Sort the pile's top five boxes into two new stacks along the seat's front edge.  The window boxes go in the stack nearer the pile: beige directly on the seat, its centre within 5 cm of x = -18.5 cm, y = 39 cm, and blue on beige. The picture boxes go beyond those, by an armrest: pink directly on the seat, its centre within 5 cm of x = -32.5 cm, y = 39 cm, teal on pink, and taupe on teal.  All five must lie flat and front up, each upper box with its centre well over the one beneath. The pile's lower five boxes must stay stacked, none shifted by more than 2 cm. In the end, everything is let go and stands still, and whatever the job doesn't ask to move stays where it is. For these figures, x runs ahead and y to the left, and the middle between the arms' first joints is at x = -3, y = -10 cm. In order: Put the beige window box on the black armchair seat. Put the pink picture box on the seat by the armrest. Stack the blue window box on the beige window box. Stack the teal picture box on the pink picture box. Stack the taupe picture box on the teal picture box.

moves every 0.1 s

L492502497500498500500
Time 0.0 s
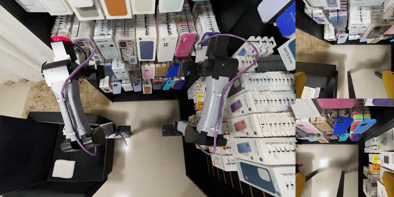C573 R556635333495587549600501507093 L430636327496588548600501506093

L484504494500496500500
L472508490500494500500
L464508487501492500500
L469505488503494500500
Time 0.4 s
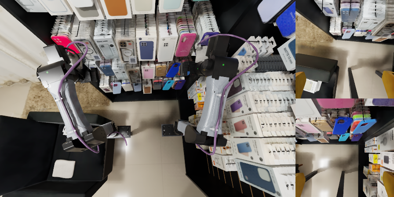C573 R556635333495587549600501507093 L420640323491590543598502517093

L471503488504493500500
L472503487505493500500
L468505485505490500500
L479502491505494500500
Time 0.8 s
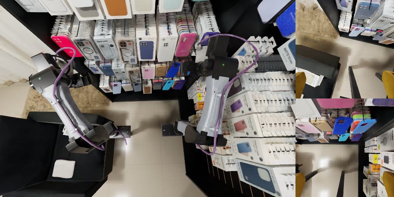C573 R556635333495587549600501507093 L410644317487591540596501529093

L479503491506493501500
L477505489506492501500
L472508485505488501500
L471509483505487501500
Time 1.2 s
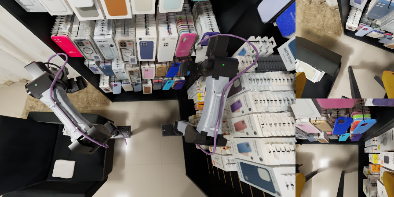C573 R556635333495587549600501507093 L402649312483591538591500541093

L472510483505486502500
L475508484505487502500
L476508483505486502500
L474510480505484503500
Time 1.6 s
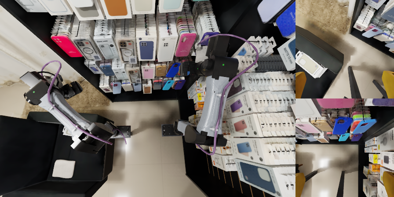C573 R556635333495587549600501507093 L393655304477591534583500556093

L477509481504484502500
L478510479504483503500
L477510477504482503500
L479510478503483503500
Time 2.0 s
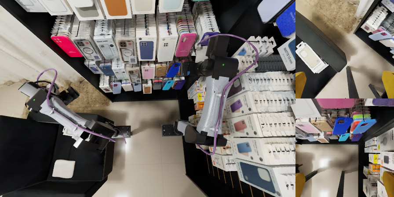C573 R556635333495587549600501507093 L387662296473592530572499569093

L480511475502482504500
L480513474502481504500
L482512474502482504500
L482512472502481504500
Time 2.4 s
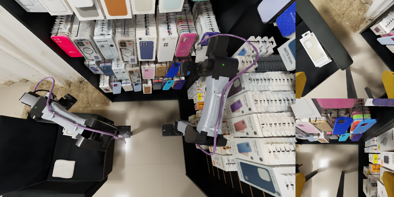C573 R556635333495587549600501507093 L382669288469592524559499581093

L483513470502481505500
L485512470502482504500
L487513468501482504500
L488513467501483505500
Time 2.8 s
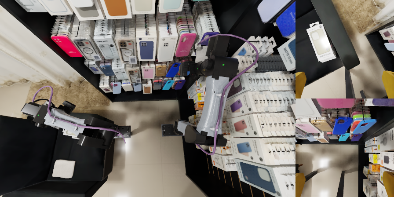C573 R556635333495587549600501507093 L380676278467593518544499590093

L490516465501482505500
L491515463501483505500
L492515463500484505500
L493515462500485505500
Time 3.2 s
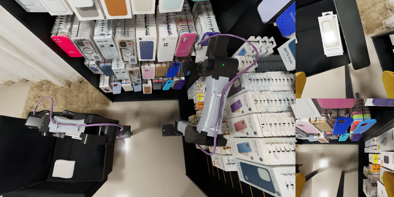C573 R556635333495587549600501507093 L379684266465593511526499596093

L494508474500490505500
L495507474500492506500
L497508472499494506500
L500511468499494505500
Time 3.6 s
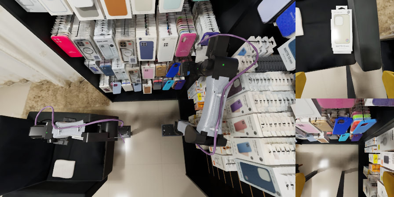C573 R556635333495587549600501507093 L380690255464593505514500599093

L499507477500498505500
L497504483501501506500
L497502487501503506500
L498503488501504505500
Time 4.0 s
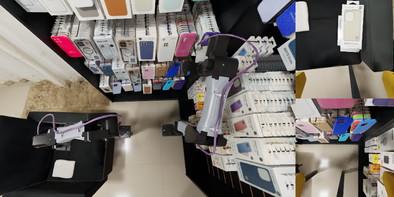C573 R556635333495587549600501507093 L382694248463593502510501600093

L498502490501504505500
L497501493502504504500
L497500496502504504500
L497500497502504503500
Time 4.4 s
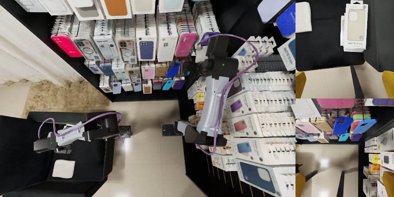C573 R556635333495587549600501507093 L382695245462592502510502599093

L498502497502503503500
L499503496502503502500
L500504496502503502500
L499503498502503502500
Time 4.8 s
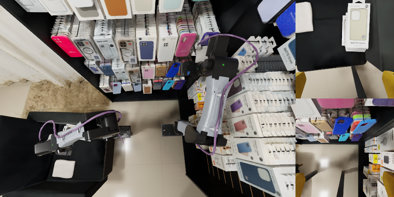C573 R556635333495587549600501507093 L383695242461592502511502599093

L498502500502503502500
L497500502503503502500
L497500502503502502500
L497500503503502502500
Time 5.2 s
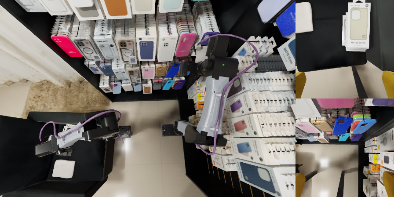C573 R556635333495587549600501507093 L383696242461592503512502599093

L497500503502502502500
L498500502
hold
hold
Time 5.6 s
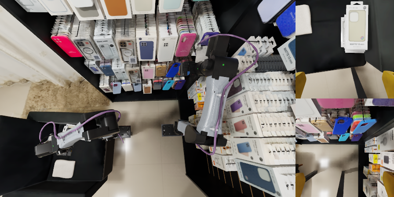C573 R556635333495587549600501507093 L382696242460591505513501599093

hold
hold
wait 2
L501507497500502500500
L501515494501504501500
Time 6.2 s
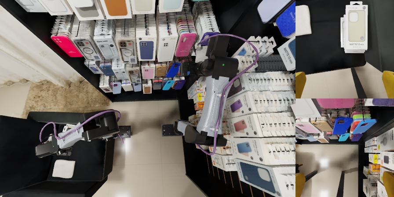C573 R556635333495587549600501507093 L382697242460591506514500599093

L502527489502509502500
L500534487502514504500
L497526490501515506500
L493525491500520509500
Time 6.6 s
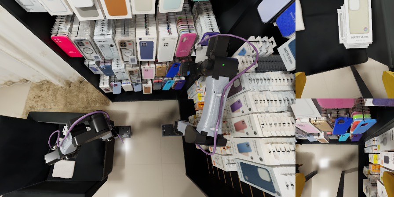C573 R556635333495587549600501507093 L385709238462592513522495597093

L491526490500524511500
L492521492500519509500
L494523494501521509500
L493524494501524511500
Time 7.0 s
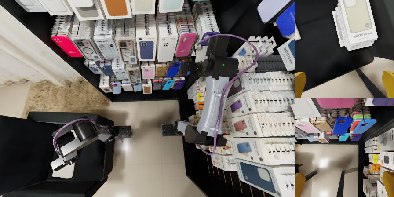C573 R556635333495587549600501507093 L385718235460589522539495592093

L496533492502527510500
L495535491502529511500
L489532489501529514500
L486532487500528515500
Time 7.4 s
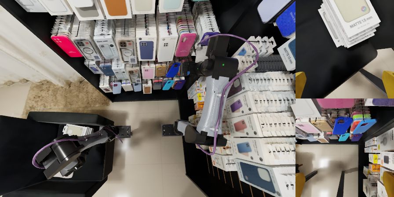C573 R556635333495587549600501507093 L386732232462585536560492580093

L488524491500522512500
L491526495500519510500
L493528498501515508500
L494532498502513506500
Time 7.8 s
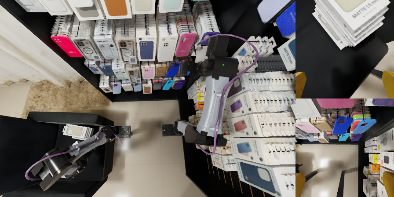C573 R556635333495587549600501507093 L385743230463582543573498568093

L496523499502509504500
L494517501501506503500
L493514502502504503500
L494516504503502501500
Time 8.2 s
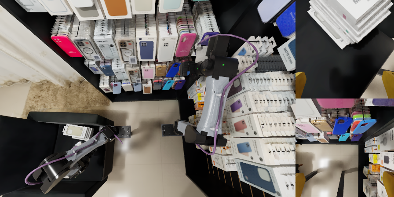C573 R556635333495587549600501507093 L384750229463582544577501563093

L495516506503502500500
L495512507503502500500
L495507505503501500500
L495506506503501500500
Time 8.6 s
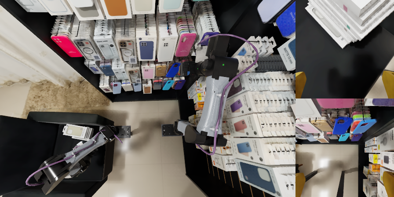C573 R556635333495587549600501507093 L383754229462581544577502563093

L495506508503501500500
L496508510504501499500
L496509511504501498500
L496507509504501498500
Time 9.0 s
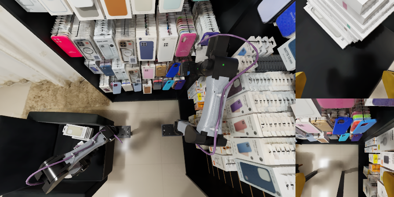C573 R556635333495587549600501507093 L383757229462581544578503562093

L496504508504500498500
L497501507504499498500
L499501507505499498500
L499501508505499497500
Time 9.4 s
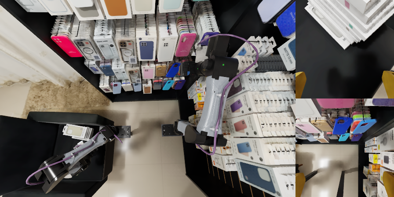C573 R556635333495587549600501507093 L382757229461581543578504562093

L500501509505499497500
L501500509505500497500
L502500508505500497500
L503500505504500497500
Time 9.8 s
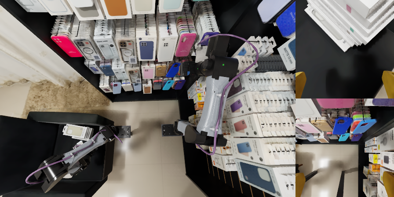C573 R556635333495587549600501507093 L381758230461581545578503562093

L504499505503500498500
L505499505502500498500
L504500504
L503500503
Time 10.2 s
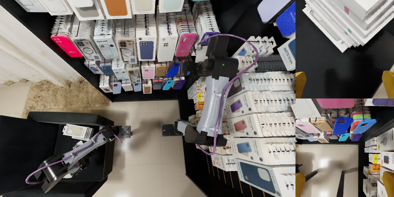C573 R556635333495587549600501507093 L381757231463580546578500562093

L503500502
L502500502
L502500501
hold
hold
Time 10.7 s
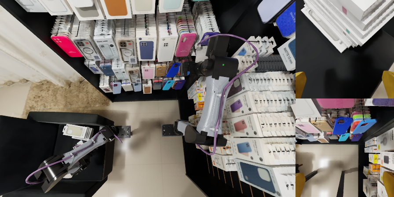C573 R556635333495587549600501507093 L382758231463580547578499562093

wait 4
L499504504
L498507510
L496511516501500501500
L492515518
L486514516499498504500
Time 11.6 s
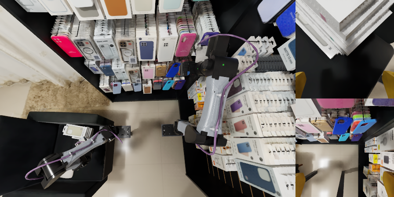C573 R556635333495587549600501507093 L383761238467580550579494561093

L481511514499498506500
L476507508498497507500
L475505505498497507500
L476502500498497506500
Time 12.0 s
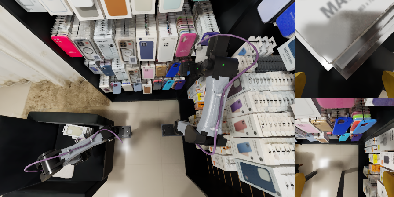C573 R556635333495587549600501507093 L379763244466579550579496561093

L477501497499497506500
L479501491499497505500
L480501486498497505500
L478501484498498505500
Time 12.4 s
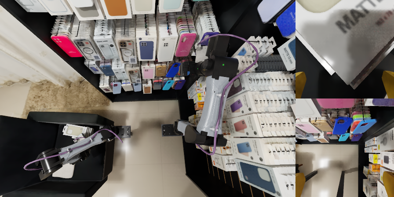C573 R556635333495587549600501507093 L376763243464579550579496562093

L481500485498498504500
L484501487499498503500
L488501488
L490501491
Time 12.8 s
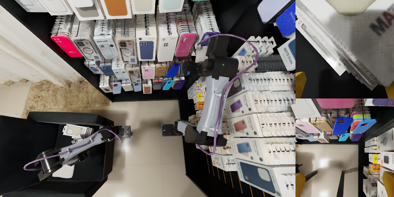C573 R556635333495587549600501507093 L374763241464579549579497562093

L488501489
L486500487499499503500
L485500486499499503500
L483500484498499504500
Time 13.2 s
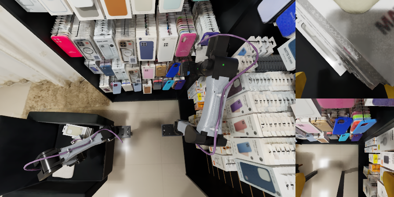C573 R556635333495587549600501507093 L373763241465579550578495562093

L483500483498499505500
L485500484498499505500
L487500486498499505500
L487500487498499505500
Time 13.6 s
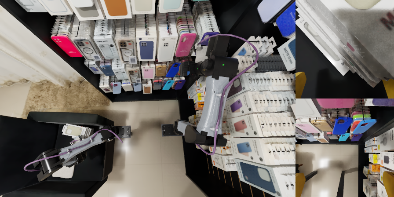C573 R556635333495587549600501507093 L372763240465579551578494562093

L487500487497499505500
L487500487497499505500
L487500487497499506500
L488500488497499506500
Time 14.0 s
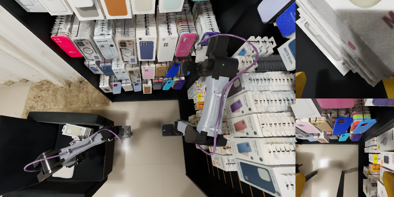C573 R556635333495587549600501507093 L371763239465578551578494563093

L489500489497500505500
L491500492497500504500
L492500493496501504500
L494501494496501503500
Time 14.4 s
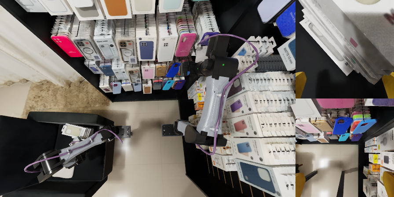C573 R556635333495587549600501507093 L370763238463578551577495563093

L495501495497501503500
L495501495497500502500
L495501495497500502500
L494500493497500502500
L492499491497500502500
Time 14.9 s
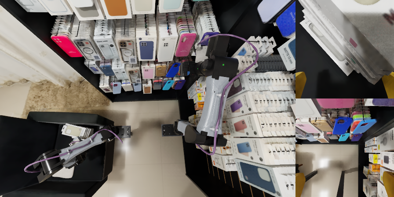C573 R556635333495587549600501507093 L370763238463577551578496563093

L491499490497500502500
L491499488497500501500
L494500490
L496501491
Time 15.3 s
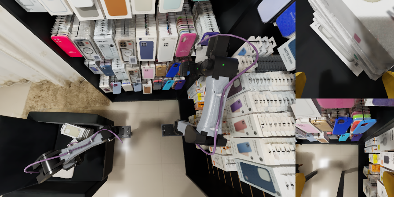C573 R556635333495587549600501507093 L366763235460577550578500563093

L499502493
L500502494500500497500
L503503497500500496500
L507503500501500496500
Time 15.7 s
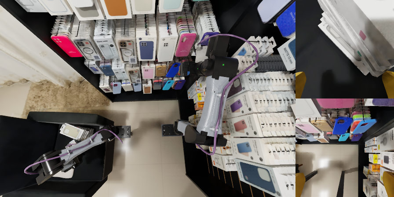C573 R556635333495587549600501507093 L363762232458577549578503563093

L509504503501500495500
L510504504501500495500
L510504504501500495500
L510504504502500495500
L510504504502499495500
L510504504501499495500
L508503504501500496500
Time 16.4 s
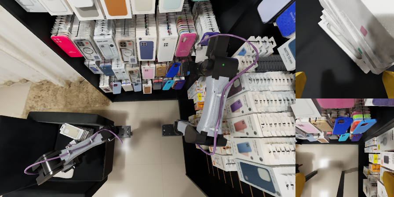C573 R556635333495587549600501507093 L364763232459578547578503563093

L507501505502500496500
L506499506503500497500
L505499507504500498500
L505498507504500498500
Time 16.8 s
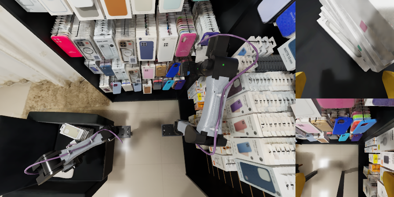C573 R556635333495587549600501507093 L364763231460579547578502563093

L504498506503500498500
L503498505503500499500
L502498504
L501498504
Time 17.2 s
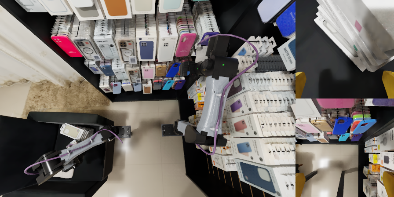C573 R556635333495587549600501507093 L365763232462579548578500563093

L500498503
L500498503
L500499502
L501499502
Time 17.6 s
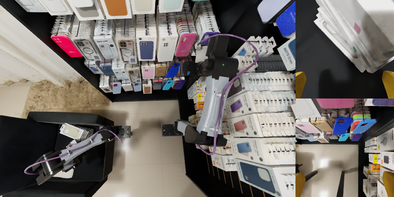C573 R556635333495587549600501507093 L365763233461578549578500563093

hold
hold
hold
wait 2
L500492500
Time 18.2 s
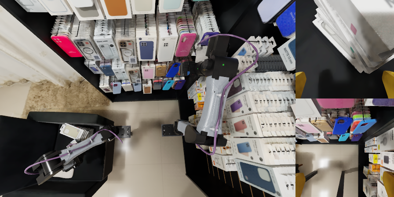C573 R556635333495587549600501507093 L366763233462578549578499563093

L502484501
L504467506
L501450508
L494443510497492502500
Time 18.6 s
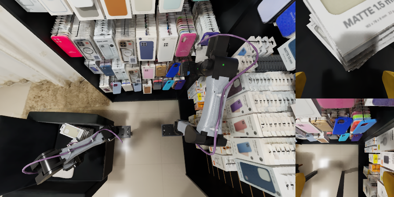C573 R556635333495587549600501507093 L370755237462578550577497563093

L489446512497484501500
L485459517498478500500
L478469513496474501500
L469477509494471502500
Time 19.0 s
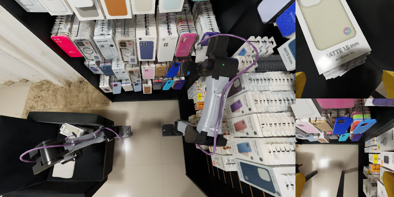C573 R556635333495587549600501507093 L372743247460579546566490574093

L463480505492470503500
L462483496492475505500
L462487493492477507500
L463489491492480508500
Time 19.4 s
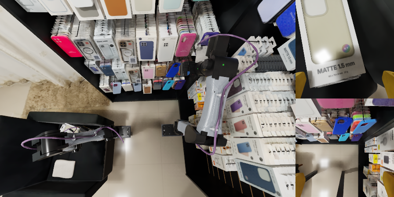C573 R556635333495587549600501507093 L368742253456582536550490586093

L466490494493482508500
L468491496493485508500
L471492494494486508500
L475495492494488507500
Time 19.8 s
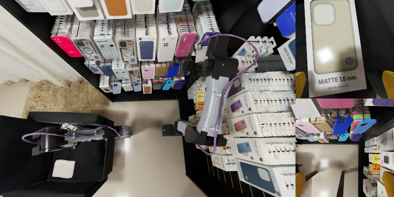C573 R556635333495587549600501507093 L364742255452583529541492591093

L479499491494490507500
L482502491494492506500
L482504492494493506500
L481500492494495507500
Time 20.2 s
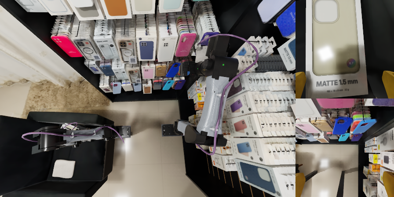C573 R556635333495587549600501507093 L364744255452583526536492593093

L480496491494496508500
L479493490494496509500
L479492490494496509500
L481493491495497508500
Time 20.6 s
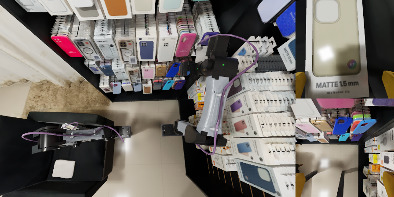C573 R556635333495587549600501507093 L363744255451583525535492593093

L482493491495497508500
L483494493495498507500
L486495495496498506500
L489496497498499504500
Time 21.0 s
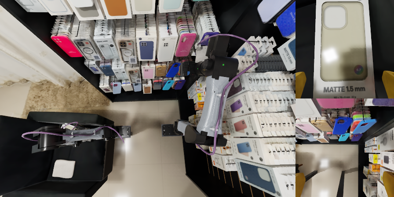C573 R556635333495587549600501507093 L361744253447582521534498594093

L492496497499499503500
L494497498
L497498499
hold
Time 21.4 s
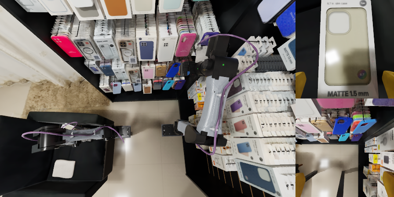C573 R556635333495587549600501507093 L359743253445581520533499594093

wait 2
L503504501501501498500
L506508501
L507509502501501497500
L510510503501501496500
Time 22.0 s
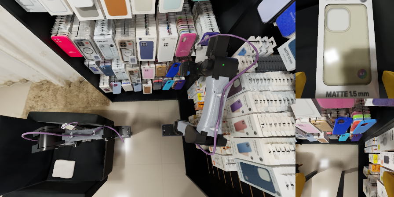C573 R556635333495587549600501507093 L360744253446582520533498594093

L509508503501501496500
L509509502501501496500
L509509502501501496500
L510509502501501496500
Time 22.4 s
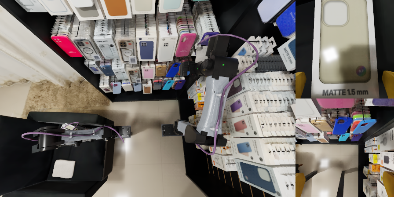C573 R556635333495587549600501507093 L361746253448583520533497594093

L509509503501501496500
L509508503501501496500
L508506502501501497500
L506504501
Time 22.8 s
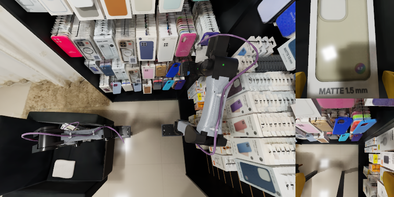C573 R556635333495587549600501507093 L362748253449584521533497594093

L506504502
L506504502
L506504502
L505503502
L504502502
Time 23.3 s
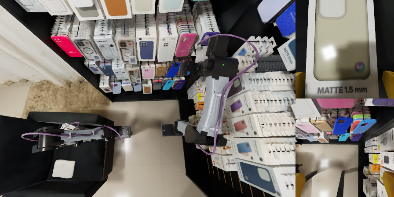C573 R556635333495587549600501507093 L362748253450584521533496594093

L503501502
L503501502
L503501502
L503501502
L503501501
L503501501
L503501501
L503501502
L503501501
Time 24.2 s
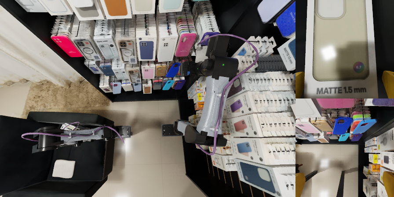C573 R556635333495587549600501507093 L362748254450584522534496594093

L503501501
L503501500
L502501501
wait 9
L500500496500499500495
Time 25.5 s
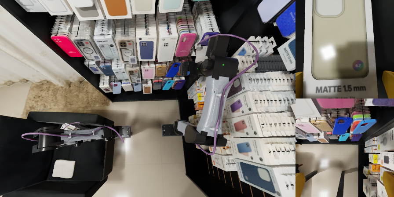C573 R556635333495587549600501507093 L363748254451584522534495594092

L499500493500498500495
L499500495500499500480
L498500495500499500482
L498499496500499500486
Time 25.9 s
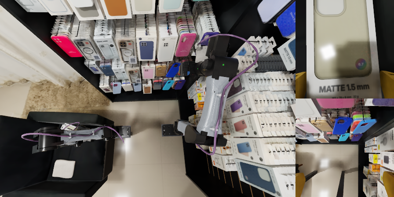C573 R556635333495587549600501507093 L363748253451584522533495594085

L498499496500500500487
L498499496500500500487
L498493494
L497487492
L500480481499497501490
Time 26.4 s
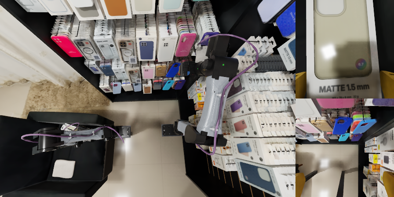C573 R556635333495587549600501507093 L364748253452585523534494594085

L503473470499496502490
L507474462498494503490
L510477461498494504490
L510482468499495504490
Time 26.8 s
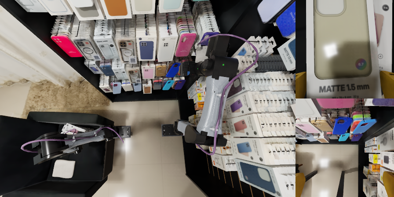C573 R556635333495587549600501507093 L369744240452586517523494597085

L513488469499495504490
L513490468499495504490
L511492468498495505490
L511499468497496505490
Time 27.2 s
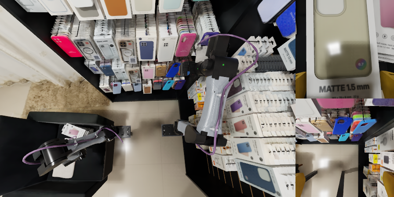C573 R556635333495587549600501507093 L376744229451586513513493599085

L511507470497497505490
L514515471498497505490
L506511480497499505490
L500512480495501507490
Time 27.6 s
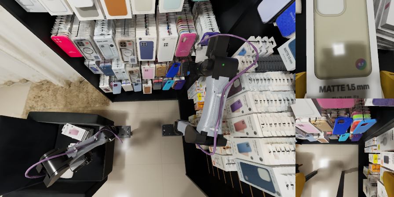C573 R556635333495587549600501507093 L385750224453588512506490599085

L495516477494503509490
L500525474494503509490
L497516476494502509490
L494516478492503509490
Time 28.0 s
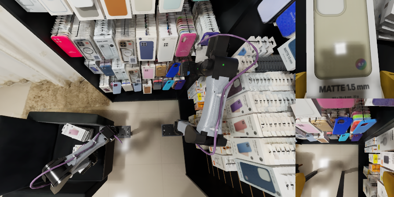C573 R556635333495587549600501507093 L390759221454588513505488599085

L493519479492505509490
L497528479493504508490
L501530480494503507490
L499526483493503508490
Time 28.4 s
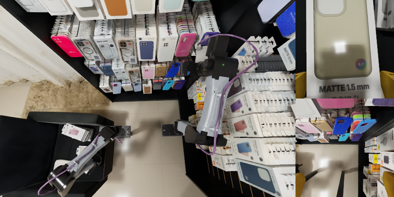C573 R556635333495587549600501507093 L393770218452587513506489599085

L495521485493503508490
L492512486493503507490
L490509487494503507490
L489507487494502507490
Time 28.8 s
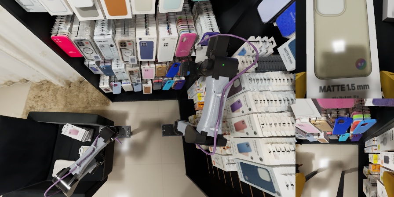C573 R556635333495587549600501507093 L394776217451586512508491599085

L491509488495502506490
L492507491496501505490
L492506491496501505490
L491502490496501506490
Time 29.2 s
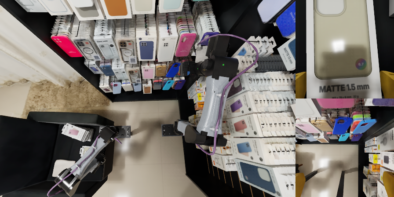C573 R556635333495587549600501507093 L394780216451586512508491599085

L491502491496501505490
L491503491496501505490
L491504491496501505490
L492503492496501505490
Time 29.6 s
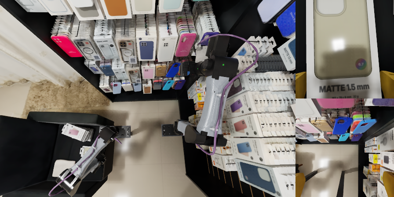C573 R556635333495587549600501507093 L394782216450586512509491599085

L493501492496501504490
L493499493496501504490
L493499493496501503490
L493499493497501503490
L494499493497501503490
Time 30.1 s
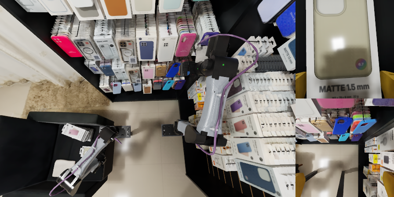C573 R556635333495587549600501507093 L393782215449585511509493599085

L494499493497500503490
L496498496498500503490
L497498498
L498498499
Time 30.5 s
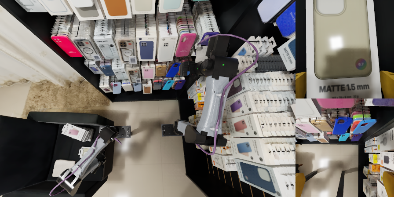C573 R556635333495587549600501507093 L392782214447584509509495599085

hold
hold
hold
hold
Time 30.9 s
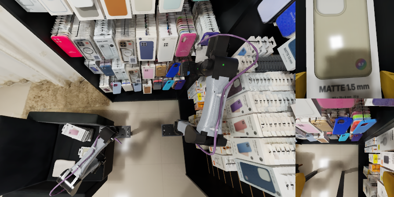C573 R556635333495587549600501507093 L392782214446584509510495599085

hold
L500500500500500500514
L500500500500500500509
L500500500500500500507
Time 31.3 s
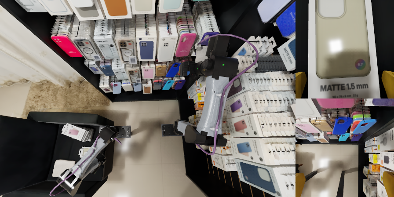C573 R556635333495587549600501507093 L392782214446584509510495599092

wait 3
L499498497
L497495494
L497492493
L496489492
L495482493
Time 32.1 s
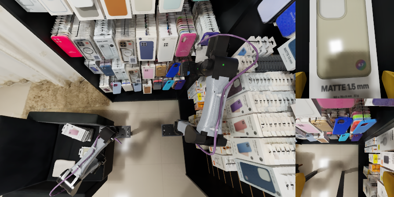C573 R556635333495587549600501507093 L391781213446583509510496599092

L494475494
L490463505
L487455519501501498500
L481449534502502498500
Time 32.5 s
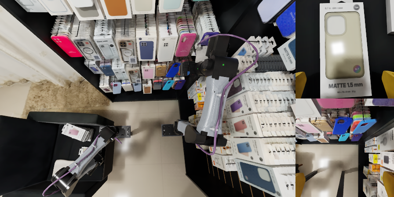C573 R556635333495587549600501507093 L388770215444583509512497599092

L475448538501503499500
L473449539500504500500
L471449537499504501500
L468453538498504502500
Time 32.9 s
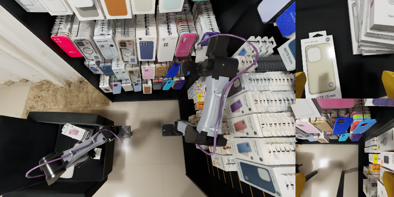C573 R556635333495587549600501507093 L379754230444581516524497597092

L467457541498504502500
L471470538499502500500
L475480532500500498500
L479487524500498497500
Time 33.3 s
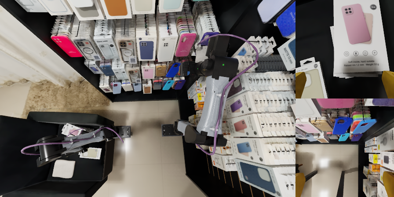C573 R556635333495587549600501507093 L369745245443579522534498594092

L484491514499496497500
L481493509498496499500
L481496507498495499500
L481497507498496499500
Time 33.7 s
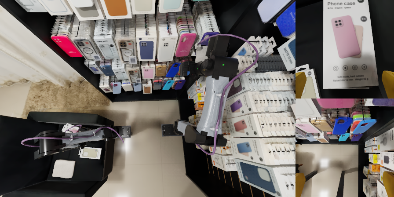C573 R556635333495587549600501507093 L365744250444579523535498594092

L483498506498496499500
L487500504498495499500
L492501502498495498500
L494505501498496498500
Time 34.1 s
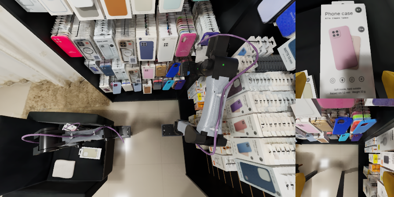C573 R556635333495587549600501507093 L362743252443579523535498594092

L494507500498496498500
L494510499498496498500
L494510500498497499500
L493506499498497500500
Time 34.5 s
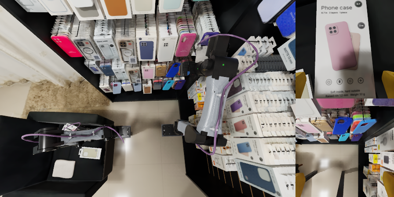C573 R556635333495587549600501507093 L362746253445580523534496594092

L492502498497497501500
L490498497497497503500
L490497497497497503500
L490498497497497503500
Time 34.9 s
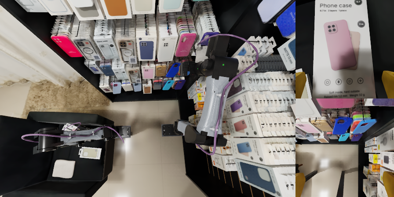C573 R556635333495587549600501507093 L362747253445581523533496594092

L491498497497497502500
L492498497497498502500
L495498497
L497499498
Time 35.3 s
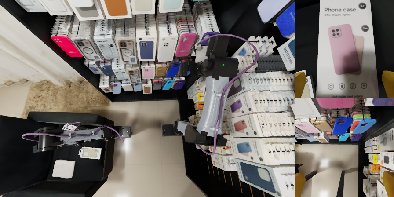C573 R556635333495587549600501507093 L360747253444580520532499595092

hold
hold
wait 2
L504505501501500498500
L507509502501500497500
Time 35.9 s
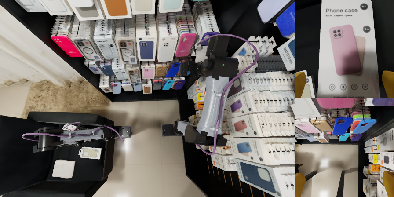C573 R556635333495587549600501507093 L360747253444580519531500595092

L508509502501500496500
L508509502501500496500
L507507502501500497500
L509509503501500496500
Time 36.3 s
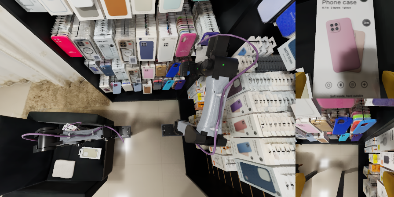C573 R556635333495587549600501507093 L362749253446582519531498595092

L509508503501500496500
L509507502501500497500
L509508502501500496500
L509508502501500496500
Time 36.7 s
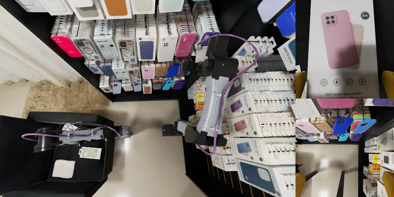C573 R556635333495587549600501507093 L363751253448583520531497595092

L508506501501500497500
L506504501
L505503501
L505503501
L505503501
L505502501
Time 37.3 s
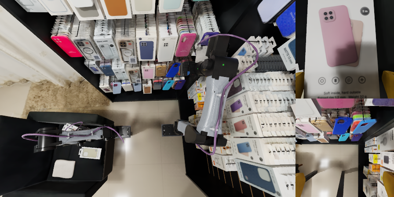C573 R556635333495587549600501507093 L364752254449583520531496595092

L504502501
L504501501
L504501501
L504501501
L504501501
L504501501
L504501501
L503501501
L503501501
L503501501
L503501501
L502501501
hold
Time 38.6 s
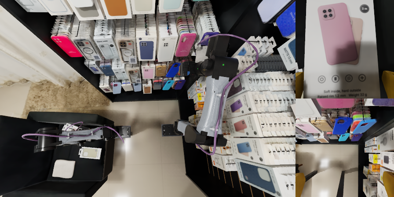C573 R556635333495587549600501507093 L365752254449584520531496595092

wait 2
L501501498
L501501496
L500501497501500499482
L500500497501500500482
L499500498500500500487
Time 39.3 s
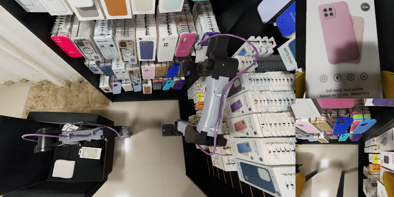C573 R556635333495587549600501507093 L365752254450584521531495595088

L499500498500500500487
L499500498500500500487
L499494496
L499488493
L502482480499499500490
L504476468499498501490
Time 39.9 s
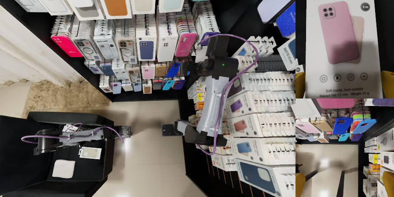C573 R556635333495587549600501507093 L367751250451585521529493596088

L502478473
L503482472498499503490
L506486471498500503490
L508487468498499503490
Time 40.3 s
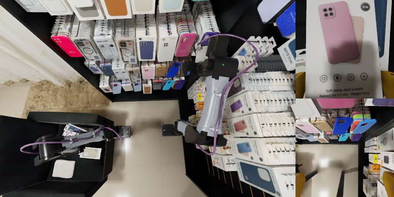C573 R556635333495587549600501507093 L370749240452586518522492597088

L508489460497497504490
L507490461497498505490
L506492461497498505490
L505496460497498505490
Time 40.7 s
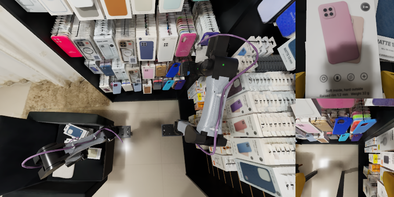C573 R556635333495587549600501507093 L376749229451586514514492599088

L503500458496498505490
L504505458497498505490
L504506471498500503490
L505509474498501503490
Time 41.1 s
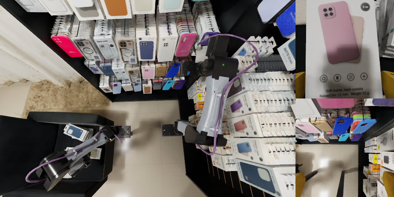C573 R556635333495587549600501507093 L379751215448585508506494600088

L506511472498501503490
L508515464498499503490
L506511470498499502490
L505511472498501503490
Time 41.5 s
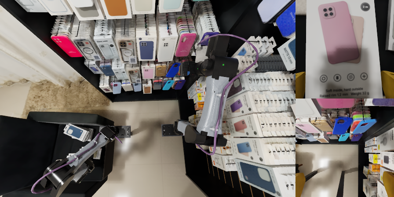C573 R556635333495587549600501507093 L383756205447585505502495600088

L505514473498502503490
L509520468499501502490
L508515474
L508515476499503502490
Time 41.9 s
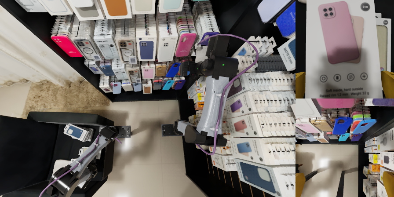C573 R556635333495587549600501507093 L387762196447585503499496600088

L508517476499504502490
L511522471500504502490
L509516479500503502490
L507516482500504502490
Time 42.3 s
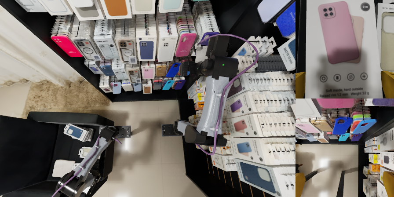C573 R556635333495587549600501507093 L391769187447585502498497600088

L505516486500505502490
L506519484500504502490
L506513488501503501490
L503511493501503502490
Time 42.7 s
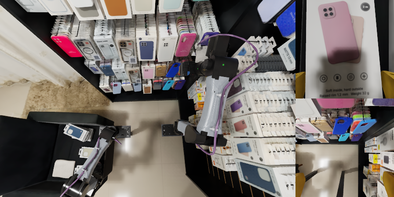C573 R556635333495587549600501507093 L393774182447585502499497600088

L499511496501504502490
L499512498501503502490
L500511499501503502490
L500509499
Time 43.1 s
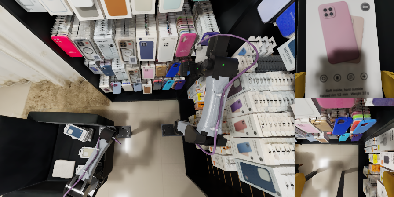C573 R556635333495587549600501507093 L394779181447585503501497600088

L498505498
L498504498
L497505498
L497507498
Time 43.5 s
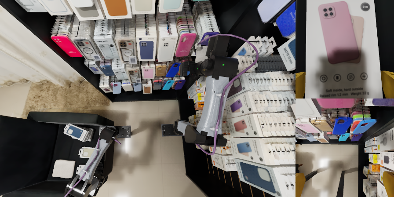C573 R556635333495587549600501507093 L394781181447584503501497600088

L498506499
L498503499
L497500498
L497499497
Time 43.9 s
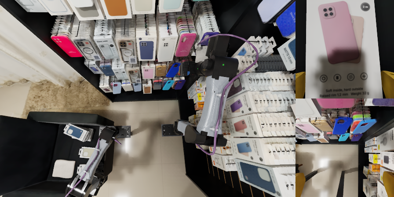C573 R556635333495587549600501507093 L394782182447585504501496600088

L497499497
L497499497
L498499498
hold
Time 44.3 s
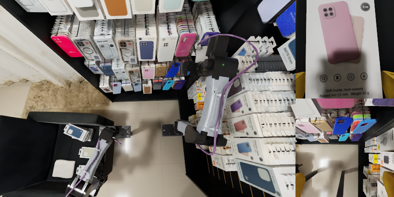C573 R556635333495587549600501507093 L393782180445584504502497600088

L500500502
L500500502
hold
hold
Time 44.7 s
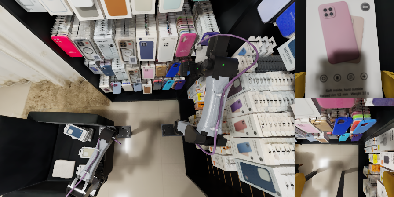C573 R556635333495587549600501507093 L393782181445583505503496600088

hold
hold
L500500500500500499514
L500500500500500499506
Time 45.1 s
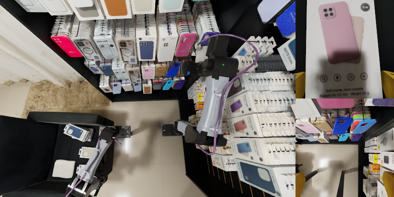C573 R556635333495587549600501507093 L393782181445583505503496600090

L500500500500500500505
hold
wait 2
L499497497
L498495494
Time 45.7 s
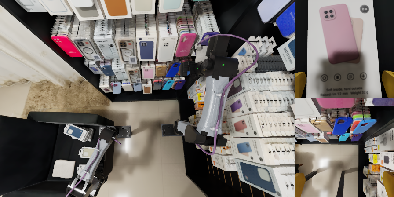C573 R556635333495587549600501507093 L393782181445583505503496600092

L497492493499500499500
L497489494
L497483496
L496476495
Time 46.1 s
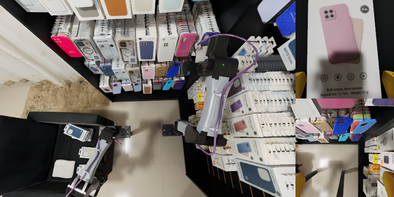C573 R556635333495587549600501507093 L393782181445583506503495600092

L490465506
L484456516
L480457525497500500500
L477463524495500501500
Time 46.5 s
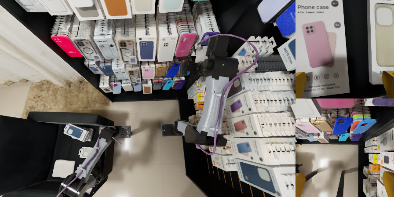C573 R556635333495587549600501507093 L391772192447584511506490599092

L478468519494499502500
L483475507493498502500
L482474506492499502500
L479472509491500503500
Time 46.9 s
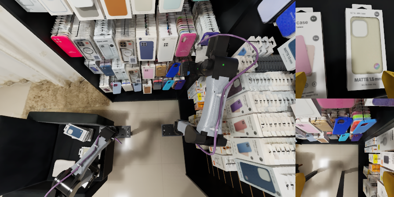C573 R556635333495587549600501507093 L388767201447583514508489599092

L478469517491502503500
L480474509491501503500
L480475508491501503500
L479475510491502504500
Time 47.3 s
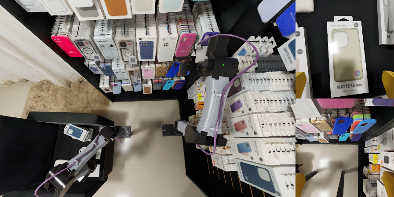C573 R556635333495587549600501507093 L384761211447583516514490599092

L478472519492503504500
L479476512492502504500
L478477512492502504500
L476476513492502505500
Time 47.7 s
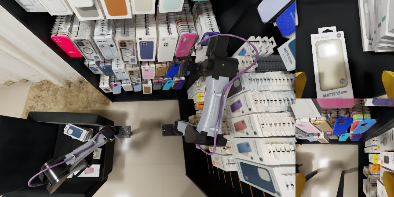C573 R556635333495587549600501507093 L380757221447583520521490597092

L475474520492503505500
L478477512492502505500
L477479511492501505500
L475480514493501506500
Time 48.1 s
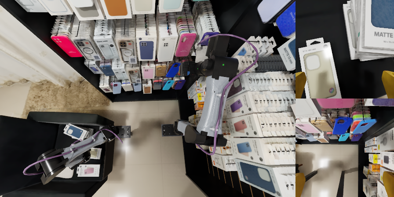C573 R556635333495587549600501507093 L376753230448582523528491596092

L473478522493502506500
L476480515493501506500
L475481514493499506500
L473482514493498507500
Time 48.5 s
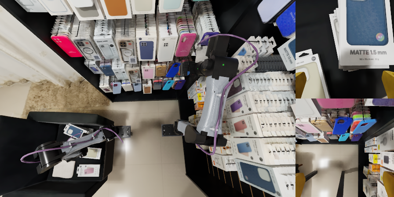C573 R556635333495587549600501507093 L371751240449582526535492593092

L472482519494499507500
L474483515494499507500
L475485508494496507500
L476486504494495507500
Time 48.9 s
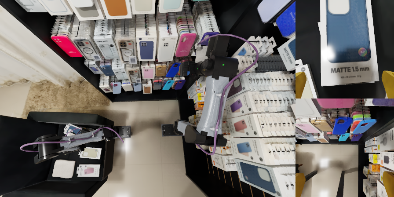C573 R556635333495587549600501507093 L368751248451583528538492592092

L476487504494495508500
L476488504495496508500
L477488501495495508500
L479489497495495508500
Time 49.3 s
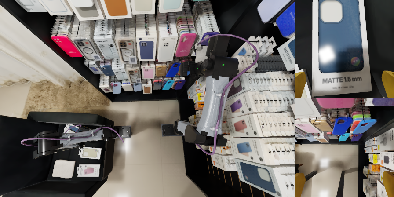C573 R556635333495587549600501507093 L366750252451583527538493592092

L480492496495495508500
L481495495495495508500
L482498495495496507500
L483501496495496506500
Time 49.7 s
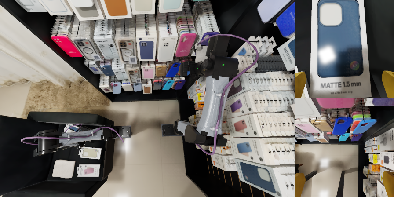C573 R556635333495587549600501507093 L365751253450583526537493592092

L483498495495496507500
L483495494496497507500
L484493493496497507500
L484492493496497507500
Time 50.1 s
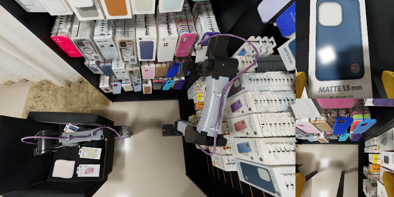C573 R556635333495587549600501507093 L364752253450583526537494593092

L485493493496497507500
L486493493496497507500
L487493494496497506500
L490495496497498505500
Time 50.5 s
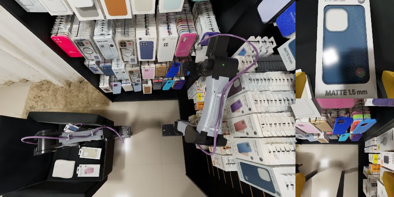C573 R556635333495587549600501507093 L362751252446581523536497593092

L494496498498499503500
L497498499
hold
hold
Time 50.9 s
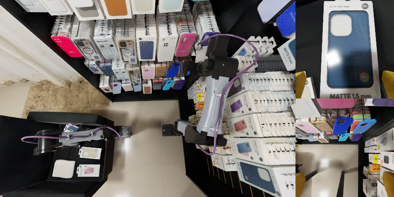C573 R556635333495587549600501507093 L360750251444580521535500594092

hold
L502500501
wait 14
L504505501501500498500
L508508502501500497500
L508509503501500496500
L511512503501500495500
L512514503502500495500
L514516504502500494500
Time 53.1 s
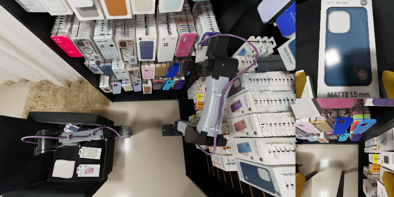C573 R556635333495587549600501507093 L362752252445581522535499594092

L512514503502500495500
L511512503501500495500
L511512503501500495500
L512513503502500495500
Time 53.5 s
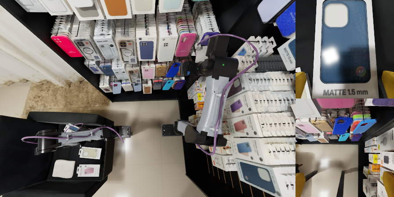C573 R556635333495587549600501507093 L363753252447582522535498594092

L512513503502500495500
L510511503501500496500
L508508502501500497500
L507507502501500497500
L507507502501500497500
L507507502501500497500
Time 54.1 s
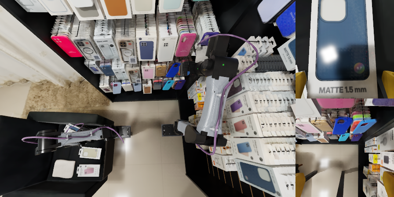C573 R556635333495587549600501507093 L365755253449583522535496594092

L506506502
L504504501
L502502501
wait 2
L500501498500499499496
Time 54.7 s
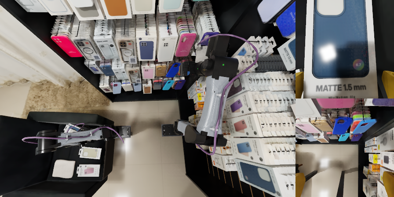C573 R556635333495587549600501507093 L366756253450584523535495594092

L499501495
L499500495500499500480
L498500495500499500482
L497499496500500501486
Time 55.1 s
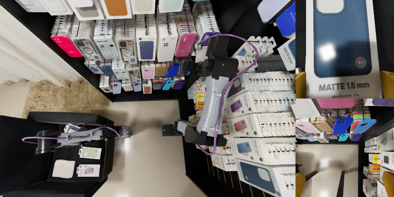C573 R556635333495587549600501507093 L366756253451584523535495594085

L497499496500500501486
L497499497500499501486
L497493494
L497487492
L501480481
L504473470499497502490
L509474462499494502490
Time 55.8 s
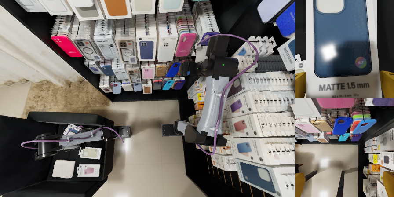C573 R556635333495587549600501507093 L369753246452585521530493595085

L512477461499493503490
L512482468499494503490
L514487469499493504490
L514489467498492505490
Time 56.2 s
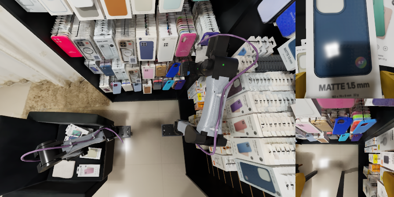C573 R556635333495587549600501507093 L374751236451586516519493598085

L513491465498492505490
L512497465497493506490
L512504467497495506490
L514512468497496505490
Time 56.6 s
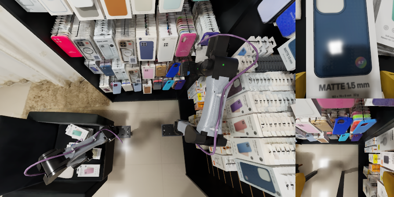C573 R556635333495587549600501507093 L382752225450586510506492599085

L506508477497499505490
L500511477495502507490
L499516477494505508490
L505524476494504508490
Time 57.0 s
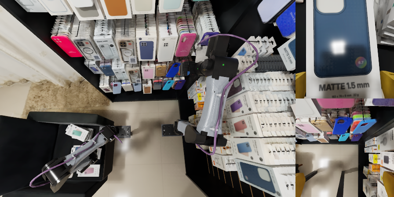C573 R556635333495587549600501507093 L388759221451586510503490599085

L508527478494503507490
L503523481493505507490
L497519484493505507490
L493509485493505508490
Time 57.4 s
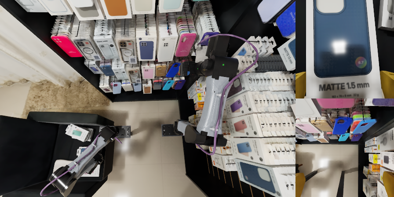C573 R556635333495587549600501507093 L393770217451587510502490599085

L492507488494504507490
L492506489495503507490
L492508490495503506490
L493507491495502506490
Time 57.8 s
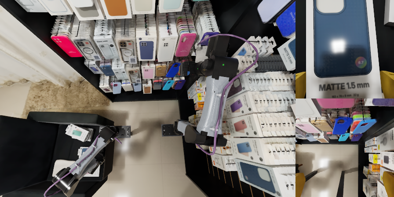C573 R556635333495587549600501507093 L394775216450586510504491600085

L493505491495502505490
L492500491496502505490
L492500491496502505490
L492502491496501505490
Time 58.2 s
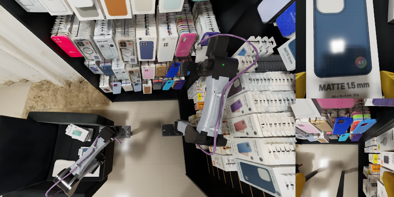C573 R556635333495587549600501507093 L394777216449586509505492600085

L493504493496501505490
L494502493497501505490
L494499493497501505490
L494498493497501504490
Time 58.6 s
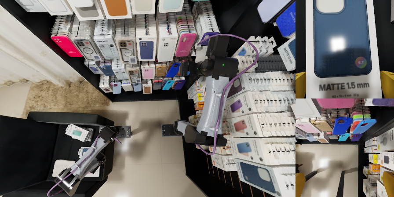C573 R556635333495587549600501507093 L393779216448585509505492600085

L495498494497501503490
L495498494497501503490
L495498494497501503490
L495498494497501503490
L496497495497501503490
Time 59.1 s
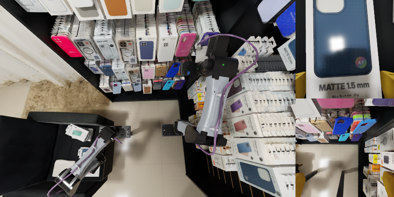C573 R556635333495587549600501507093 L393779215447585508505494600085

L497498497498501502490
L498498499
hold
hold
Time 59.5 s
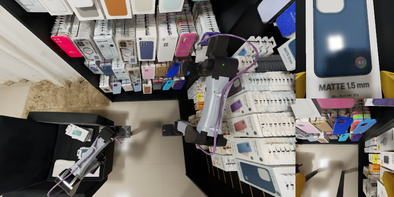C573 R556635333495587549600501507093 L392778214446584507506496600085

hold
hold
L499500500500500500514
L499500500500500500509
L500500500500500500507
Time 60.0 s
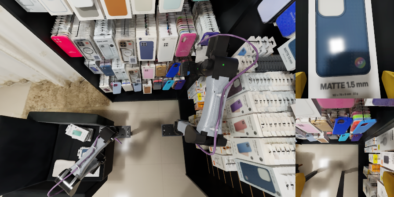C573 R556635333495587549600501507093 L392778214445583507506496600092

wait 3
L499497497
L497495494
L497492493
L496489493
L495481494
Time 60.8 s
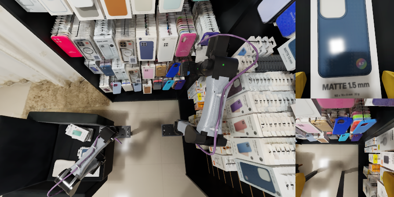C573 R556635333495587549600501507093 L391778213445583507506496600092

L494474497
L487464510501501499500
L483459525503500498500
L476458542503504498500
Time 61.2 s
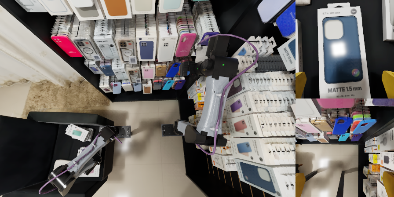C573 R556635333495587549600501507093 L387768214443582506509499600092

L472459547502506499500
L474466540500506500500
L474471530498505501500
L475475523497504502500
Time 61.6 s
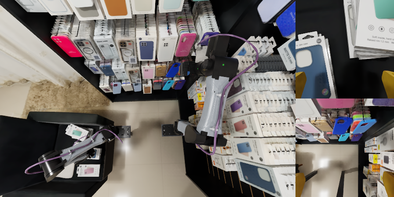C573 R556635333495587549600501507093 L377757233445581518525495597092

L481481514497501501500
L480484517497502501500
L478486520497502501500
L476486524497504501500
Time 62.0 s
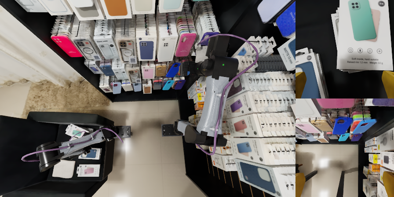C573 R556635333495587549600501507093 L372753242445581523533496594092

L480487518497502501500
L482491511497499501500
L482495507497497501500
L480496506497497501500
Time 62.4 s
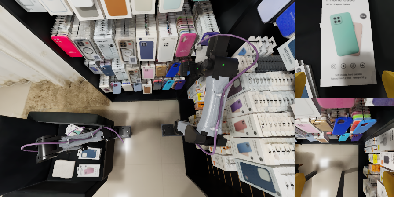C573 R556635333495587549600501507093 L369752248447581525538496592092

L479496505497497502500
L482497502497496502500
L486498499497496501500
L488501497497496501500
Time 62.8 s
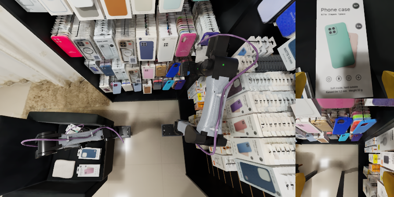C573 R556635333495587549600501507093 L365752252446580526540497592092

L489503496497496501500
L491506496498496501500
L493509497498496500500
L493507497498496501500
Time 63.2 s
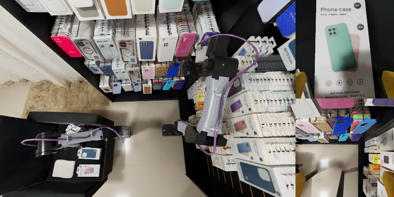C573 R556635333495587549600501507093 L364753252446580526539497592092

L492503496497496501500
L492500495497496502500
L492500495497496502500
L492500495497496501500
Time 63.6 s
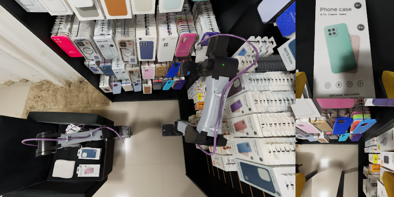C573 R556635333495587549600501507093 L363754252446580525538497592092

L493500495497497501500
L495500496498497501500
L497500497
L499501498
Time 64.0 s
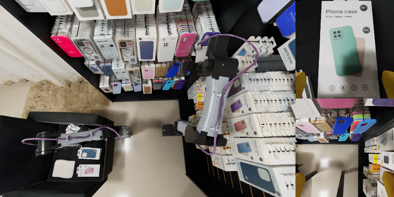C573 R556635333496587549600501507093 L362754251445580522536499593092

hold
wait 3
L504504502500501498500
L508508503501501497500
L508509503501501496500
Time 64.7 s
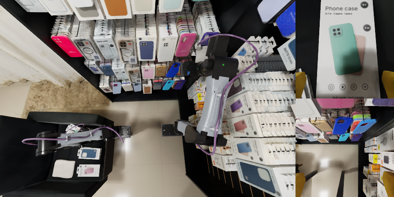C573 R556635333496587549600501507093 L363755251446581522536499593092

L509509503501501496500
L508507502501501497500
L509508503501501496500
L509507503501501497500
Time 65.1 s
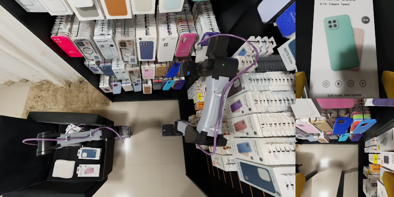C573 R556635333496587549600501507093 L365758252448582522536497593092

L509507503501501497500
L509507503501501497500
L509507503501501497500
L506504502
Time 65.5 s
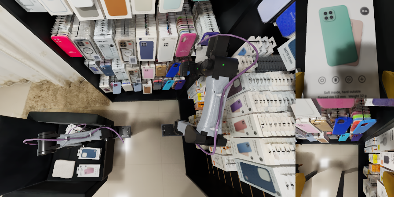C573 R556635333496587549600501507093 L367759252450583523535496593092

L504502502
L503501502
L503501501
L503501501
L503501502
L503501502
L503501501
L503501501
L503501501
L503501502
L503501501
L503501501
L503501501
L503501502
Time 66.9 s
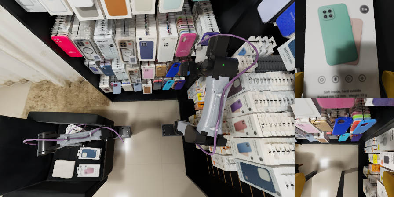C573 R556635333496587549600501507093 L367760252450583523536496593093

L503501502
L503501502
L503501501
L503501501
L502501501
L502500501
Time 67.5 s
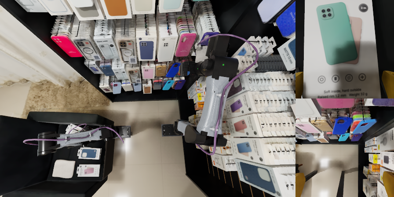C573 R556635333496587549600501507093 L367760252450584524536495593093

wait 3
L500500498
L499500496500499500500
L500500496500499500481
L499499497500499500481
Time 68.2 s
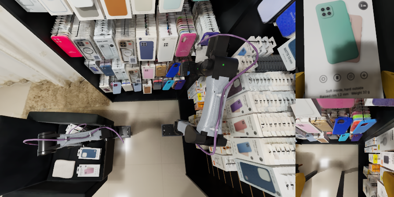C573 R556635333496587549600501507093 L368760253451584524536494593089

L499499497500499500486
L498499497500499500486
L498499497500499500487
L498494495
L498488493
L500482481
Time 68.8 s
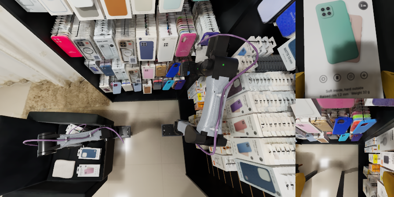C573 R556635333496587549600501507093 L369760252452584525536493593088

L502476469499498501490
L504478459498496503490
L506482458498496503490
L507487467498498503490
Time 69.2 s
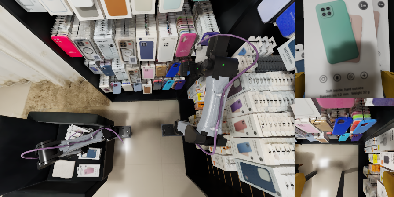C573 R556635333496587549600501507093 L373756239452585521528492596088

L508490467498497503490
L506489464498496504490
L504489462497496505490
L502491458497495505490
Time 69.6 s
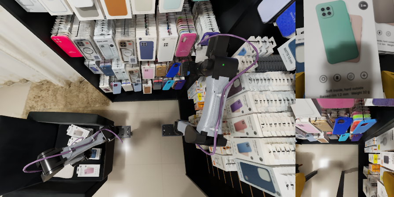C573 R556635333496587549600501507093 L379757231452586519521491597088

L500493456496495506490
L499495453496495506490
L503499453496495505490
L506504456497495503490
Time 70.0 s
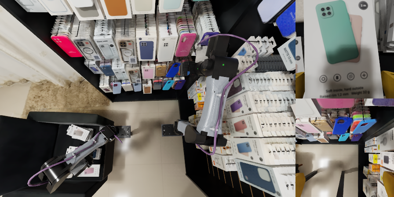C573 R556635333496587549600501507093 L381756216448584511513495599088

L510509460499495502490
L513513463500496501490
L513514463500497501490
L512514463500498502490
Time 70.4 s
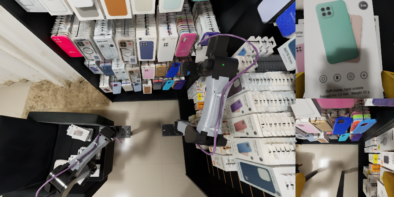C573 R556635333496587549600501507093 L386761201447584505504496600088

L512515464
L512517465
L512517468
L511517473501503501490
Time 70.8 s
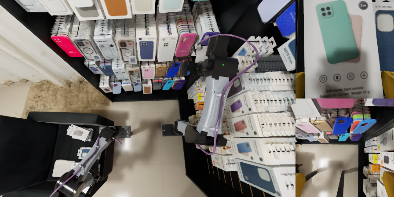C573 R556635333496587549600501507093 L390767188446584503502497600088

L510516479501503500490
L508515484502503500490
L505511490502503501490
L502511494502502501490
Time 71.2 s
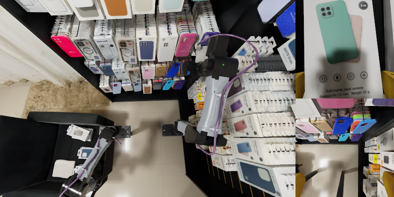C573 R556635333496587549600501507093 L393772182446584504503497600088

L501511498
L499512499
L499511498
L499508496
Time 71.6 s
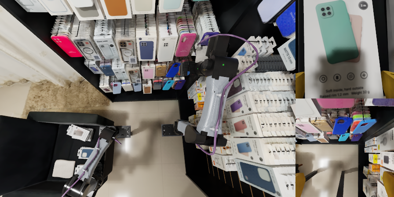C573 R556635333496587549600501507093 L394775182447585506504496600088

L499507495
L499507496
L498508497
L498506497
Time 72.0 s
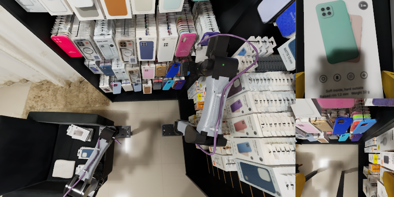C573 R556635333496587549600501507093 L394778182447585506504495600088

L497503496
L497500495
L497499495
L497499496
L497499496
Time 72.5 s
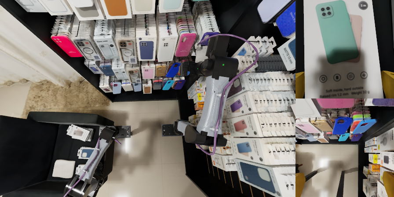C573 R556635333496587549600501507093 L394778181447584506504495600088

L498500497
hold
hold
hold
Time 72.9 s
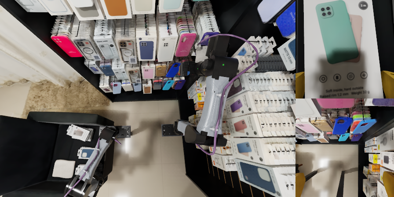C573 R556635333496587549600501507093 L393778181446584506504495600088

hold
hold
L500500499499500500514
L500500500499500500506
hold
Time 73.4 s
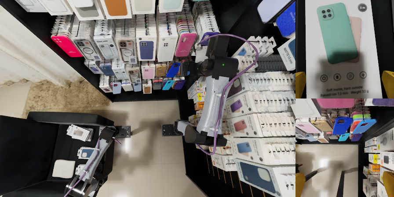C573 R556635333496587549600501507093 L393778181445583506504495600092

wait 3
L500497497
L499494494
L498491495
L497488494498501500500
L496480495
L494472496499501500500
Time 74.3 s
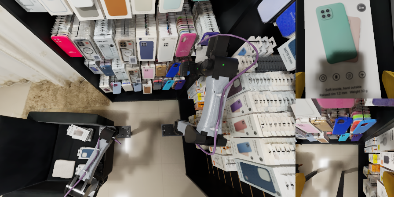C573 R556635333496587549600501507093 L393778181445583506504495600092

L488466507
L482464517
L480468525
L478474525
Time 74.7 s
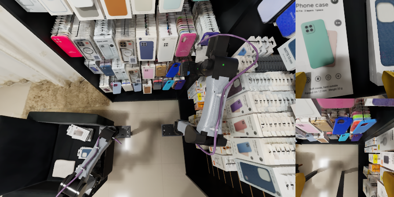C573 R556635333496587549600501507093 L391771191446584511507492599092

L479476519497499501500
L479476515495499501500
L478476514494499502500
L477476515493500502500
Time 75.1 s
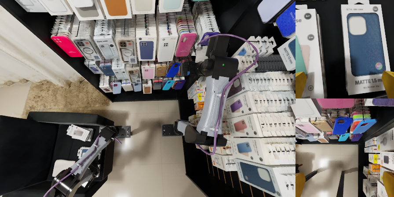C573 R556635333496587549600501507093 L387767203446583514510490599092

L477478516493501502500
L477479515493501502500
L477479515493501503500
L477479516493501503500
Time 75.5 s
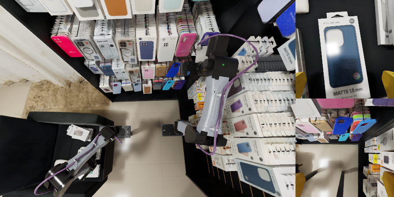C573 R556635333496587549600501507093 L383764212446583516515490598092

L477480517493501503500
L476480517493502503500
L475481517493502504500
L473481519494502504500
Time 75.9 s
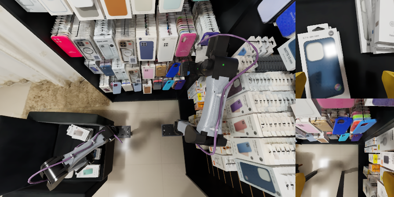C573 R556635333496587549600501507093 L379760224447582520523492597092

L472481522494502505500
L470481524494502505500
L475483515494500505500
L473484515494499505500
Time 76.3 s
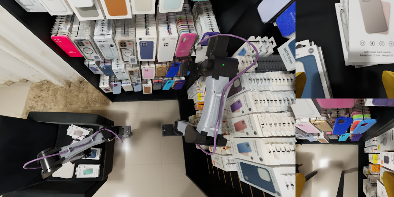C573 R556635333496587549600501507093 L374759235448582524531492595092

L471484517494498505500
L470484521494499506500
L473484517495499506500
L475486511495496506500
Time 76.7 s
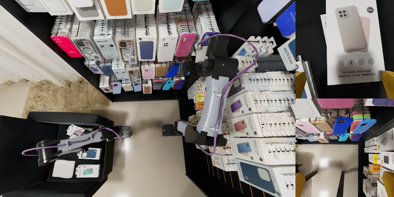C573 R556635333496587549600501507093 L369758246448582526536494593092

L476487507495495505500
L477489506495495505500
L479490507496496505500
L481490504496495505500
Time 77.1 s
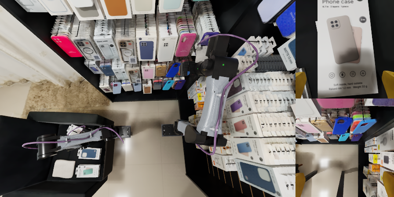C573 R556635333496587549600501507093 L366757250448582525536494593092

L483491501496495505500
L484494499496495504500
L486497498496495504500
L486500497496496504500
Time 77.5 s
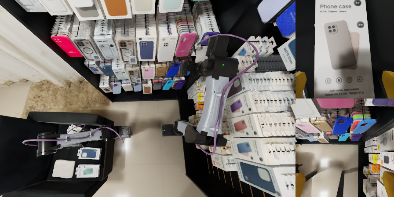C573 R556635333496587549600501507093 L365757252447581524535495593092

L486502498496496504500
L487502497497496504500
L487499496497496504500
L486496495497496504500
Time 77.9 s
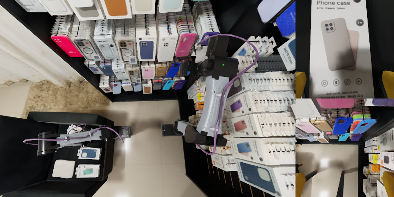C573 R556635333496587549600501507093 L365759253448582524535495594092

L486495494496497505500
L486495494496497505500
L487495495496497504500
L489496496497497503500
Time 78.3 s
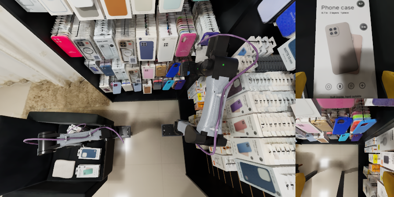C573 R556635333496587549600501507093 L363759252446581522534497594092

L493497497498498502500
L496498497
L498498498
L498498499
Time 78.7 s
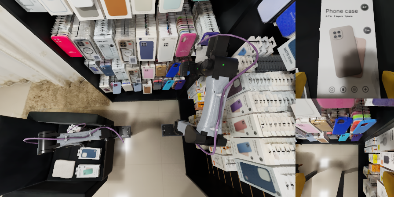C573 R556635333496587549600501507093 L362758251444581520532499595092

L499498500
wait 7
L503503501501500499500
L507507502501500498500
L508508502
L510510503501500496500
L513513504502500495500
L515515504502500495500
L516515504502500494500
L516515505502500494500
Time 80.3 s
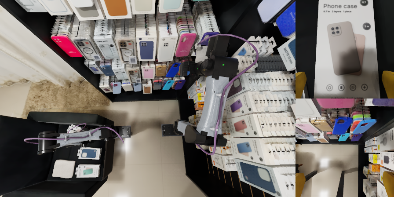C573 R556635333496587549600501507093 L363760251445581520532498595092

L516515504502500495500
L517516505502500494500
L516514505502500494500
L512511504501500496500
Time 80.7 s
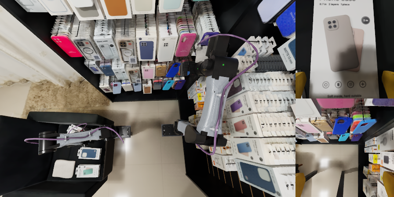C573 R556635333496587549600501507093 L365761252447582520532497595092

L511510503501500496500
L511510503501500496500
L511510503501500496500
L511510503501500496500
L509508503501500497500
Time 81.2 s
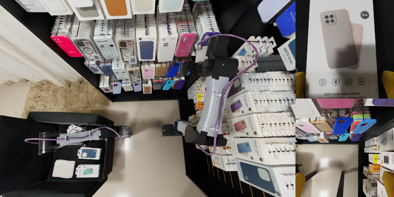C573 R556635333496587549600501507093 L367763252449583521532496595092

L506505502
L503502501
hold
hold
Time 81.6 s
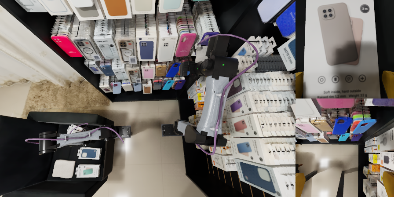C573 R556635333496587549600501507093 L368764252450584521532496595093

hold
L500500499
L500499496
L500499496500500500481
L500499497500500500481
L500499498500500500487
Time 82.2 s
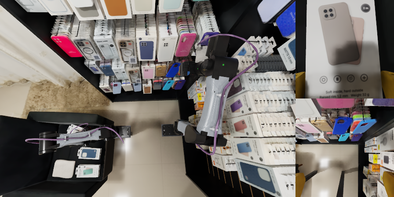C573 R556635333496587549600501507093 L368764252450584521532496595087

L500499498500500500487
L500499498500500500487
L500493496
L500487494
L504482480
L506478467500499500490
L505481472
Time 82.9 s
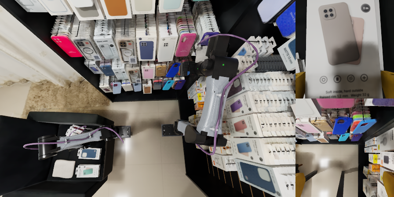C573 R556635333496587549600501507093 L368760245448584517527496596087

L510486473501500501490
L515491475501500500490
L518492473502500500490
L517492465501497500490
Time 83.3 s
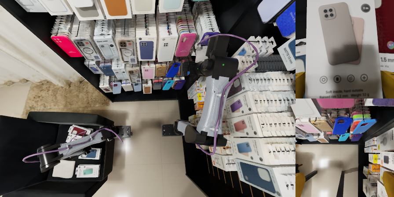C573 R556635333496587549600501507093 L372760236449585515522496598087

L515491465501497501490
L514492465501497502490
L512493463501498502490
L509494461500498503490
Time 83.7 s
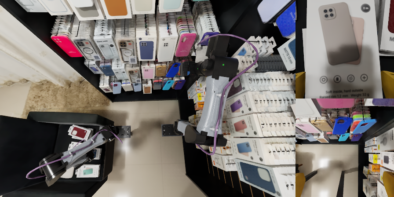C573 R556635333496587549600501507093 L380760223449585510512495599087

L508495460500498503490
L506495473
L508498474502500501490
L510500474502500501490
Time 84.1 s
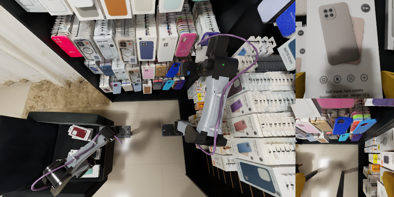C573 R556635333496587549600501507093 L382761211447584504506499600087

L513502467503498501490
L512503476503499501490
L514507479504501500490
L515511482506503500490
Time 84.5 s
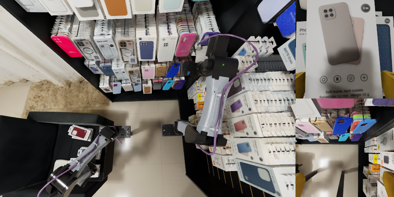C573 R556635333496587549600501507093 L385761196445584499500501600087

L517513476506503500490
L515509483506503500490
L513509486506504500490
L512510491507505500490
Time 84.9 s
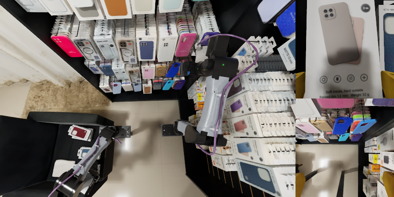C573 R556635333496587549600501507093 L389765185446584498499502600087

L512512490507504501490
L511509495507503501490
L508510502507504501490
L504512506507504501490
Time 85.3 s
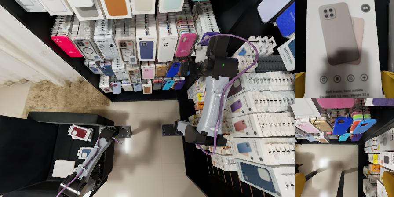C573 R556635333496587549600501507093 L392768179447585498500502600087

L503513507506504501490
L503511506506503502490
L503508505506502502490
L502507505505502502490
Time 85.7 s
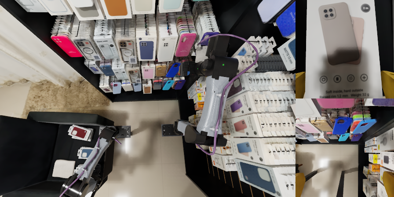C573 R556635333496587549600501507093 L393772179447585500501501600087

L501507507505502502490
L501508509505502502490
L500507508505502502490
L500504506504502502490
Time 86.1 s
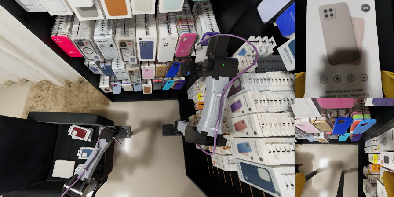C573 R556635333496587549600501507093 L393774179447585501501499600087

L500501505504502502490
L501501505504501502490
L501501506504501502490
L501501506504501502490
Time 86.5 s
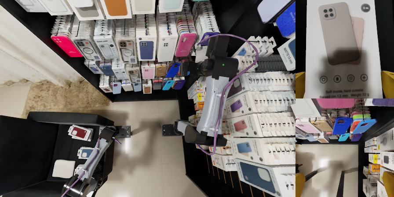C573 R556635333496587549600501507093 L393775179446584501501499600087

L501500506504501501490
L500500505503501501490
L500500504
L500500503
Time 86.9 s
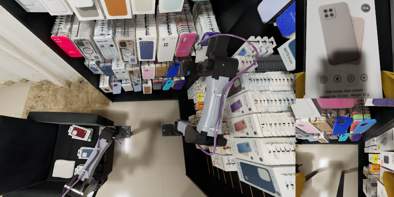C573 R556635333496587549600501507093 L393775180446584504502497600087

hold
hold
hold
hold
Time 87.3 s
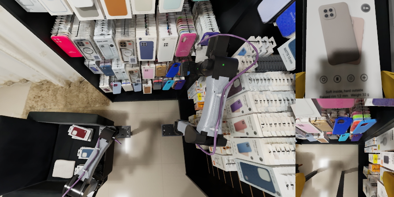C573 R556635333496587549600501507093 L393775181445584505503496600087

L500500500500500500514
L500500500500500500506
L500500500500500500505
hold
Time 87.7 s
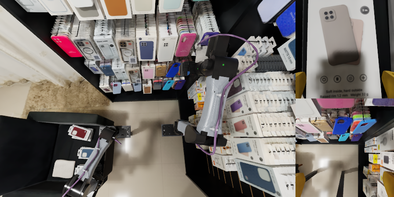C573 R556635333496587549600501507093 L393775181445583505503496600092

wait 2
L500497497
L499495494
L498492494
L497489494
L498482495
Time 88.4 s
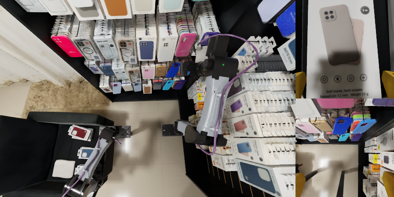C573 R556635333496587549600501507093 L393774181445584506503495600092

L498474494
L492465505497504500500
L487459516497509501500
L484466529498515502500
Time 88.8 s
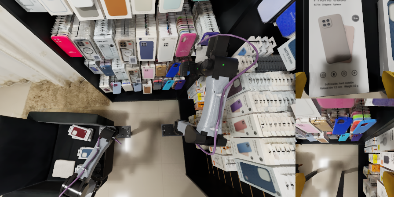C573 R556635333496587549600501507093 L393768184446584507506495600092

L481476538498520502500
L484485536499518502500
L486488538499520502500
L486486537498522503500
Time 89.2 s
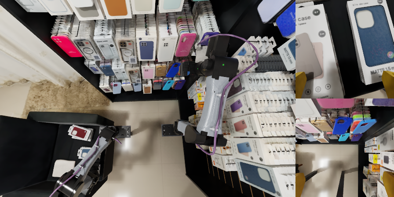C573 R556635333496587549600501507093 L389766195447583518524494597092

L484486540498526504500
L484486543498528505500
L484487541498528505500
L486488541499528504500
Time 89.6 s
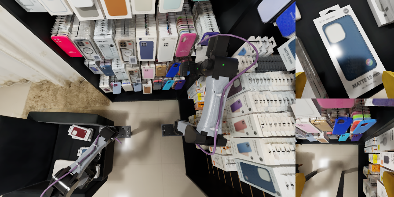C573 R556635333496587549600501507093 L385765207451581531549496587092

L486489542499528504500
L486491543500528504500
L486493545500527504500
L487495547501527503500
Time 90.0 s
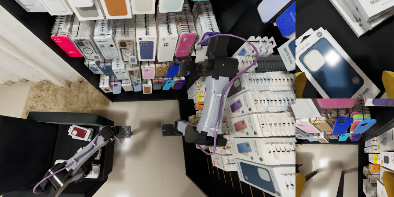C573 R556635333496587549600501507093 L380765220459580543571499570092

L491496535501519502500
L492499536501515501500
L492501537502512501500
L491503541502511500500
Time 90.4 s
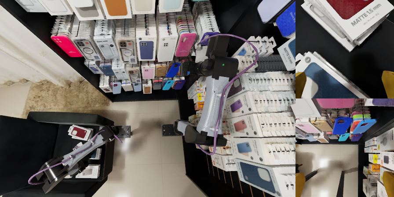C573 R556635333496587549600501507093 L376765229465580549582501557092

L494504535502509500500
L496506529501504500500
L497507523
L496507522
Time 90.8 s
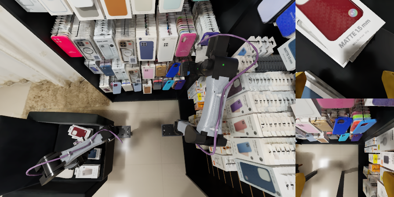C573 R556635333496587549600501507093 L375766238468579552586501551092

L495507521
L495505518
L496503512
L498505509
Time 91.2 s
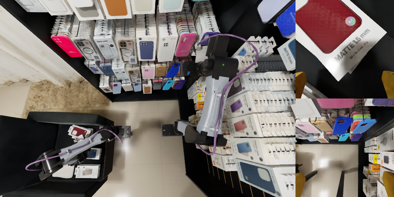C573 R556635333496587549600501507093 L373768241468579552586501551092

L499507508
L500509509
L499509508
L496506506
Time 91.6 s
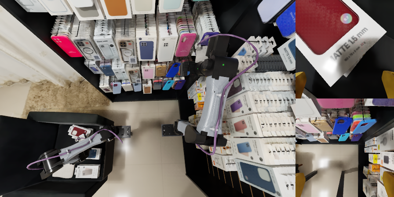C573 R556635333496587549600501507093 L375771243469579552586500552092

L494503504
L493500503
L494499503
L495499503
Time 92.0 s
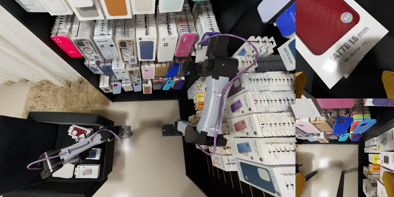C573 R556635333496587549600501507093 L374771243469579552586500552092

L495499503
L496499503
L498500502
hold
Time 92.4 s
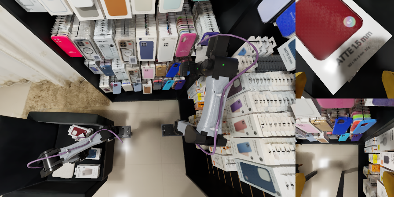C573 R556635333496587549600501507093 L373771244467579552585501552092

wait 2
L502500501
L502500501
L502500501
L502500501
L502500501
L502500501
hold
L503501503
L505501506
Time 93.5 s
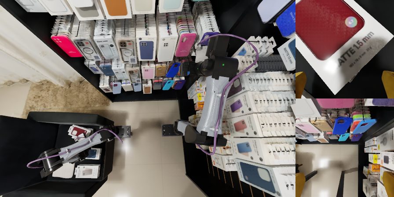C573 R556635333496587549600501507093 L373771244467579552585501552092

L506501507
L507501509
L505501507
L504501505
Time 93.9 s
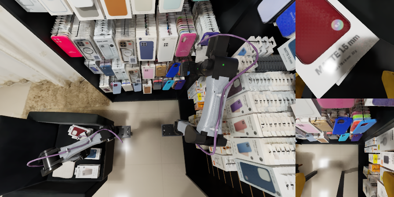C573 R556635333496587549600501507093 L376771246468579552586500552092

L502501503
L504501503
L506501503
L505501503
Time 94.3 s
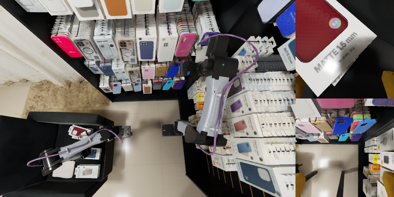C573 R556635333496587549600501507093 L377771247467579552585501552092

L505501503
L506501502
L505501502
L504501502
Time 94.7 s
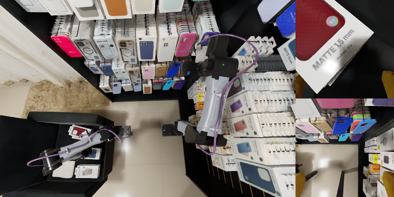C573 R556635333496587549600501507093 L378771248467579552585501552092

L503501501
L502501500
L502501500
L502501500
L502501500
hold
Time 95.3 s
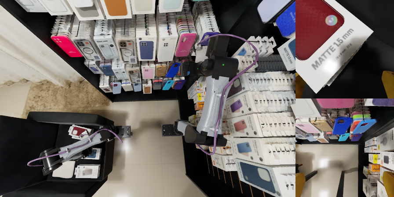C573 R556635333496587549600501507093 L378771248467579552585502552092

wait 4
L500499497
L499498494
L498496491
L498494488
L499483483
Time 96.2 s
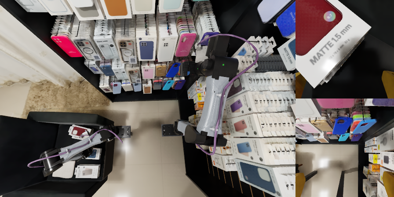C573 R556635333496587549600501507093 L379771248467579552585501552092

L497472477
L494456469499496500500
L492445464498491500500
L497447468497485498500
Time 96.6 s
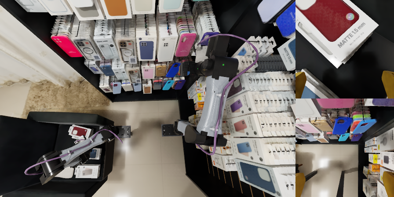C573 R556635333496587549600501507093 L378760238463579549582503558092

L506454477499481495500
L510464482500478492500
L508468480499475491500
L504469475497474492500
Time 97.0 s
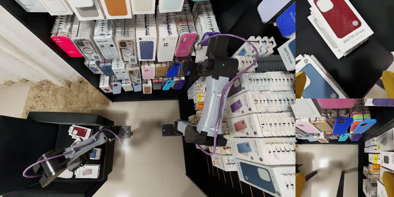C573 R556635333496587549600501507093 L382749236458580542569498572092

L502469472495473493500
L501470469494472493500
L501471468494471494500
L501470466493471494500
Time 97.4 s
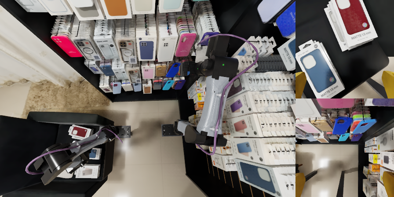C573 R556635333496587549600501507093 L383742232455583532552495585092

L503469465493470494500
L504466464493471495500
L508466465495472494500
L510471471496477494500
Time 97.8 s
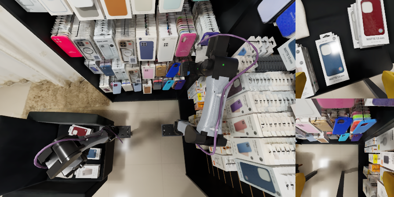C573 R556635333496587549600501507093 L383732224450585516529499596092

L511477477497482494500
L510486484498488494500
L507491487498491495500
L504493488497494497500
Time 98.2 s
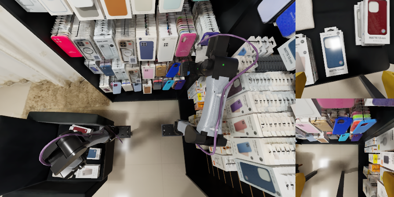C573 R556635333496587549600501507093 L386728222453587511517496598092

L501492487496495498500
L500491486495496499500
L499491486495496499500
L498491487495497500500
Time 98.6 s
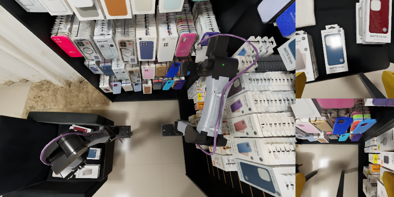C573 R556635333496587549600501507093 L387728220454588509515497599092

L497493490496498501500
L497495492
L497497494
L497498497
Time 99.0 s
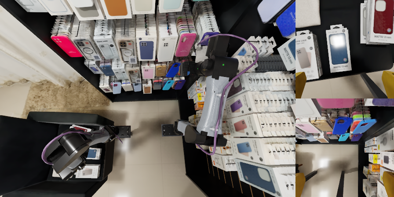C573 R556635333496587549600501507093 L387726218454589506513500599092

L498499499
hold
hold
hold
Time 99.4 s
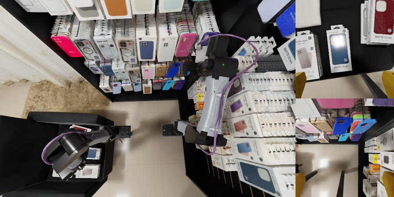C573 R556635333496587549600501507093 L386726218454588506513500599092

hold
hold
hold
hold
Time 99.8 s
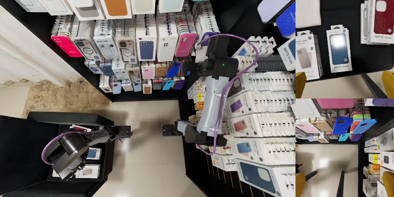C573 R556635333496587549600501507093 L386726218454588506513500599092

hold
hold
hold
hold
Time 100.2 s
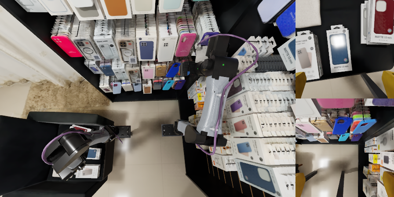C573 R556635333496587549600501507093 L386726218454588506513500599092

done
